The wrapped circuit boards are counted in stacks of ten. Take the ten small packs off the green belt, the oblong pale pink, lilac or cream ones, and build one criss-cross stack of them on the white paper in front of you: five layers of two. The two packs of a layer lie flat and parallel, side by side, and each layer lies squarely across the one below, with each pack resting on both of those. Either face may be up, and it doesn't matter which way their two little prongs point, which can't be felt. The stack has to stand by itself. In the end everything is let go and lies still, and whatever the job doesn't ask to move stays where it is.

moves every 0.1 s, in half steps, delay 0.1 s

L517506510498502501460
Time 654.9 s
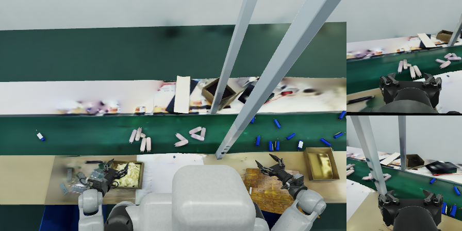C564 R615787326470557577593499537090e585772200 L422790323522560577597497475089e423748179

L532512519498506501460
L566520540499512503467
L584532552496516506486e428522560
L608536561493522505500e405530589
L615542563492526506500
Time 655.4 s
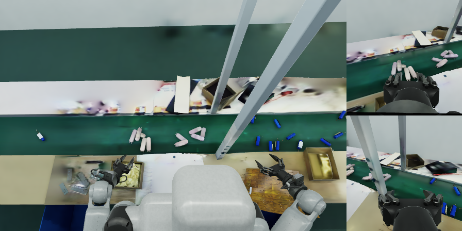C564 R615787326470557577593499537090e585772200 L436796332526563573594500467047e412751191

L618542566492528508500
L614550561489530511500e342454715
L611550560488532512500e392462731
L606548562488532514500
L606548567490532513500
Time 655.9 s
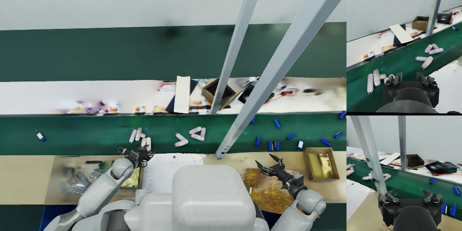C564 R615787326470557577593499537090e585772200 L466807349538571559583502445047e381746237

L610550573490534513500e511468729
L613552579489536515500e538458733
L615554584490536517500e565454726
L612552588490534517500e589456705
L598546585493530516500
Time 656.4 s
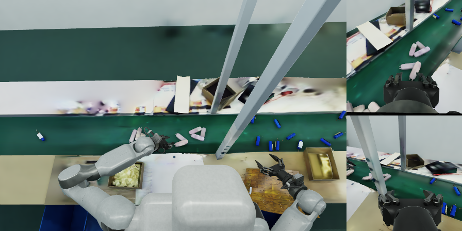C564 R615787326470557577593499537090e585772200 L496819364546580539564501423047e388741288

L590548577493526514500
L596550575492522512500
L587548574495518509500
L578548569495514509500
L551542555497508508500e598476555
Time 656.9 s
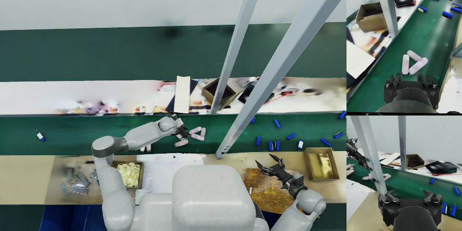C564 R615787326470557577593499537090e585772200 L523830381546586522544500410047e417737318

L535530544500504504500e574474538
L506518526
L498506510
L497500503
hold
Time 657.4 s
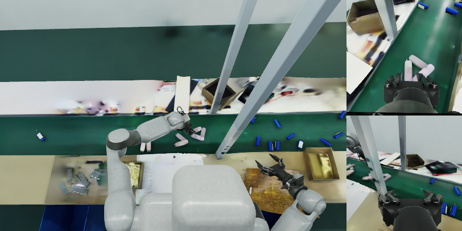C564 R615787326470557577593499537090e585772200 L530835387545587520541500409047e432734325

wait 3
L510524509
L523548519500502500500
L523554514
L514546512
L508532510
L508524503
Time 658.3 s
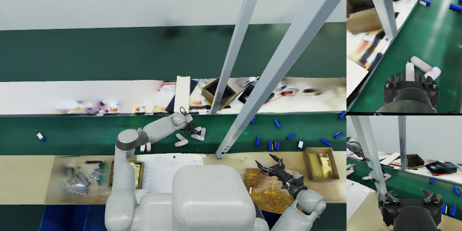C564 R615787326470557577593499537090e585772200 L535844391545587520540500408047e440738326

L503514501e512496504
L499506498e506492504
hold
hold
hold
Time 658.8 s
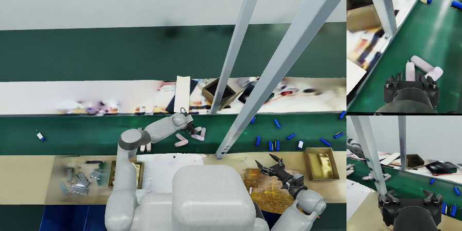C564 R615787326470557577593499537090e585772200 L535846391545587520540500409047e443738326

hold
L504504500
L505508502
L504510500
L504512498
L504512500
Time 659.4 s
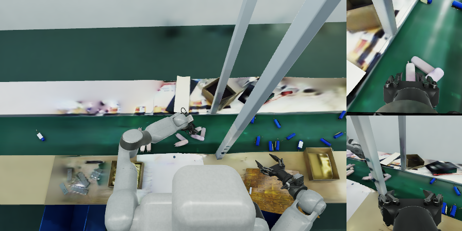C564 R615787326470557577593499537090e585772200 L536847392545587520540500409047e444738326

L504512500
L503512501
L504512498
L500500500
L500500500
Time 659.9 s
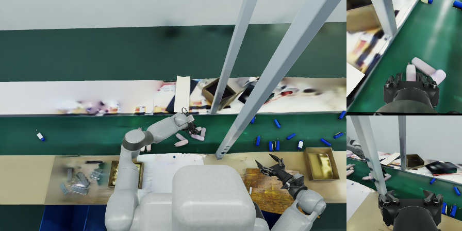C564 R615787326470557577593499537090e585772200 L538848393545587520540500409047e447739326

hold
hold
hold
hold
L500500500502500499465
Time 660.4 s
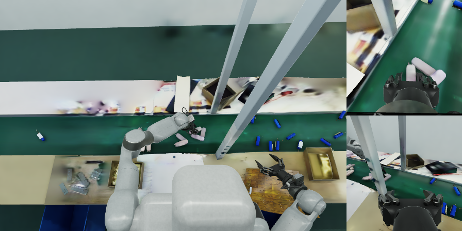C564 R615787326470557577593499537090e585772200 L538848393545587520540500409047e447739326

L500500500502500499465
L499500498500500500475
L499500498500500500483
L499486498500500500483
L500472500500500500483
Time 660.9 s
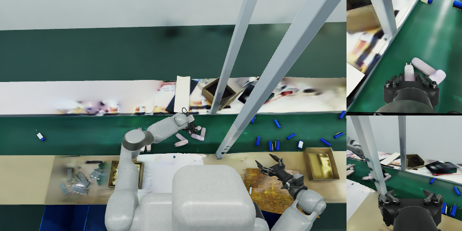C564 R615787326470557577593499537090e585772200 L538848392545587520540500408030e446739326

L502444504
L504422505
L506446504
L509478501
hold
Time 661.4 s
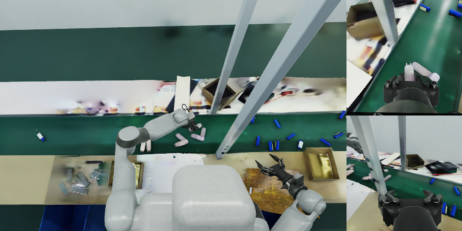C564 R615787326470557577593499537090e585772200 L538837393545587520540500408030e441733328

hold
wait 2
L481498475500502500490
L462496451500506500490
L442494418499512498490
L433490396499518498490
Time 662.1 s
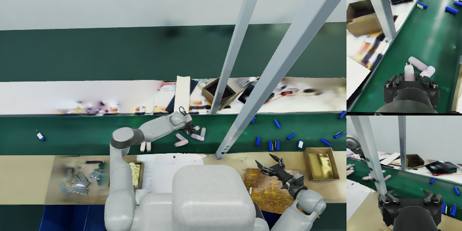C564 R615787326470557577593499537090e585772200 L531837386545587519538500408030e432732326

L425490382500522500490e396460474
L427488381500522500490e405454470
L427490381500524500490
L426492384500524500490
L425490382499524498490
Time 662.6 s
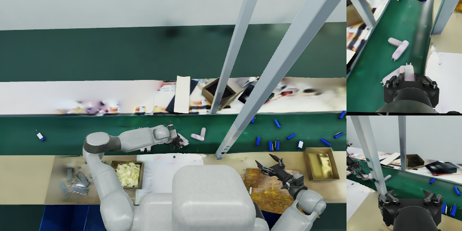C564 R615787326470557577593499537090e585772200 L511836358548587511521501402030e407724317

L423490382499522498490
L421496383498520501490
L423498382498520501490
L439510404499514498490
L452522425499508498490e459506448
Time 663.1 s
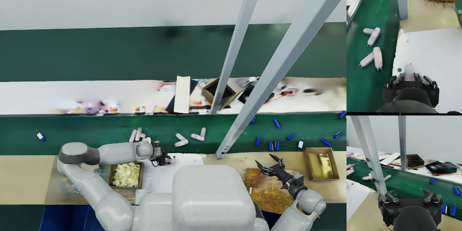C564 R615787326470557577593499537090e585772200 L491835330549587502503501400030e389717303

L473532457e481518471
L492536480
L499528498
L498524501
L500512500
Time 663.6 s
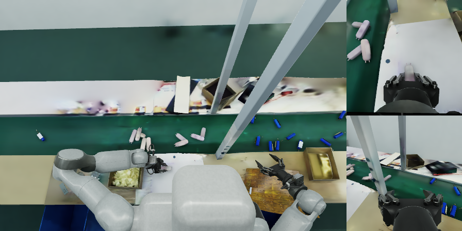C564 R615787326470557577593499537090e585772200 L486842322550587501500500400030e385719298

L500504500
hold
hold
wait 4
L500502500499500503514
L500502500499500503508
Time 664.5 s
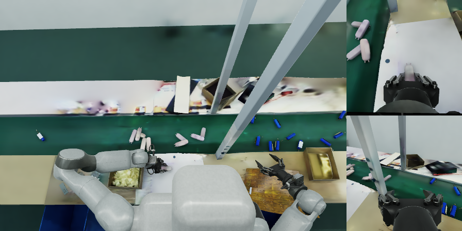C564 R615787326470557577593499537090e585772200 L486843322550587501500500400031e385720298

L489486500500500500505
L477470501
L481446521503496501500
L488430540503492503500
L526448578507486506500
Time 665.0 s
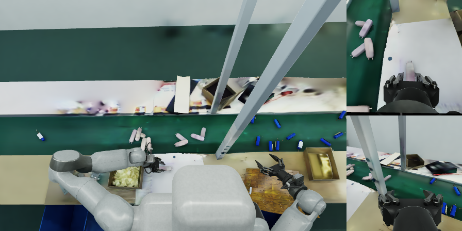C564 R615787326470557577593499537090e585772200 L482837324548588501502500400037e384717297

L559476606510480509500
L575496614510480509500e562538567
L569508610508478510500e570544564
L562514602508480508500
L558514593507484506500
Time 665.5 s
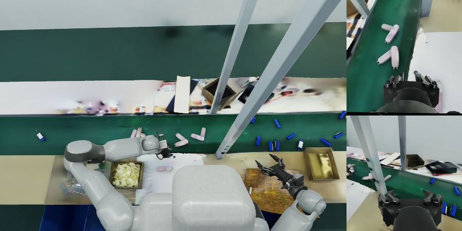C564 R615787326470557577593499537090e585772200 L495834349538591516520508402037e395721308

L541512572506488504500
L531508554503494503500e549490540
L511506528e531482528
L501498517
L497498503
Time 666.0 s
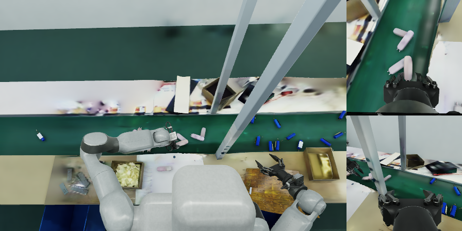C564 R615787326470557577593499537090e585772200 L504836362534592521526512404037e407723318

hold
hold
hold
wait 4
L511520506502498499509
L524540512502498499509
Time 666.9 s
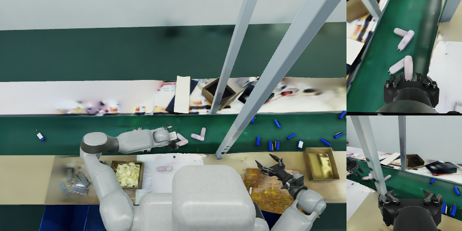C564 R615787326470557577593499537090e585772200 L504836362534592521527512404037e407723318

L525546507499500498506e541510522
L516538508e538498523
L503528512
L504520509
L503512503
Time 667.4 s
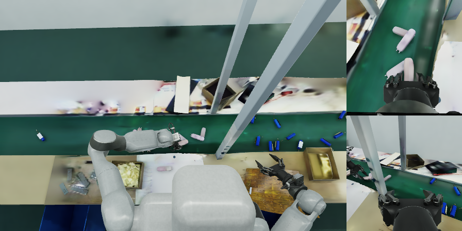C564 R615787326470557577593499537090e585772200 L508845365535591522527513405045e414725322

L501506497e510492509
L501502497e509490507
hold
hold
hold
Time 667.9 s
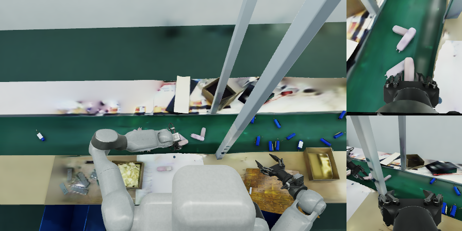C564 R615787326470557577593499537090e585772200 L508846365535591522527512405045e416724323

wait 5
L500500500500500500467
L500500500500500500467
L500500500500500500477
L500500500500500500483e517474515
L500486500500500500483e516462517
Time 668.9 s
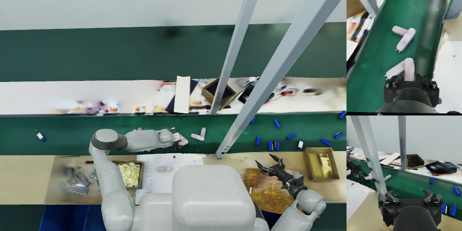C564 R615787326470557577593499537090e585772200 L509846365535591522528512405030e416724323

L496474502499502503483
L498456501
L498444501
L503460501
L506484500e505478507
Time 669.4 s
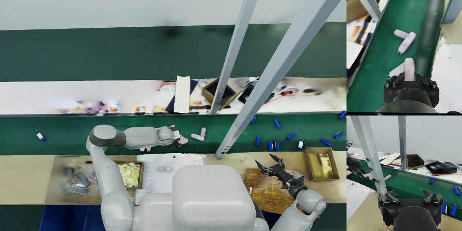C564 R615787326470557577593499537090e585772200 L508837365534592521527512404030e416716325

Le509484507
hold
hold
hold
hold
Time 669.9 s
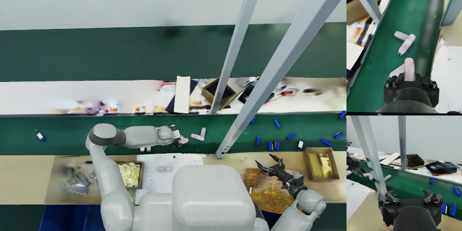C564 R615787326470557577593499537090e585772200 L508836365535591521527512404030e416713325

hold
L479492476497504503490
L459484452492508506490
L430478425479516513490
L413476406473524518490e488416496
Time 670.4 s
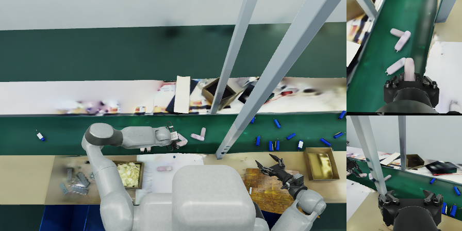C564 R615787326470557577593499537090e585772200 L503835357532594514522507403030e414709324

L406482403472526520490e500416500
L401494398472528520490
L423520419478520515490
L446540442487512510490
L473548470493506505490e528508515
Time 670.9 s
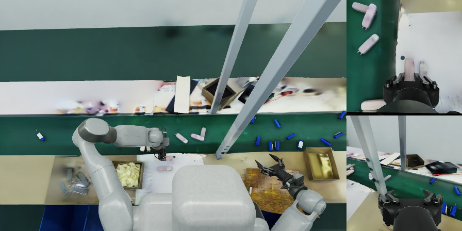C564 R615787326470557577593499537090e585772200 L482834335518598487501487401030e413696324

L489546489e533512517
L494534502
L494526500
L498512501
L498506501e510496504
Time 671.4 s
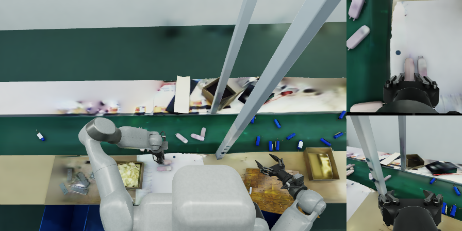C564 R615787326470557577593499537090e585772200 L480843332516597485500485401030e417698327

Le510494504
hold
hold
hold
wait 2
L497500499500500500514
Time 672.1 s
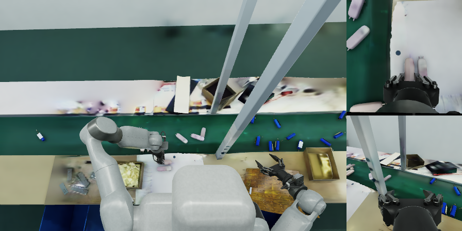C564 R615787326470557577593499537090e585772200 L480843332517597485500485401030e418698327

L497500499500500500509
L493480503500500500506
L489460509e500456496
L464442532504482498500e464444476
L438438549507466495500
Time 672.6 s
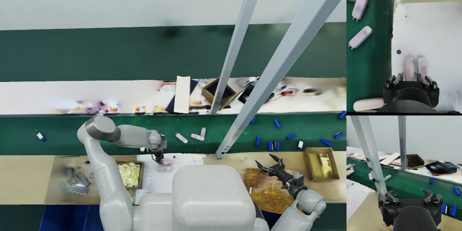C564 R615787326470557577593499537090e585772200 L479839332517597485500484401037e418694327

L405462569510448492500
L395486580512436488500
L384498585515428489500
L385498584515426489500
L388498585514428488500
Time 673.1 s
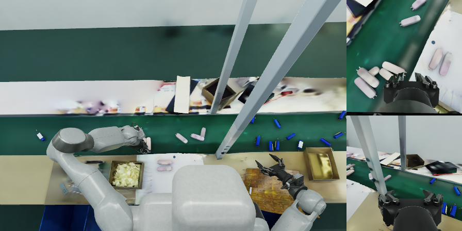C564 R615787326470557577593499537090e585772200 L452831353527596508552493415037e393691308

L388500585516428487500
L393508581513436490500e454544441
L399516574510448492500e470546458
L425520559508464494500
L443522541506478498500
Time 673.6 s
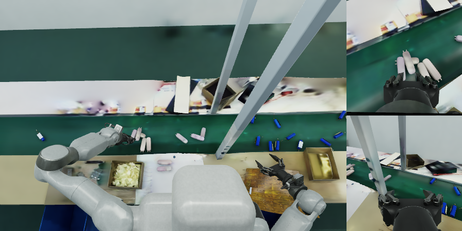C564 R615787326470557577593499537090e585772200 L425833372524591534589493455037e380699294

L475514519501492497500
L493502509
L504498505
L503498503
L503498503
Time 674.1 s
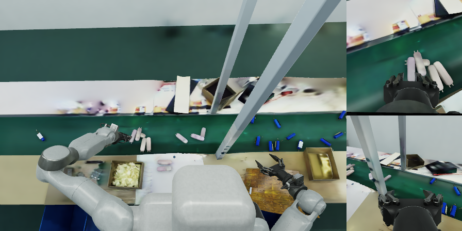C564 R615787326470557577593499537090e585772200 L419836376522591536592493460037e380702294

L503498503
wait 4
L506520508500496500509
L511542517500494500509
L511546515499498503506
L504538514
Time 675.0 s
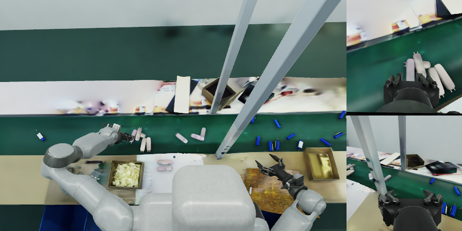C564 R615787326470557577593499537090e585772200 L422841378522590537592493462045e382705298

L501524513
L500518506e503520503
L500508504e498514496
hold
L494500500
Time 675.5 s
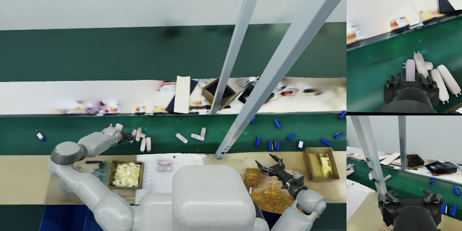C564 R615787326470557577593499537090e585772200 L423846381522591537592493462045e385709301

L495500498
L495500498
hold
hold
hold
L500500500500500500467
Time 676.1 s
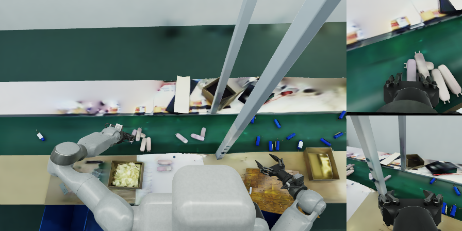C564 R615787326470557577593499537090e585772200 L422846380521591537592493462045e385709301

L500500500500500500467
L500500500500500500477
L500498500500500500484
L500486500500500500484
L500472500502500499484
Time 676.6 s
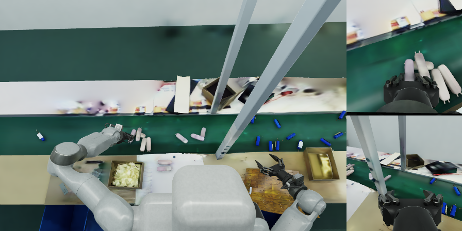C564 R615787326470557577593499537090e585772200 L422845380521591536592493462029e385709300

L502450504
L502438499
L503458503
L504486500
hold
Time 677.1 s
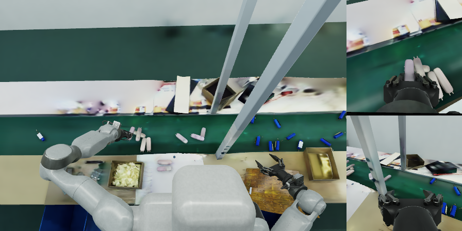C564 R615787326470557577593499537090e585772200 L422835381522590537592493462029e381704296

hold
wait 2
L521496483496496502490
L543494463494494502490
L582488438494492500490
L600484422492488501490
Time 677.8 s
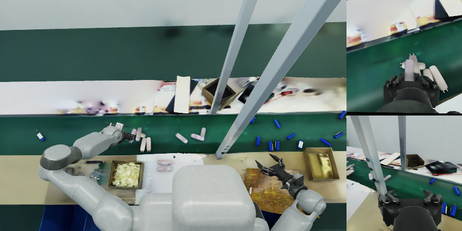C564 R615787326470557577593499537090e585772200 L427835375518592536594495467029e381703296

L617484411487486501490
L617482411486484502490
L617484411486486504490e519528525
L615486411486486504490e526538531
L616490409486484502490
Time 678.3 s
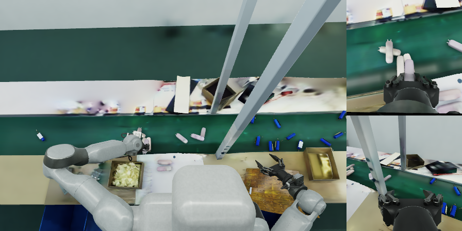C564 R615787326470557577593499537090e585772200 L451831354507596528599497484029e384706299

L615490411488484503490
L610496411488486503490
L608500410488488503490e562560550
L586516430492492501490e553564534
L570528443493496499490
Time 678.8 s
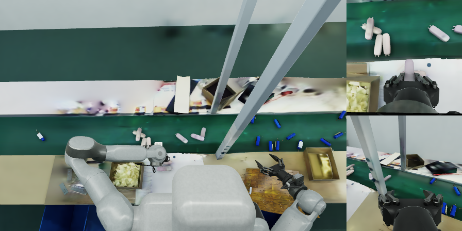C564 R615787326470557577593499537090e585772200 L477830333500598519600500499029e396716311

L533534471
L513536490
L500530500
L500524496
L504512498
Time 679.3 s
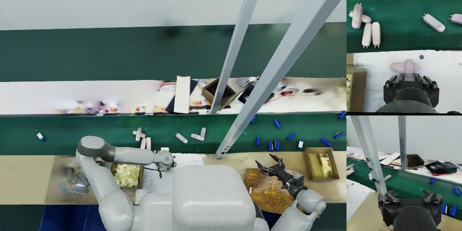C564 R615787326470557577593499537090e585772200 L483838327500599517600500500029e403724315

L502506499
hold
hold
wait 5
L502500499500500500514
L502498499500500500509
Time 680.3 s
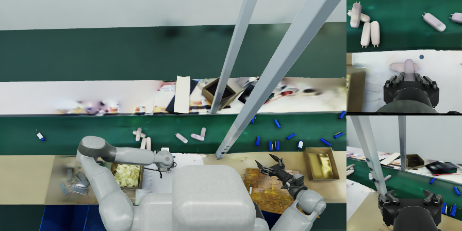C564 R615787326470557577593499537090e585772200 L484839327500599516600500500030e403724315

L500480496500500500506
L499464492
L484444513
L467432531502502499500
L439452566504504500500
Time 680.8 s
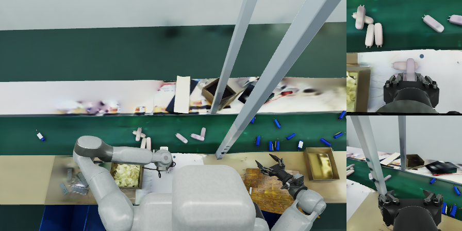C564 R615787326470557577593499537090e585772200 L481831327500599516600500499037e400721313

L423480586
L406498602503502501500e447484450
L406500602503504501500e455492454
L407502599502504499500
L408502601503504501500
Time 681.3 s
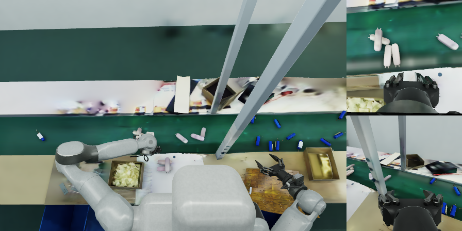C564 R615787326470557577593499537090e585772200 L462828348502599516600499493037e388714304

L403504605504502500500
L404506603504502500500
L408512592503502503500
L420516585
L442518563e519486525
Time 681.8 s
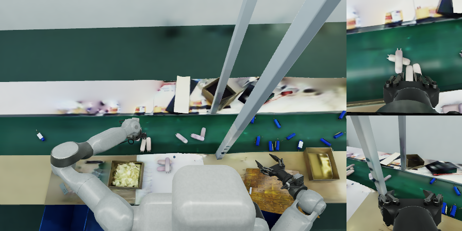C564 R615787326470557577593499537090e585772200 L440830372503598518599499488037e386711302

L455522543500500500500e520482527
L472510522
L484502509
hold
hold
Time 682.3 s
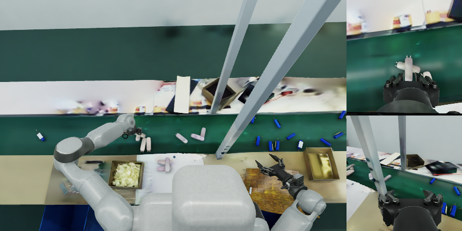C564 R615787326470557577593499537090e585772200 L433834379503598518599499487037e389710306

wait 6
L500522504500500500509
L499546509500502500509
L498552505499502503507
L495544504e529502529
L500530504e527490528
L493520503
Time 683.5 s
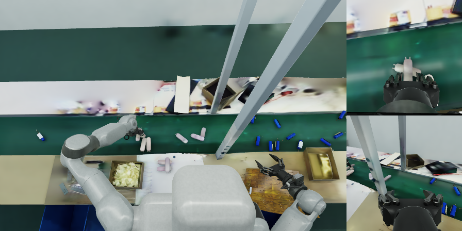C564 R615787326470557577593499537090e585772200 L434843381503598518599500486046e394712310

L494510502
L498504501
hold
L501502497
L501504497
L501504497
hold
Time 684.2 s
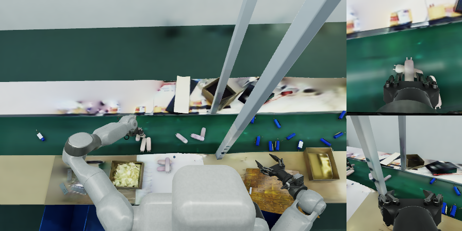C564 R615787326470557577593499537090e585772200 L433844381502598518599500486046e396712312

hold
hold
L500500500499500498467
L500498500499500498467
L496498500500500500476
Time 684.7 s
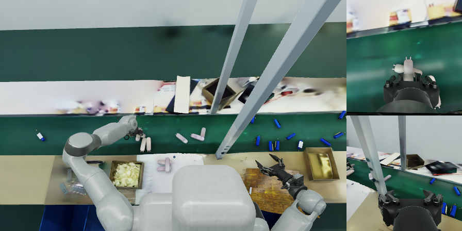C564 R615787326470557577593499537090e585772200 L434845381503598518599499486033e396711312

L497498499500500500484e512476514
L500486500500500500484e512464514
L500472500501500502484
L501454502
L502444499
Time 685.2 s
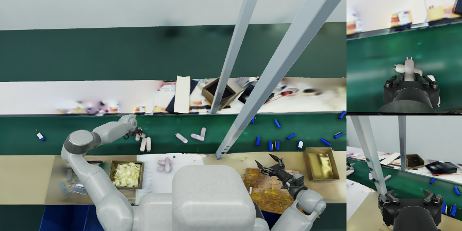C564 R615787326470557577593499537090e585772200 L433841381502598518599500486029e396707313

L503462501e500462500
L504486500e508476508
hold
hold
hold
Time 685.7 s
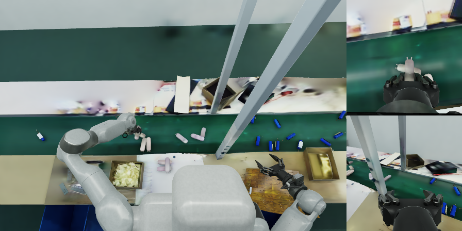C564 R615787326470557577593499537090e585772200 L433835381502598518599501487029e395702312

hold
hold
hold
hold
hold
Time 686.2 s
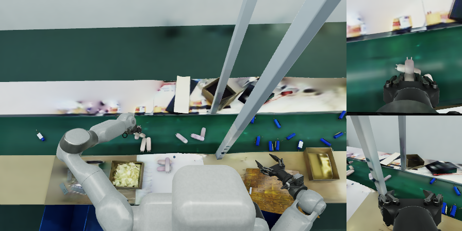C564 R615787326470557577593499537090e585772200 L433835381502598519599500487029e395701312

L519494477
L537488452499498498490
L561482418497496497490
L573478400497494499490e484482483
L589476390498496496490
L587476386497496497490
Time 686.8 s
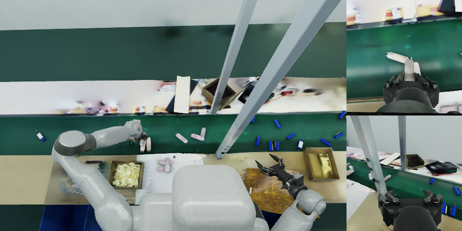C564 R615787326470557577593499537090e585772200 L445831365502598519600500492029e392699310

L586482382497494497490
L590482387498494496490e494528496
L588494383497496497490e503544503
L588504383496496495490
L568524409497498497490
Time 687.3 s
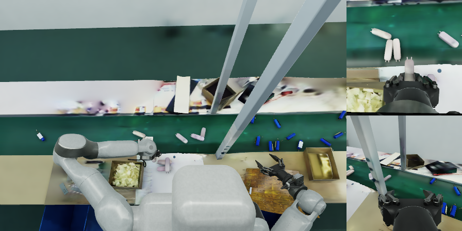C564 R615787326470557577593499537090e585772200 L466828338502598518600498499029e392703309

L546542438
L518546471e516548508
L502544488e506542498
L498532501
L499522503
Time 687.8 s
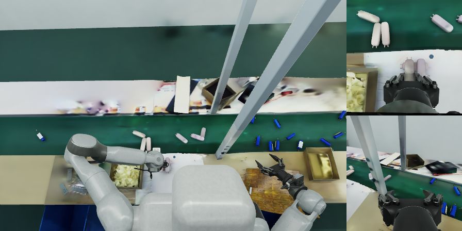C564 R615787326470557577593499537090e585772200 L474837327503599517600498499029e397713313

L501512502
L498506501
hold
hold
L500500500500498500514
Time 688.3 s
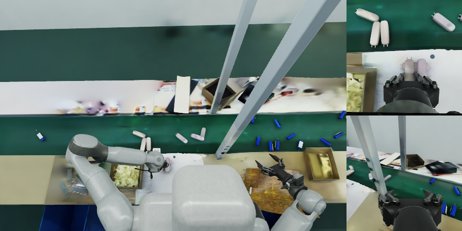C564 R615787326470557577593499537090e585772200 L474839327503599517600497499029e398714313

L500500500500498500509
L498478496500500500506
L499458492
L482440520502524499500
L463436548502548499500
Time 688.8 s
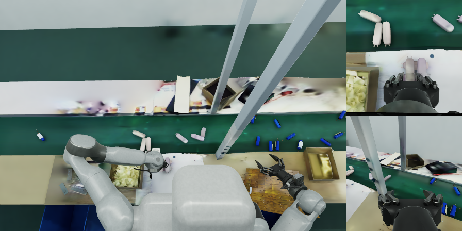C564 R615787326470557577593499537090e585772200 L473835326502599517600498500037e396712312

L441460578503562501500e455446458
L436486587503570501500e470462469
L433502588503568503500
L436504585503568503500
L438508580502568504500
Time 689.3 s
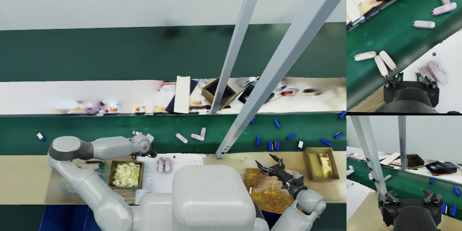C564 R615787326470557577593499537090e585772200 L462827344514598512577497437037e389699306

L438508580502570506500e541450537
L438510580502572504500e555448549
L434510581503572503500
L431514585504570505500
L432514587504570505500
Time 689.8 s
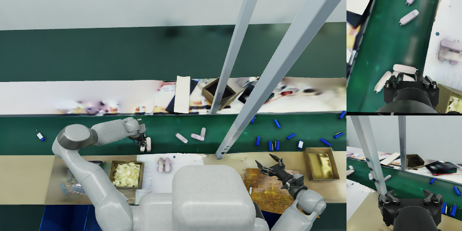C564 R615787326470557577593499537090e585772200 L449830362518598502518499402037e399691314

L431520589503568503500
L429528590502564504500e542556533
L440530575502544504500e531560524
L461526562503524501500
L479514533503512501500
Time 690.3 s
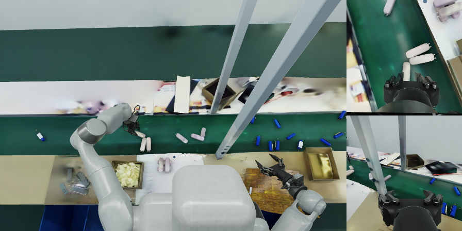C564 R615787326470557577593499537090e585772200 L436836381516599493464500407037e410699323

L493504514
hold
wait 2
L506522498500500500509
L507546495500498500509
L510550492500500500507
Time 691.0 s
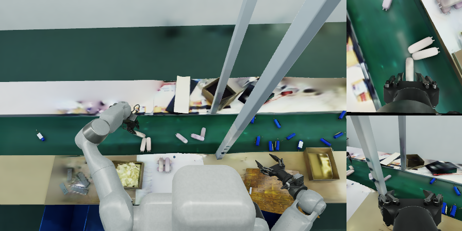C564 R615787326470557577593499537090e585772200 L434840383515599494462500408042e412703324

L507540495
L504526500
L504520498
L503508501
hold
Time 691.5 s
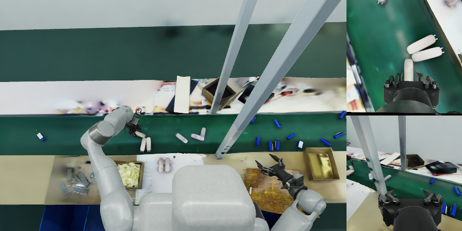C564 R615787326470557577593499537090e585772200 L435848382515599494462500408046e415709325

hold
hold
hold
L503500501500500500467
L501500502500500500467
L500500500500500500476
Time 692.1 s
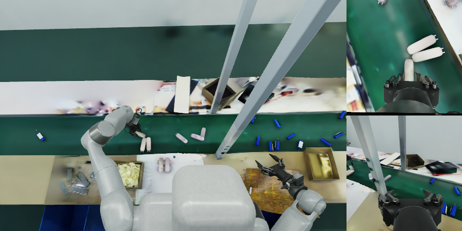C564 R615787326470557577593499537090e585772200 L435848382515599494462501408033e415709325

L499500498500500500485
L499486498500500500485
L497472499500500500485
L496454502
L496446502
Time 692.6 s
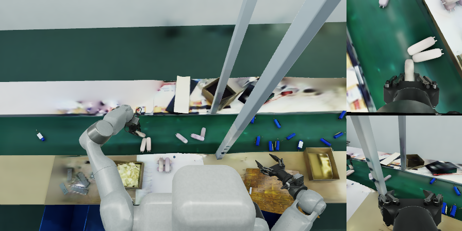C564 R615787326470557577593499537090e585772200 L436845382515599494462501408029e414707325

L498464501
L497488499
L498502494
L495500498
L496500500
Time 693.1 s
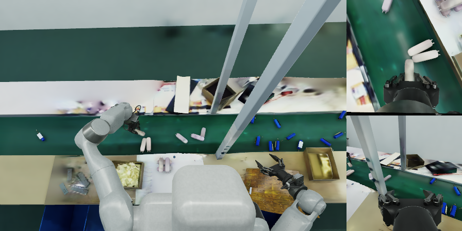C564 R615787326470557577593499537090e585772200 L436839382515599494461501408029e412702324

hold
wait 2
L518490475500496500490
L538482450500492500490
L570470413499488498490
L588464388497484497490
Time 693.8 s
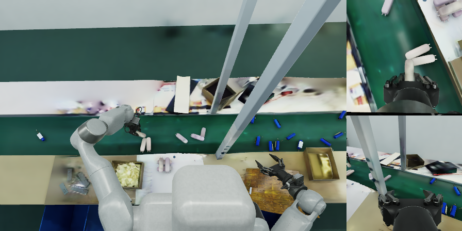C564 R615787326470557577593499537090e585772200 L439837377514599496467501406029e409697322

L596462376496482495490e449468460
L596462376498480496490e446484459
L601464378498480496490
L605466377498482494490
L598476377498482496490
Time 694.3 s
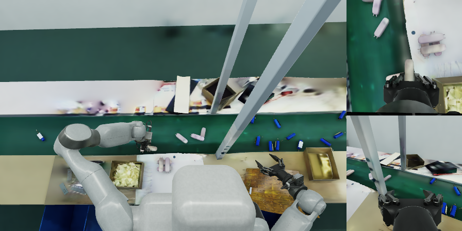C564 R615787326470557577593499537090e585772200 L460828349515599499487501401029e399691314

L595486374497482497490
L585506387497488497490
L569520406498494496490
L544532443e540514533
L521538472e542504533
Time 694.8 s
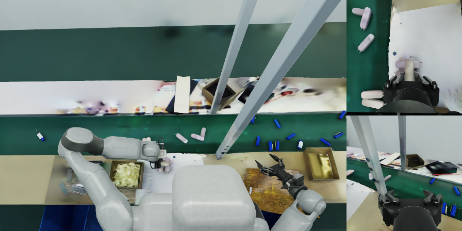C564 R615787326470557577593499537090e585772200 L480829324517599501500501400029e399698315

L500532494
L497524499
L501514497e521494515
L502506499e521488513
hold
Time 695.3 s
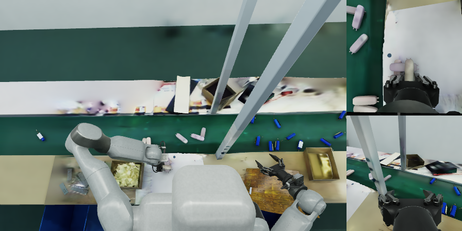C564 R615787326470557577593499537090e585772200 L481834322517599501500501400029e405698320

hold
hold
hold
L500500500498500501514
L500500500498500501510
L496482502500500500507e518460508
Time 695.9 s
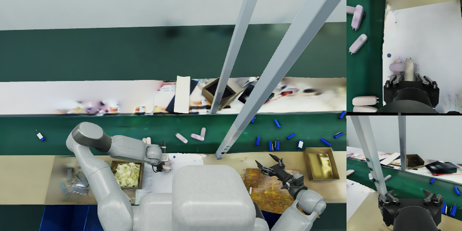C564 R615787326470557577593499537090e585772200 L481834322517599500500500400033e406696320

L494462500e519438505
L509442522504504498500
L531434537504508494500
L565456568506514489500e551454518
L587484590507518486500e575476534
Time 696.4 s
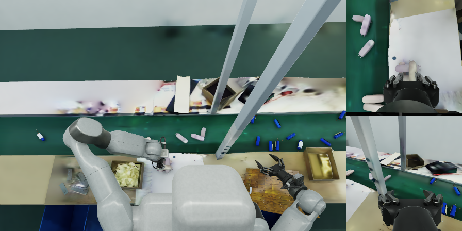C564 R615787326470557577593499537090e585772200 L485824327520598501496502400037e411686321

L590504601510520487500
L590514601511522485500
L592520596511522485500
L591524599511520485500
L592526596508520484500e539574521
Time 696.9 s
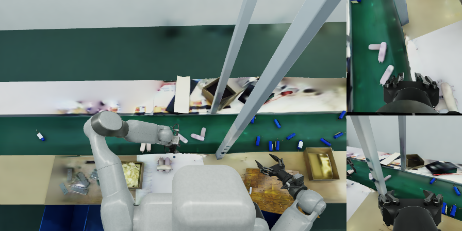C564 R615787326470557577593499537090e585772200 L508826350533594503477512403037e428688329

L588528598509520485500e535586518
L583530591507514486500
L579530580506512489500
L554528562504508494500
L536524546503504497500e519564499
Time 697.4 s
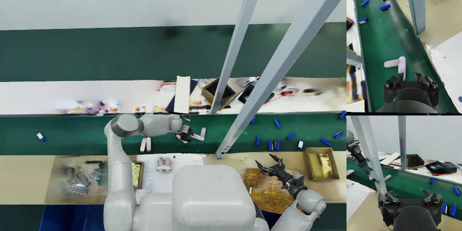C564 R615787326470557577593499537090e585772200 L529833370545590502464521409037e440705333

L517514525e498546496
L509504507
L503498503
L503498501
hold
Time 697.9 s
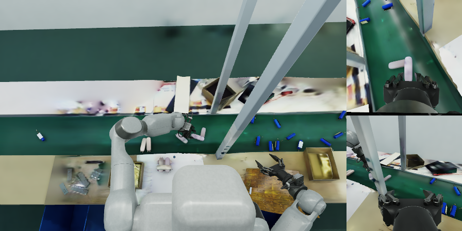C564 R615787326470557577593499537090e585772200 L532836375545589503463522410037e442712333

hold
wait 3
L515520500500500500509
L529540501501502502509
L527544497501502502506
L516536502e507554491
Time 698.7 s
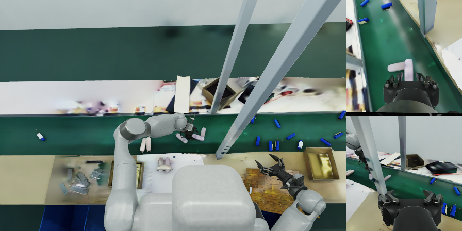C564 R615787326470557577593499537090e585772200 L537840374545589502462522410045e446716333

L505526507e494550490
L510518502
L504508505
hold
hold
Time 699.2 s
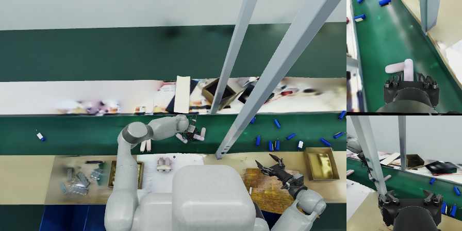C564 R615787326470557577593499537090e585772200 L538845375545589503462522410045e448724332

hold
hold
L501500502500500500467
L500498500500500500467
L500498500500500500477
L500498500500500500484e487516495
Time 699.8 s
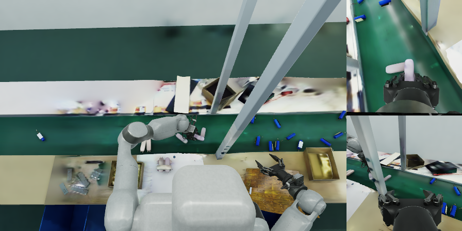C564 R615787326470557577593499537090e585772200 L539845375545589503462522410029e447724332

L499486503500500500484e478512494
L501474497499498498484
L500456500
L501442502
L502460504e478492498
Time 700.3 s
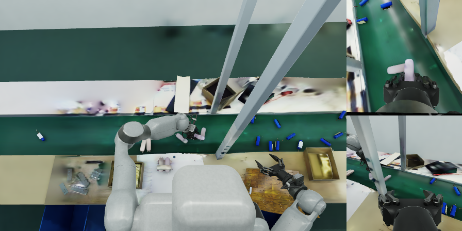C564 R615787326470557577593499537090e585772200 L538839375545589503463522410029e444723331

L500486500e486508497
L498500496
hold
hold
hold
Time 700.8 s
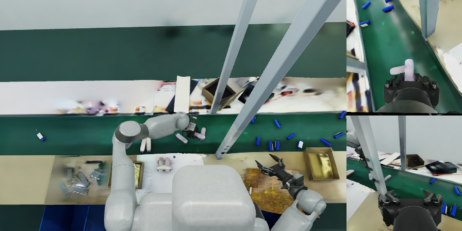C564 R615787326470557577593499537090e585772200 L539836375545589503462522410029e441722331

hold
hold
hold
L475490482497496503490
L450482462496492506490
L424466441493488509490
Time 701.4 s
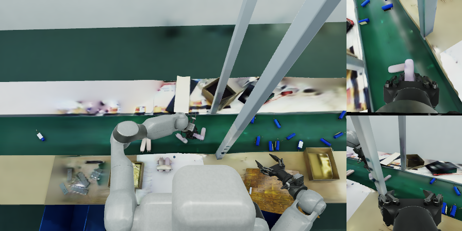C564 R615787326470557577593499537090e585772200 L535835373543590503464520409029e437721330

L409458421488484514490e399472475
L401456413486480514490e398472469
L406454409486478514490
L404460410487478516490
L400468409485478517490
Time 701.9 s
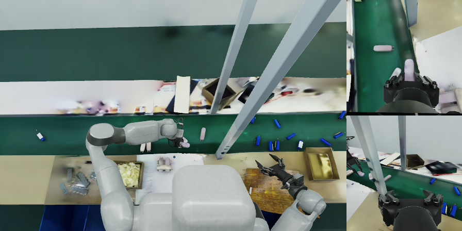C564 R615787326470557577593499537090e585772200 L508826354530595501481507402029e414712324

L395484409485478517490
L396494411489480515490
L408518430493488514490
L430540447493492509490
L464546471495496504490e507496506
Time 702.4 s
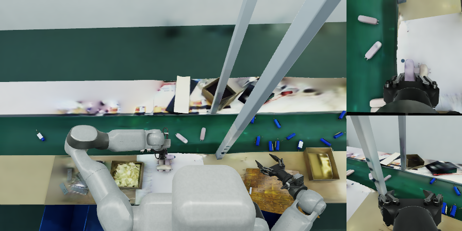C564 R615787326470557577593499537090e585772200 L484826334518598495499495400029e402700318

L488544488e527492519
L495532504
L493524505
L496514502e518490512
L498504501e515486511
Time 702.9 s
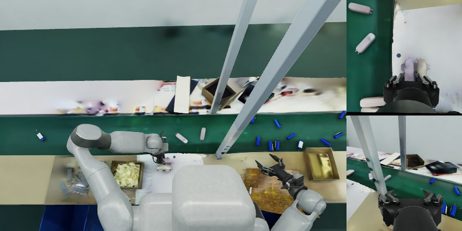C564 R615787326470557577593499537090e585772200 L481834332517598494500493400029e405701320

L497500503
hold
hold
L499500503501500502514
L499498503501500502509
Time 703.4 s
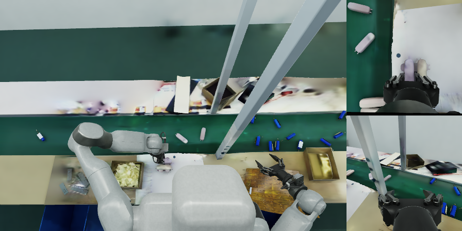C564 R615787326470557577593499537090e585772200 L481834332517598494500494400030e406699321

L497478503500500500506
L493460503e512438502
L468446522502474499500e484430483
L441440540503452503500
L426464550503436503500
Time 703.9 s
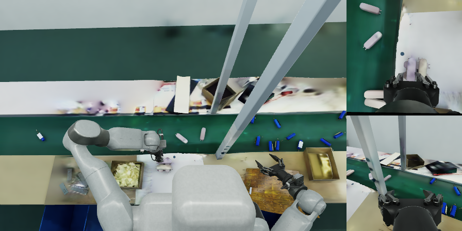C564 R615787326470557577593499537090e585772200 L476826335517598496513494401037e405691319

L432486556503430501500
L432508554503428501500e457518464
L434518555503426503500e472518475
L432530550502426504500
L434536551503426503500
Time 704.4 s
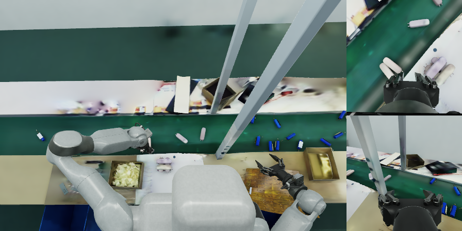C564 R615787326470557577593499537090e585772200 L458825349513599509572497430037e391693308

L434546551503430503500
L434550551503432501500e506526508
L444544543501448502500e512516514
L453538532502468504500
L476522516501484502500
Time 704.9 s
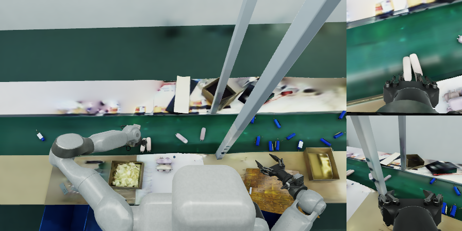C564 R615787326470557577593499537090e585772200 L442836361504599517598499480037e390700307

L493508503
L504500500
hold
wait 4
L502522504500500500509
L502546510500500500509
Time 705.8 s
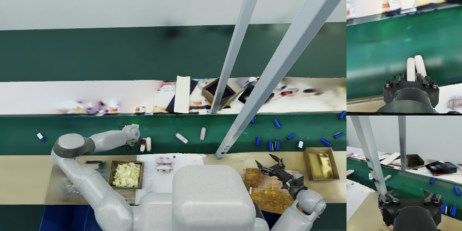C564 R615787326470557577593499537090e585772200 L440838363503599517599500485038e391702308

L498550510500500500506
L496540510
L497526508
L499518507
L498510505e511498511
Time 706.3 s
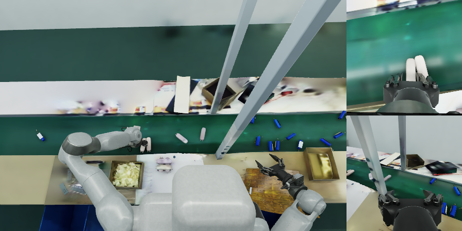C564 R615787326470557577593499537090e585772200 L440847364503599517599500484045e395707311

L497504503e508494510
L494498502
L494498502
L496500502
L496500502
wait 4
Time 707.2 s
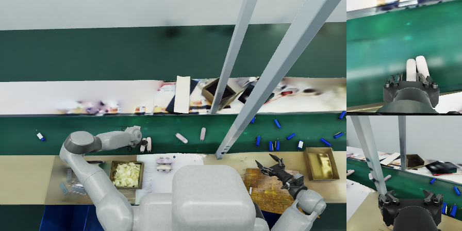C564 R615787326470557577593499537090e585772200 L440849364503599517599500484045e396707313

L500500500500500500467
L500498500500500500467
L500498500500500500477
L500498500500500500483
L500486500498500501483e504482505
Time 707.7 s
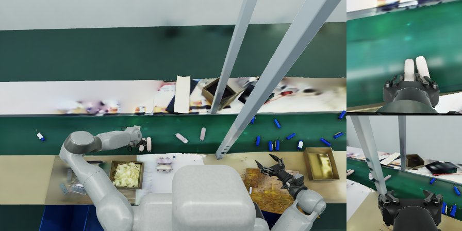C564 R615787326470557577593499537090e585772200 L440848365503598517599500484030e396706313

L500474500498500501483e501474502
L503456503
L501446497
L499464498
L502488499
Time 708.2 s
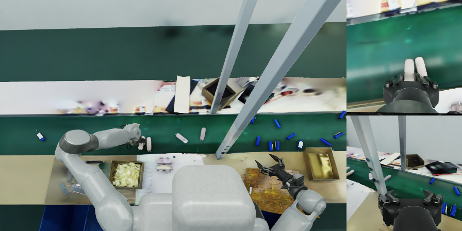C564 R615787326470557577593499537090e585772200 L440840365502599516599500485030e395701312

L500500496
hold
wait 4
L523484482
L543466463500496500490
L577446440501494497490
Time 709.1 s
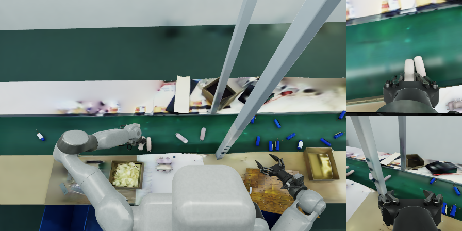C564 R615787326470557577593499537090e585772200 L442837362501599516599501486030e394699311

L595432426501492497490
L609434414498492496490
L612442410498492496490e508508510
L613462408501494497490e522532521
L619482401501494497490
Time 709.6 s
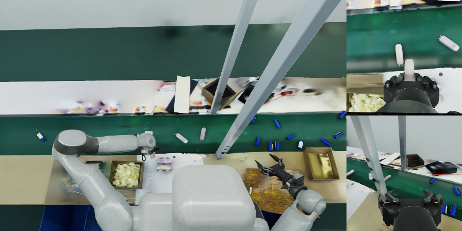C564 R615787326470557577593499537090e585772200 L464823344500598517600501496030e395697312

L601506410497496497490
L585520428497498497490e546566533
L545534462e525566513
L526540479
L507532497
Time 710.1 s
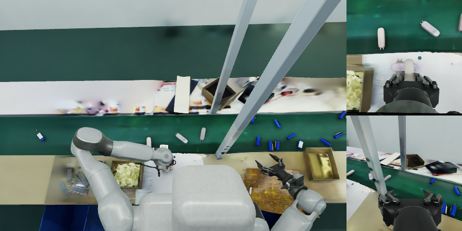C564 R615787326470557577593499537090e585772200 L483826327500599517600500500030e404709319

L504524498
L502514499
L500506500e496514495
Le496512495
hold
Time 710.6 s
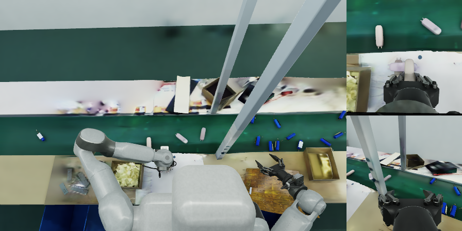C564 R615787326470557577593499537090e585772200 L484830326500599516600500500030e405712319

hold
hold
L503500501500500500514
L503498501500500500509
L501478497500500500506
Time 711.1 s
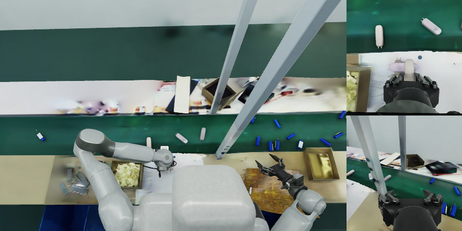C564 R615787326470557577593499537090e585772200 L484830327500599517600500500034e404712318

L501460491
L480442519
L456434544502498499500e438470454
L429464584504494498500e431486442
L420498600502494499500
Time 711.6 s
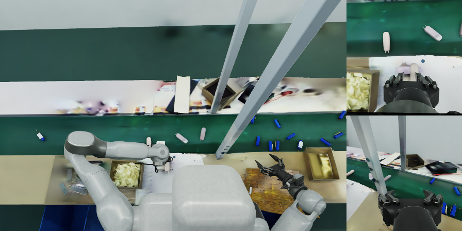C564 R615787326470557577593499537090e585772200 L477819332500599516600500500038e397708314

L411536608501490502500
L415560604503492501500e483528479
L417574586501492502500e492540486
L427576576498492501500
L445554562
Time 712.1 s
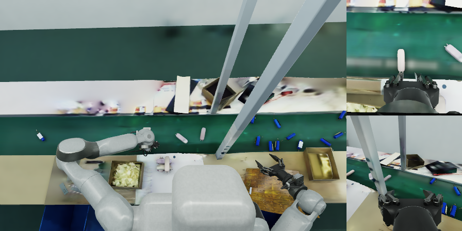C564 R615787326470557577593499537090e585772200 L458831356500599517600499505038e390711307

L456538546
L479520522
L490508506
hold
hold
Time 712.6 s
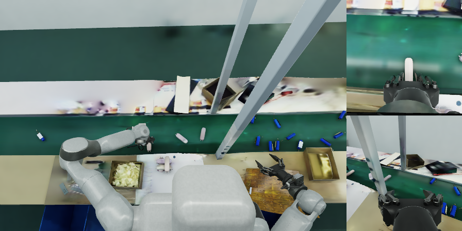C564 R615787326470557577593499537090e585772200 L451837363499599517600499507038e392714308

hold
L499524503500498500508
L499548507500498500508
L496550506498500501506
L494540507
L496528506
L497522503
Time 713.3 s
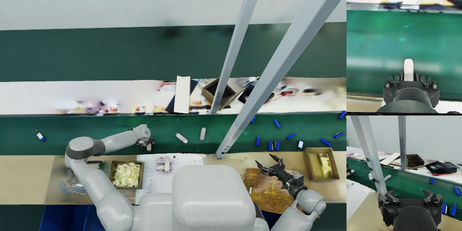C564 R615787326470557577593499537090e585772200 L451847365500599516600499507045e395718310

L499510503
hold
hold
hold
L498500501501498502467
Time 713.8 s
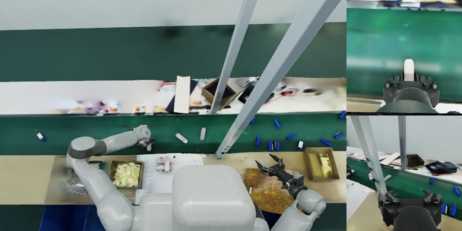C564 R615787326470557577593499537090e585772200 L451849365500599516600499507045e396719311

L498500501501500502467
L501500497500500500476
L501498497500500500483
L501486497500500500483
L498474501500500500483
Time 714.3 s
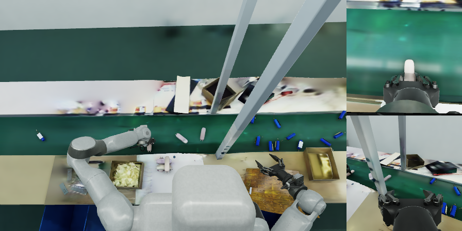C564 R615787326470557577593499537090e585772200 L451848365499599516600500507030e396719310

L498454505
L500442504
L504458505
L504484505
L501496502
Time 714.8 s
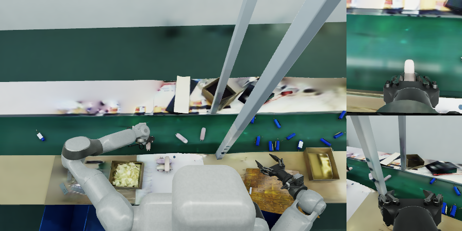C564 R615787326470557577593499537090e585772200 L451840365499599516600500507030e393714309

L499498503
L499498503
L499496503
L499498503
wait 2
L509476485
L519454468
L540430445501504497490
L551416425501508497490
L561424408499508498490
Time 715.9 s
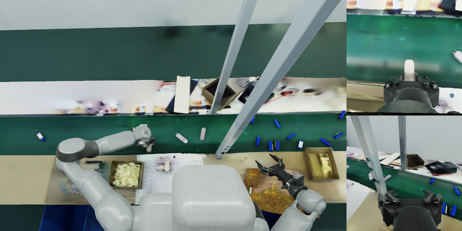C564 R615787326470557577593499537090e585772200 L455829357498599517600500507030e390711306

L568438398499508498490e486506482
L571470388499508498490e496528491
L572496381499508498490
L554526406497508499490
L537546437497506499490
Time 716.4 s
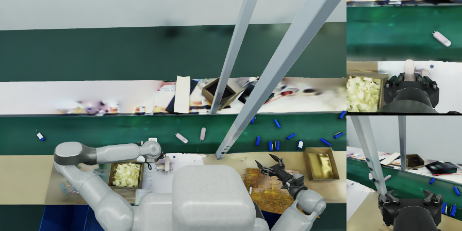C564 R615787326470557577593499537090e585772200 L470820333500598518600500502030e388713304

L513550469
L505542485
L499532498
L498524496
L498514496
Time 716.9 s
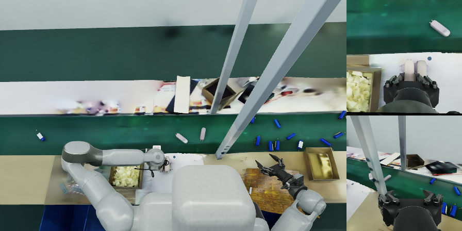C564 R615787326470557577593499537090e585772200 L474829328500599517600500500030e392718307

L498506496
L501504497
L501504497
L501504497
L501504497
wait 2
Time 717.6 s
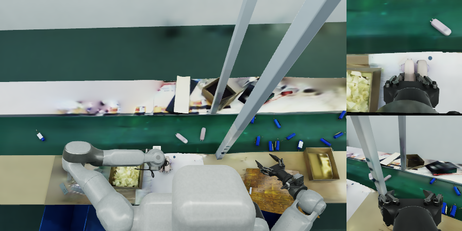C564 R615787326470557577593499537090e585772200 L473830327500599517600500500030e392719307

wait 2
L500500500500500500514
L500498500500500500509
L498478496500500500506
L499458492
L517442515502526499500
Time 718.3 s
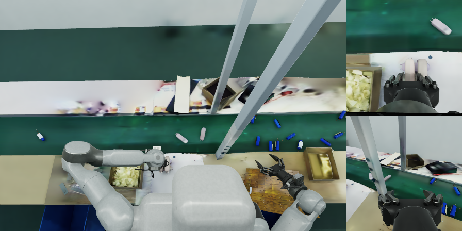C564 R615787326470557577593499537090e585772200 L473828326500599516600500500038e392718307

L533436538502552499500
L541456563502566499500
L543480573502572499500e528474532
L536498572503570501500e533480534
L534504571503570501500
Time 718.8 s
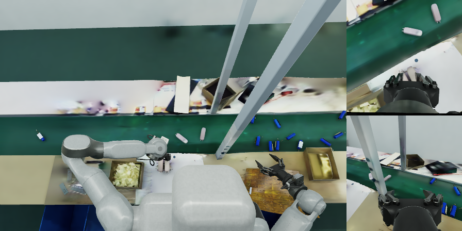C564 R615787326470557577593499537090e585772200 L483819337509599514586499448038e397708313

L529512564501570502500
L518514569502570506500e608388561
L514518566502570506500e596432545
L516522565504570505500
L521526561503570503500
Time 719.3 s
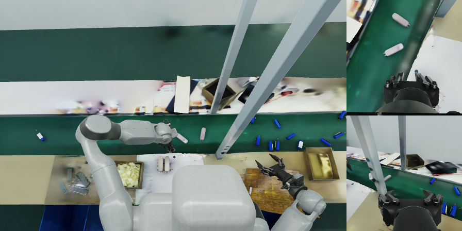C564 R615787326470557577593499537090e585772200 L494822351516599505533499406038e419690326

L524528559503570501500
L524530564503570501500e589506526
L525532565503570503500
L529538570502570504500
L532540573501568502500e562576513
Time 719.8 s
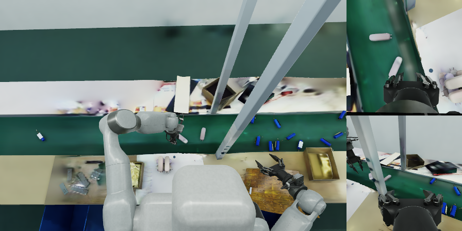C564 R615787326470557577593499537090e585772200 L503830363516599494465500406038e441691333

L526536569503548501500e533584506
L529530555501530497500
L522514532501516497500
L507502517
L498498505
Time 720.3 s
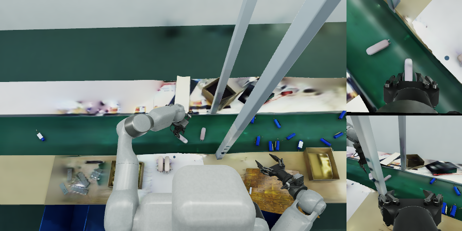C564 R615787326470557577593499537090e585772200 L509838374513599489435500424038e452705335

Le491506499
hold
hold
hold
L504524498500500500508
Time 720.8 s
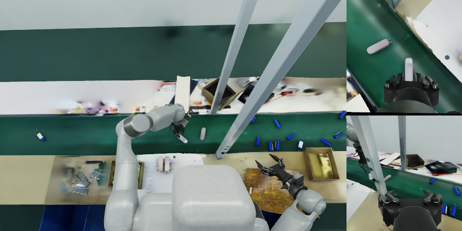C564 R615787326470557577593499537090e585772200 L509837375513599489435500424038e451707334

L505546496500500500508
L505550491500500500506e495558493
L503540497e486556493
L508526499
L504518500
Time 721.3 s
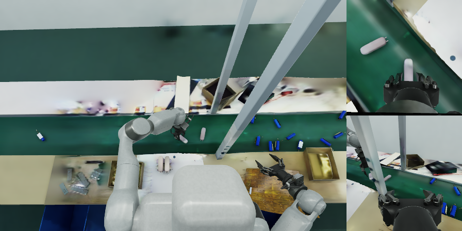C564 R615787326470557577593499537090e585772200 L510847373513599489435500424045e451715334

L501510502
Le492514497
Le490512498
hold
hold
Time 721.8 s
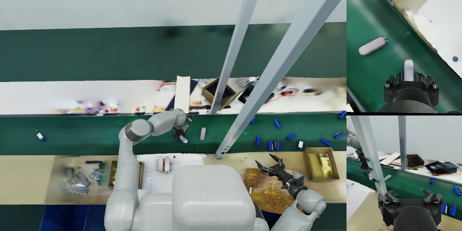C564 R615787326470557577593499537090e585772200 L511849373513599489435500424046e451719333

L497500503
hold
hold
hold
hold
L500498500500500500466
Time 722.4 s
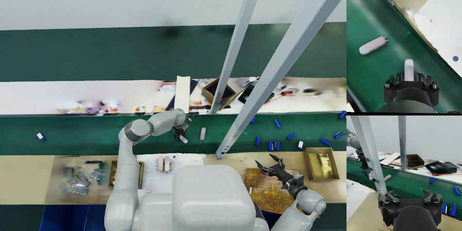C564 R615787326470557577593499537090e585772200 L510849374513599490435500424046e450719333

L500498500501500502466
L500498500500500500476
L502498499500500500483e485514495
L502484499500500500483e477510497
L507474495499500498483
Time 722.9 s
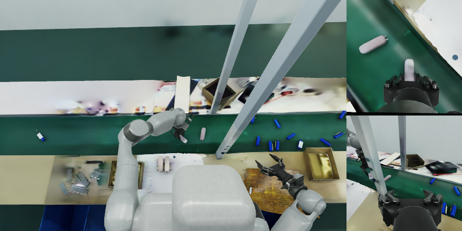C564 R615787326470557577593499537090e585772200 L510848374512599490435500424030e449719333

L503456501
L500442504
L500460504e474492500
L501486502e483508496
L503500497
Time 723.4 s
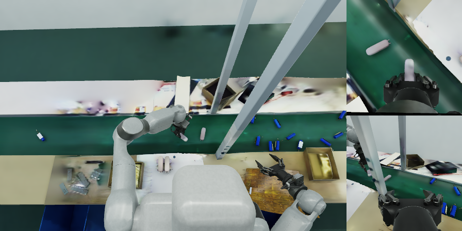C564 R615787326470557577593499537090e585772200 L510839374512599490435500424030e444716333

hold
hold
hold
hold
hold
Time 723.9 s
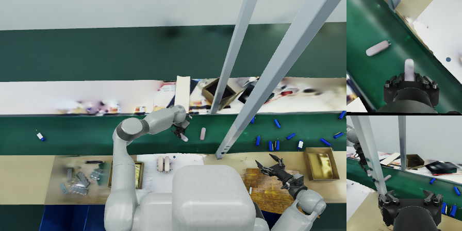C564 R615787326470557577593499537090e585772200 L511839374513599490435500424030e443716333

hold
L487484479500492500490
L476468458500486500490
L465444432499478498490
L462430414499470498490e385468472
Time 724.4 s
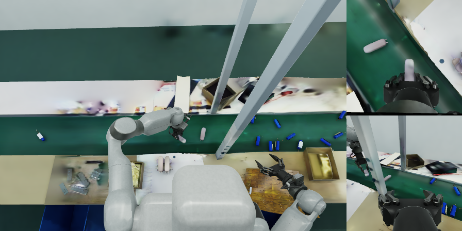C564 R615787326470557577593499537090e585772200 L506835368513599491442500418030e434713331

L456428399499464498490e377476458
L462430392498460496490
L458440388499460498490
L453450385501460497490
L448472381499464498490
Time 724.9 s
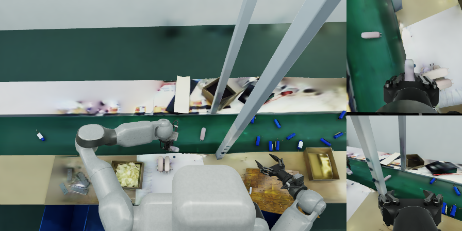C564 R615787326470557577593499537090e585772200 L493819345516599497477500403029e407706321

L427490385502464504490e481380475
L433514402500478504490
L458528424498490501490
L481534460e503504503
L492536480e528494521
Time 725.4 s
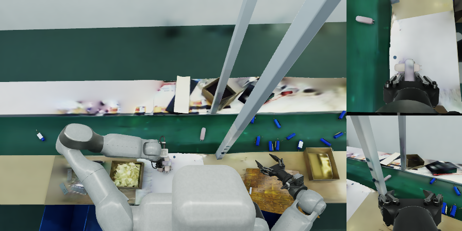C564 R615787326470557577593499537090e585772200 L481820323517598501500501400029e401689316

L494526500
L493520505
L498512501e523490514
L498504501e522484511
L495500504
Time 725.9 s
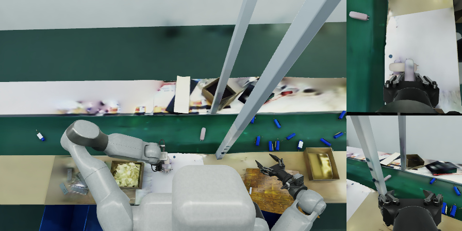C564 R615787326470557577593499537090e585772200 L481826321517598500500500400029e405689319

hold
hold
hold
L499500503501500502514
L501498502500500500509
L496480502500500500506e524456505
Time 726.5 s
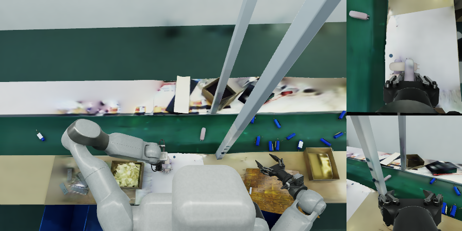C564 R615787326470557577593499537090e585772200 L480826321517599500500500400034e407687319

L493464503e526436500
L510446520503490497500
L533436532503478492500
L570458560507466486500e508494503
L597488577509456481500e530524526
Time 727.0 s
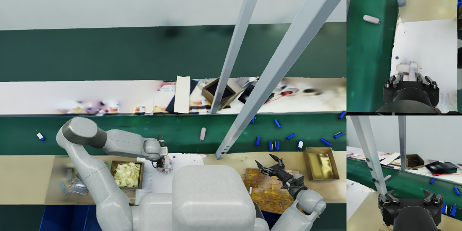C564 R615787326470557577593499537090e585772200 L485815327521598505513502401037e408679318

L601516582511450478500
L600528580510446476500
L600540573510442476500
L600544573512440476500
L597550568509440475500
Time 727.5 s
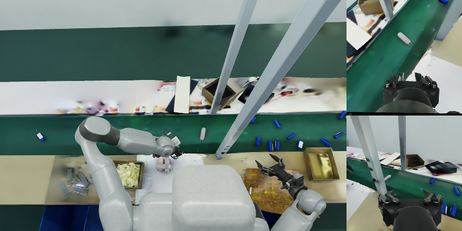C564 R615787326470557577593499537090e585772200 L509819349532590529560504420037e417696325

L596552569509440475500
L596554571510442476500
L596556571508446477500e574642491
L586552566508454482500e570634480
L575552560505460485500
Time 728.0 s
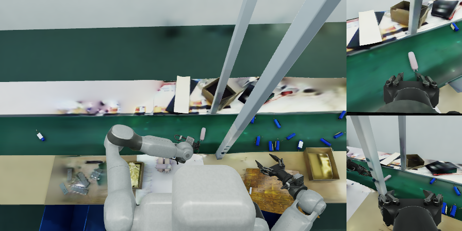C564 R615787326470557577593499537090e585772200 L533832368529579553592494460037e433726328

L558540545502474488500
L536530535501484493500e541556479
L513518521501492497500e515538483
L505510502
hold
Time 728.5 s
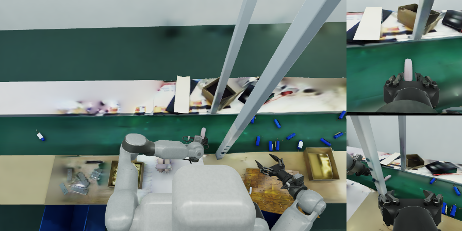C564 R615787326470557577593499537090e585772200 L543839376525576560596488476037e445742324

L504500498
L503500497
L503500497
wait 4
L507516517500500500509
L514534533500502500509
L508538536501500502506
L500534532e516534481
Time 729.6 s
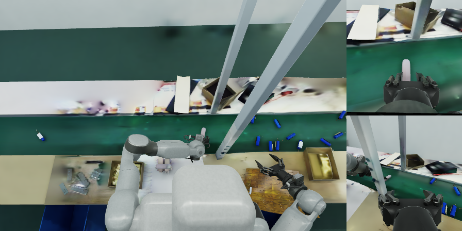C564 R615787326470557577593499537090e585772200 L546843380526576559596487475045e448744323

L500526522e509536479
L499520513
L500508511
L500502504
hold
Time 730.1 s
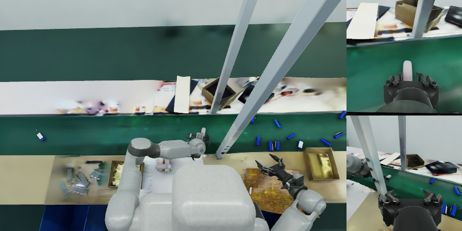C564 R615787326470557577593499537090e585772200 L547848384525576560596488476045e451749321

hold
hold
L498500501500500500467
L498500501500500500467
L498500501500500500477
L498498501500500500484
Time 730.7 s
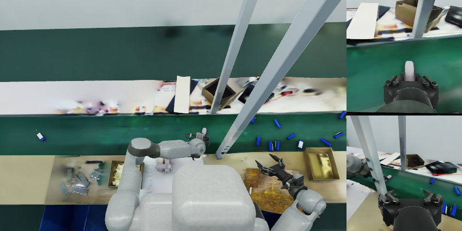C564 R615787326470557577593499537090e585772200 L547848384525576560596488476029e451749321

L498486501500500500484e488512492
L500472500500500500484e484510492
L502456499
L504444498
L503460503
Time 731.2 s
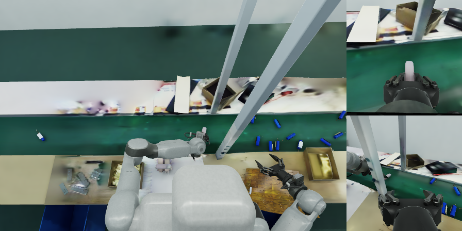C564 R615787326470557577593499537090e585772200 L546842383524577559596488476029e448750320

L505484502e494504496
Le498510494
hold
hold
hold
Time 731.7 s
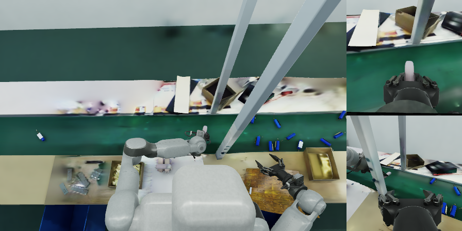C564 R615787326470557577593499537090e585772200 L547838384525576560596488476029e444748320

L473488483500508500490
L451474464500518500490
L424456443500538500490
L416442422500552500490e341446477
L401438418500558500490e336432460
L409436412499564498490
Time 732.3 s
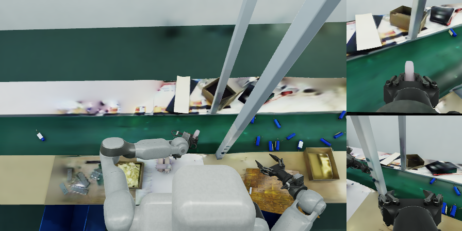C564 R615787326470557577593499537090e585772200 L529830371541577549585488448029e419739317

L402436419502566499490
L399442418500568500490
L393454419501566502490
L391460420501564502490e423432430
L386478417501558502490e435456427
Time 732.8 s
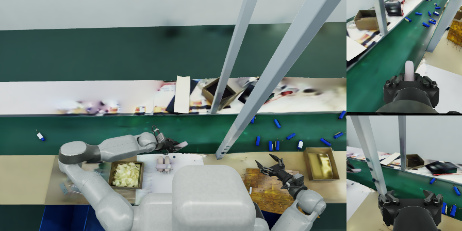C564 R615787326470557577593499537090e585772200 L504816349563576516537488408029e389716304

L387490421500554500490
L408520434498540501490
L429542458501526502490
L462548477499512503490
L486548493e504526500
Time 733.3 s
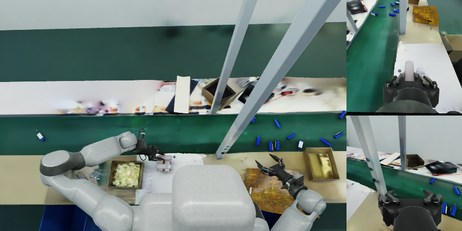C564 R615787326470557577593499537090e585772200 L482818332564576491500489401029e379710292

L499536498e505526502
L502524499
L502510504
L501504502
hold
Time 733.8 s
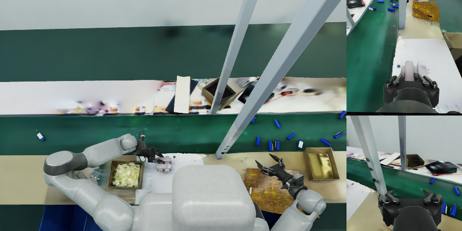C564 R615787326470557577593499537090e585772200 L481825332563577491500488401029e380713292

hold
hold
L500500500500500500514
L500500500500500500509
L487486501500500500506
L477474503
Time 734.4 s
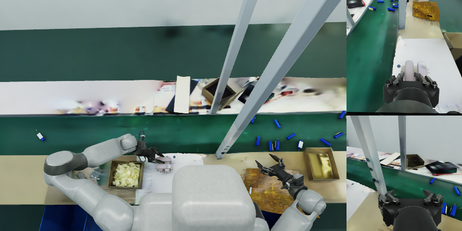C564 R615787326470557577593499537090e585772200 L481825332563577490500488401037e379713291

L456448509
L446430510
L428422510
L419420503
L429436501e472490423
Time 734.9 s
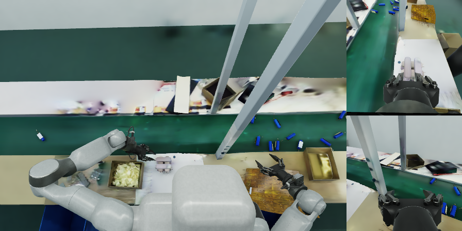C564 R615787326470557577593499537090e585772200 L466811332563577490500487401037e373707281

L446452501e481500439
L475476497
L494492500
L503496501
L502496499
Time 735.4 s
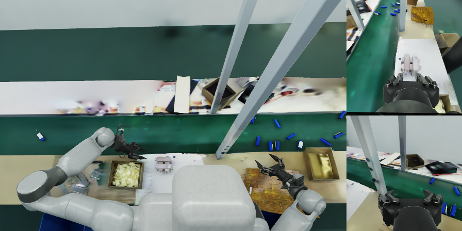C564 R615787326470557577593499537090e585772200 L457803332563577491500488401037e369706270

hold
hold
hold
hold
hold
hold
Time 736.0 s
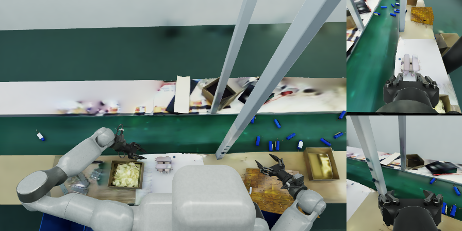C564 R615787326470557577593499537090e585772200 L457803332563577491500488401037e369706270

hold
hold
hold
hold
hold
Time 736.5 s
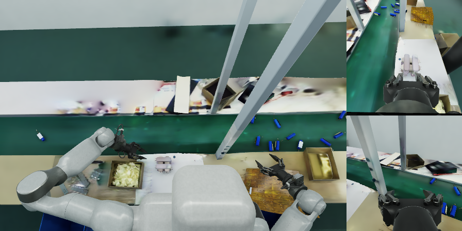C564 R615787326470557577593499537090e585772200 L457803332563577491500488401037e369706270

hold
hold
hold
hold
hold
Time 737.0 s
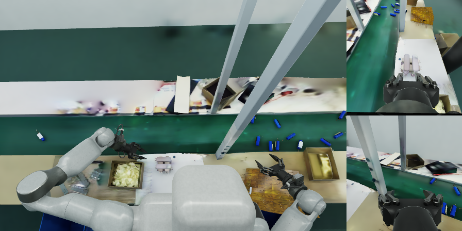C564 R615787326470557577593499537090e585772200 L457803332563577491500488401037e369706270

done
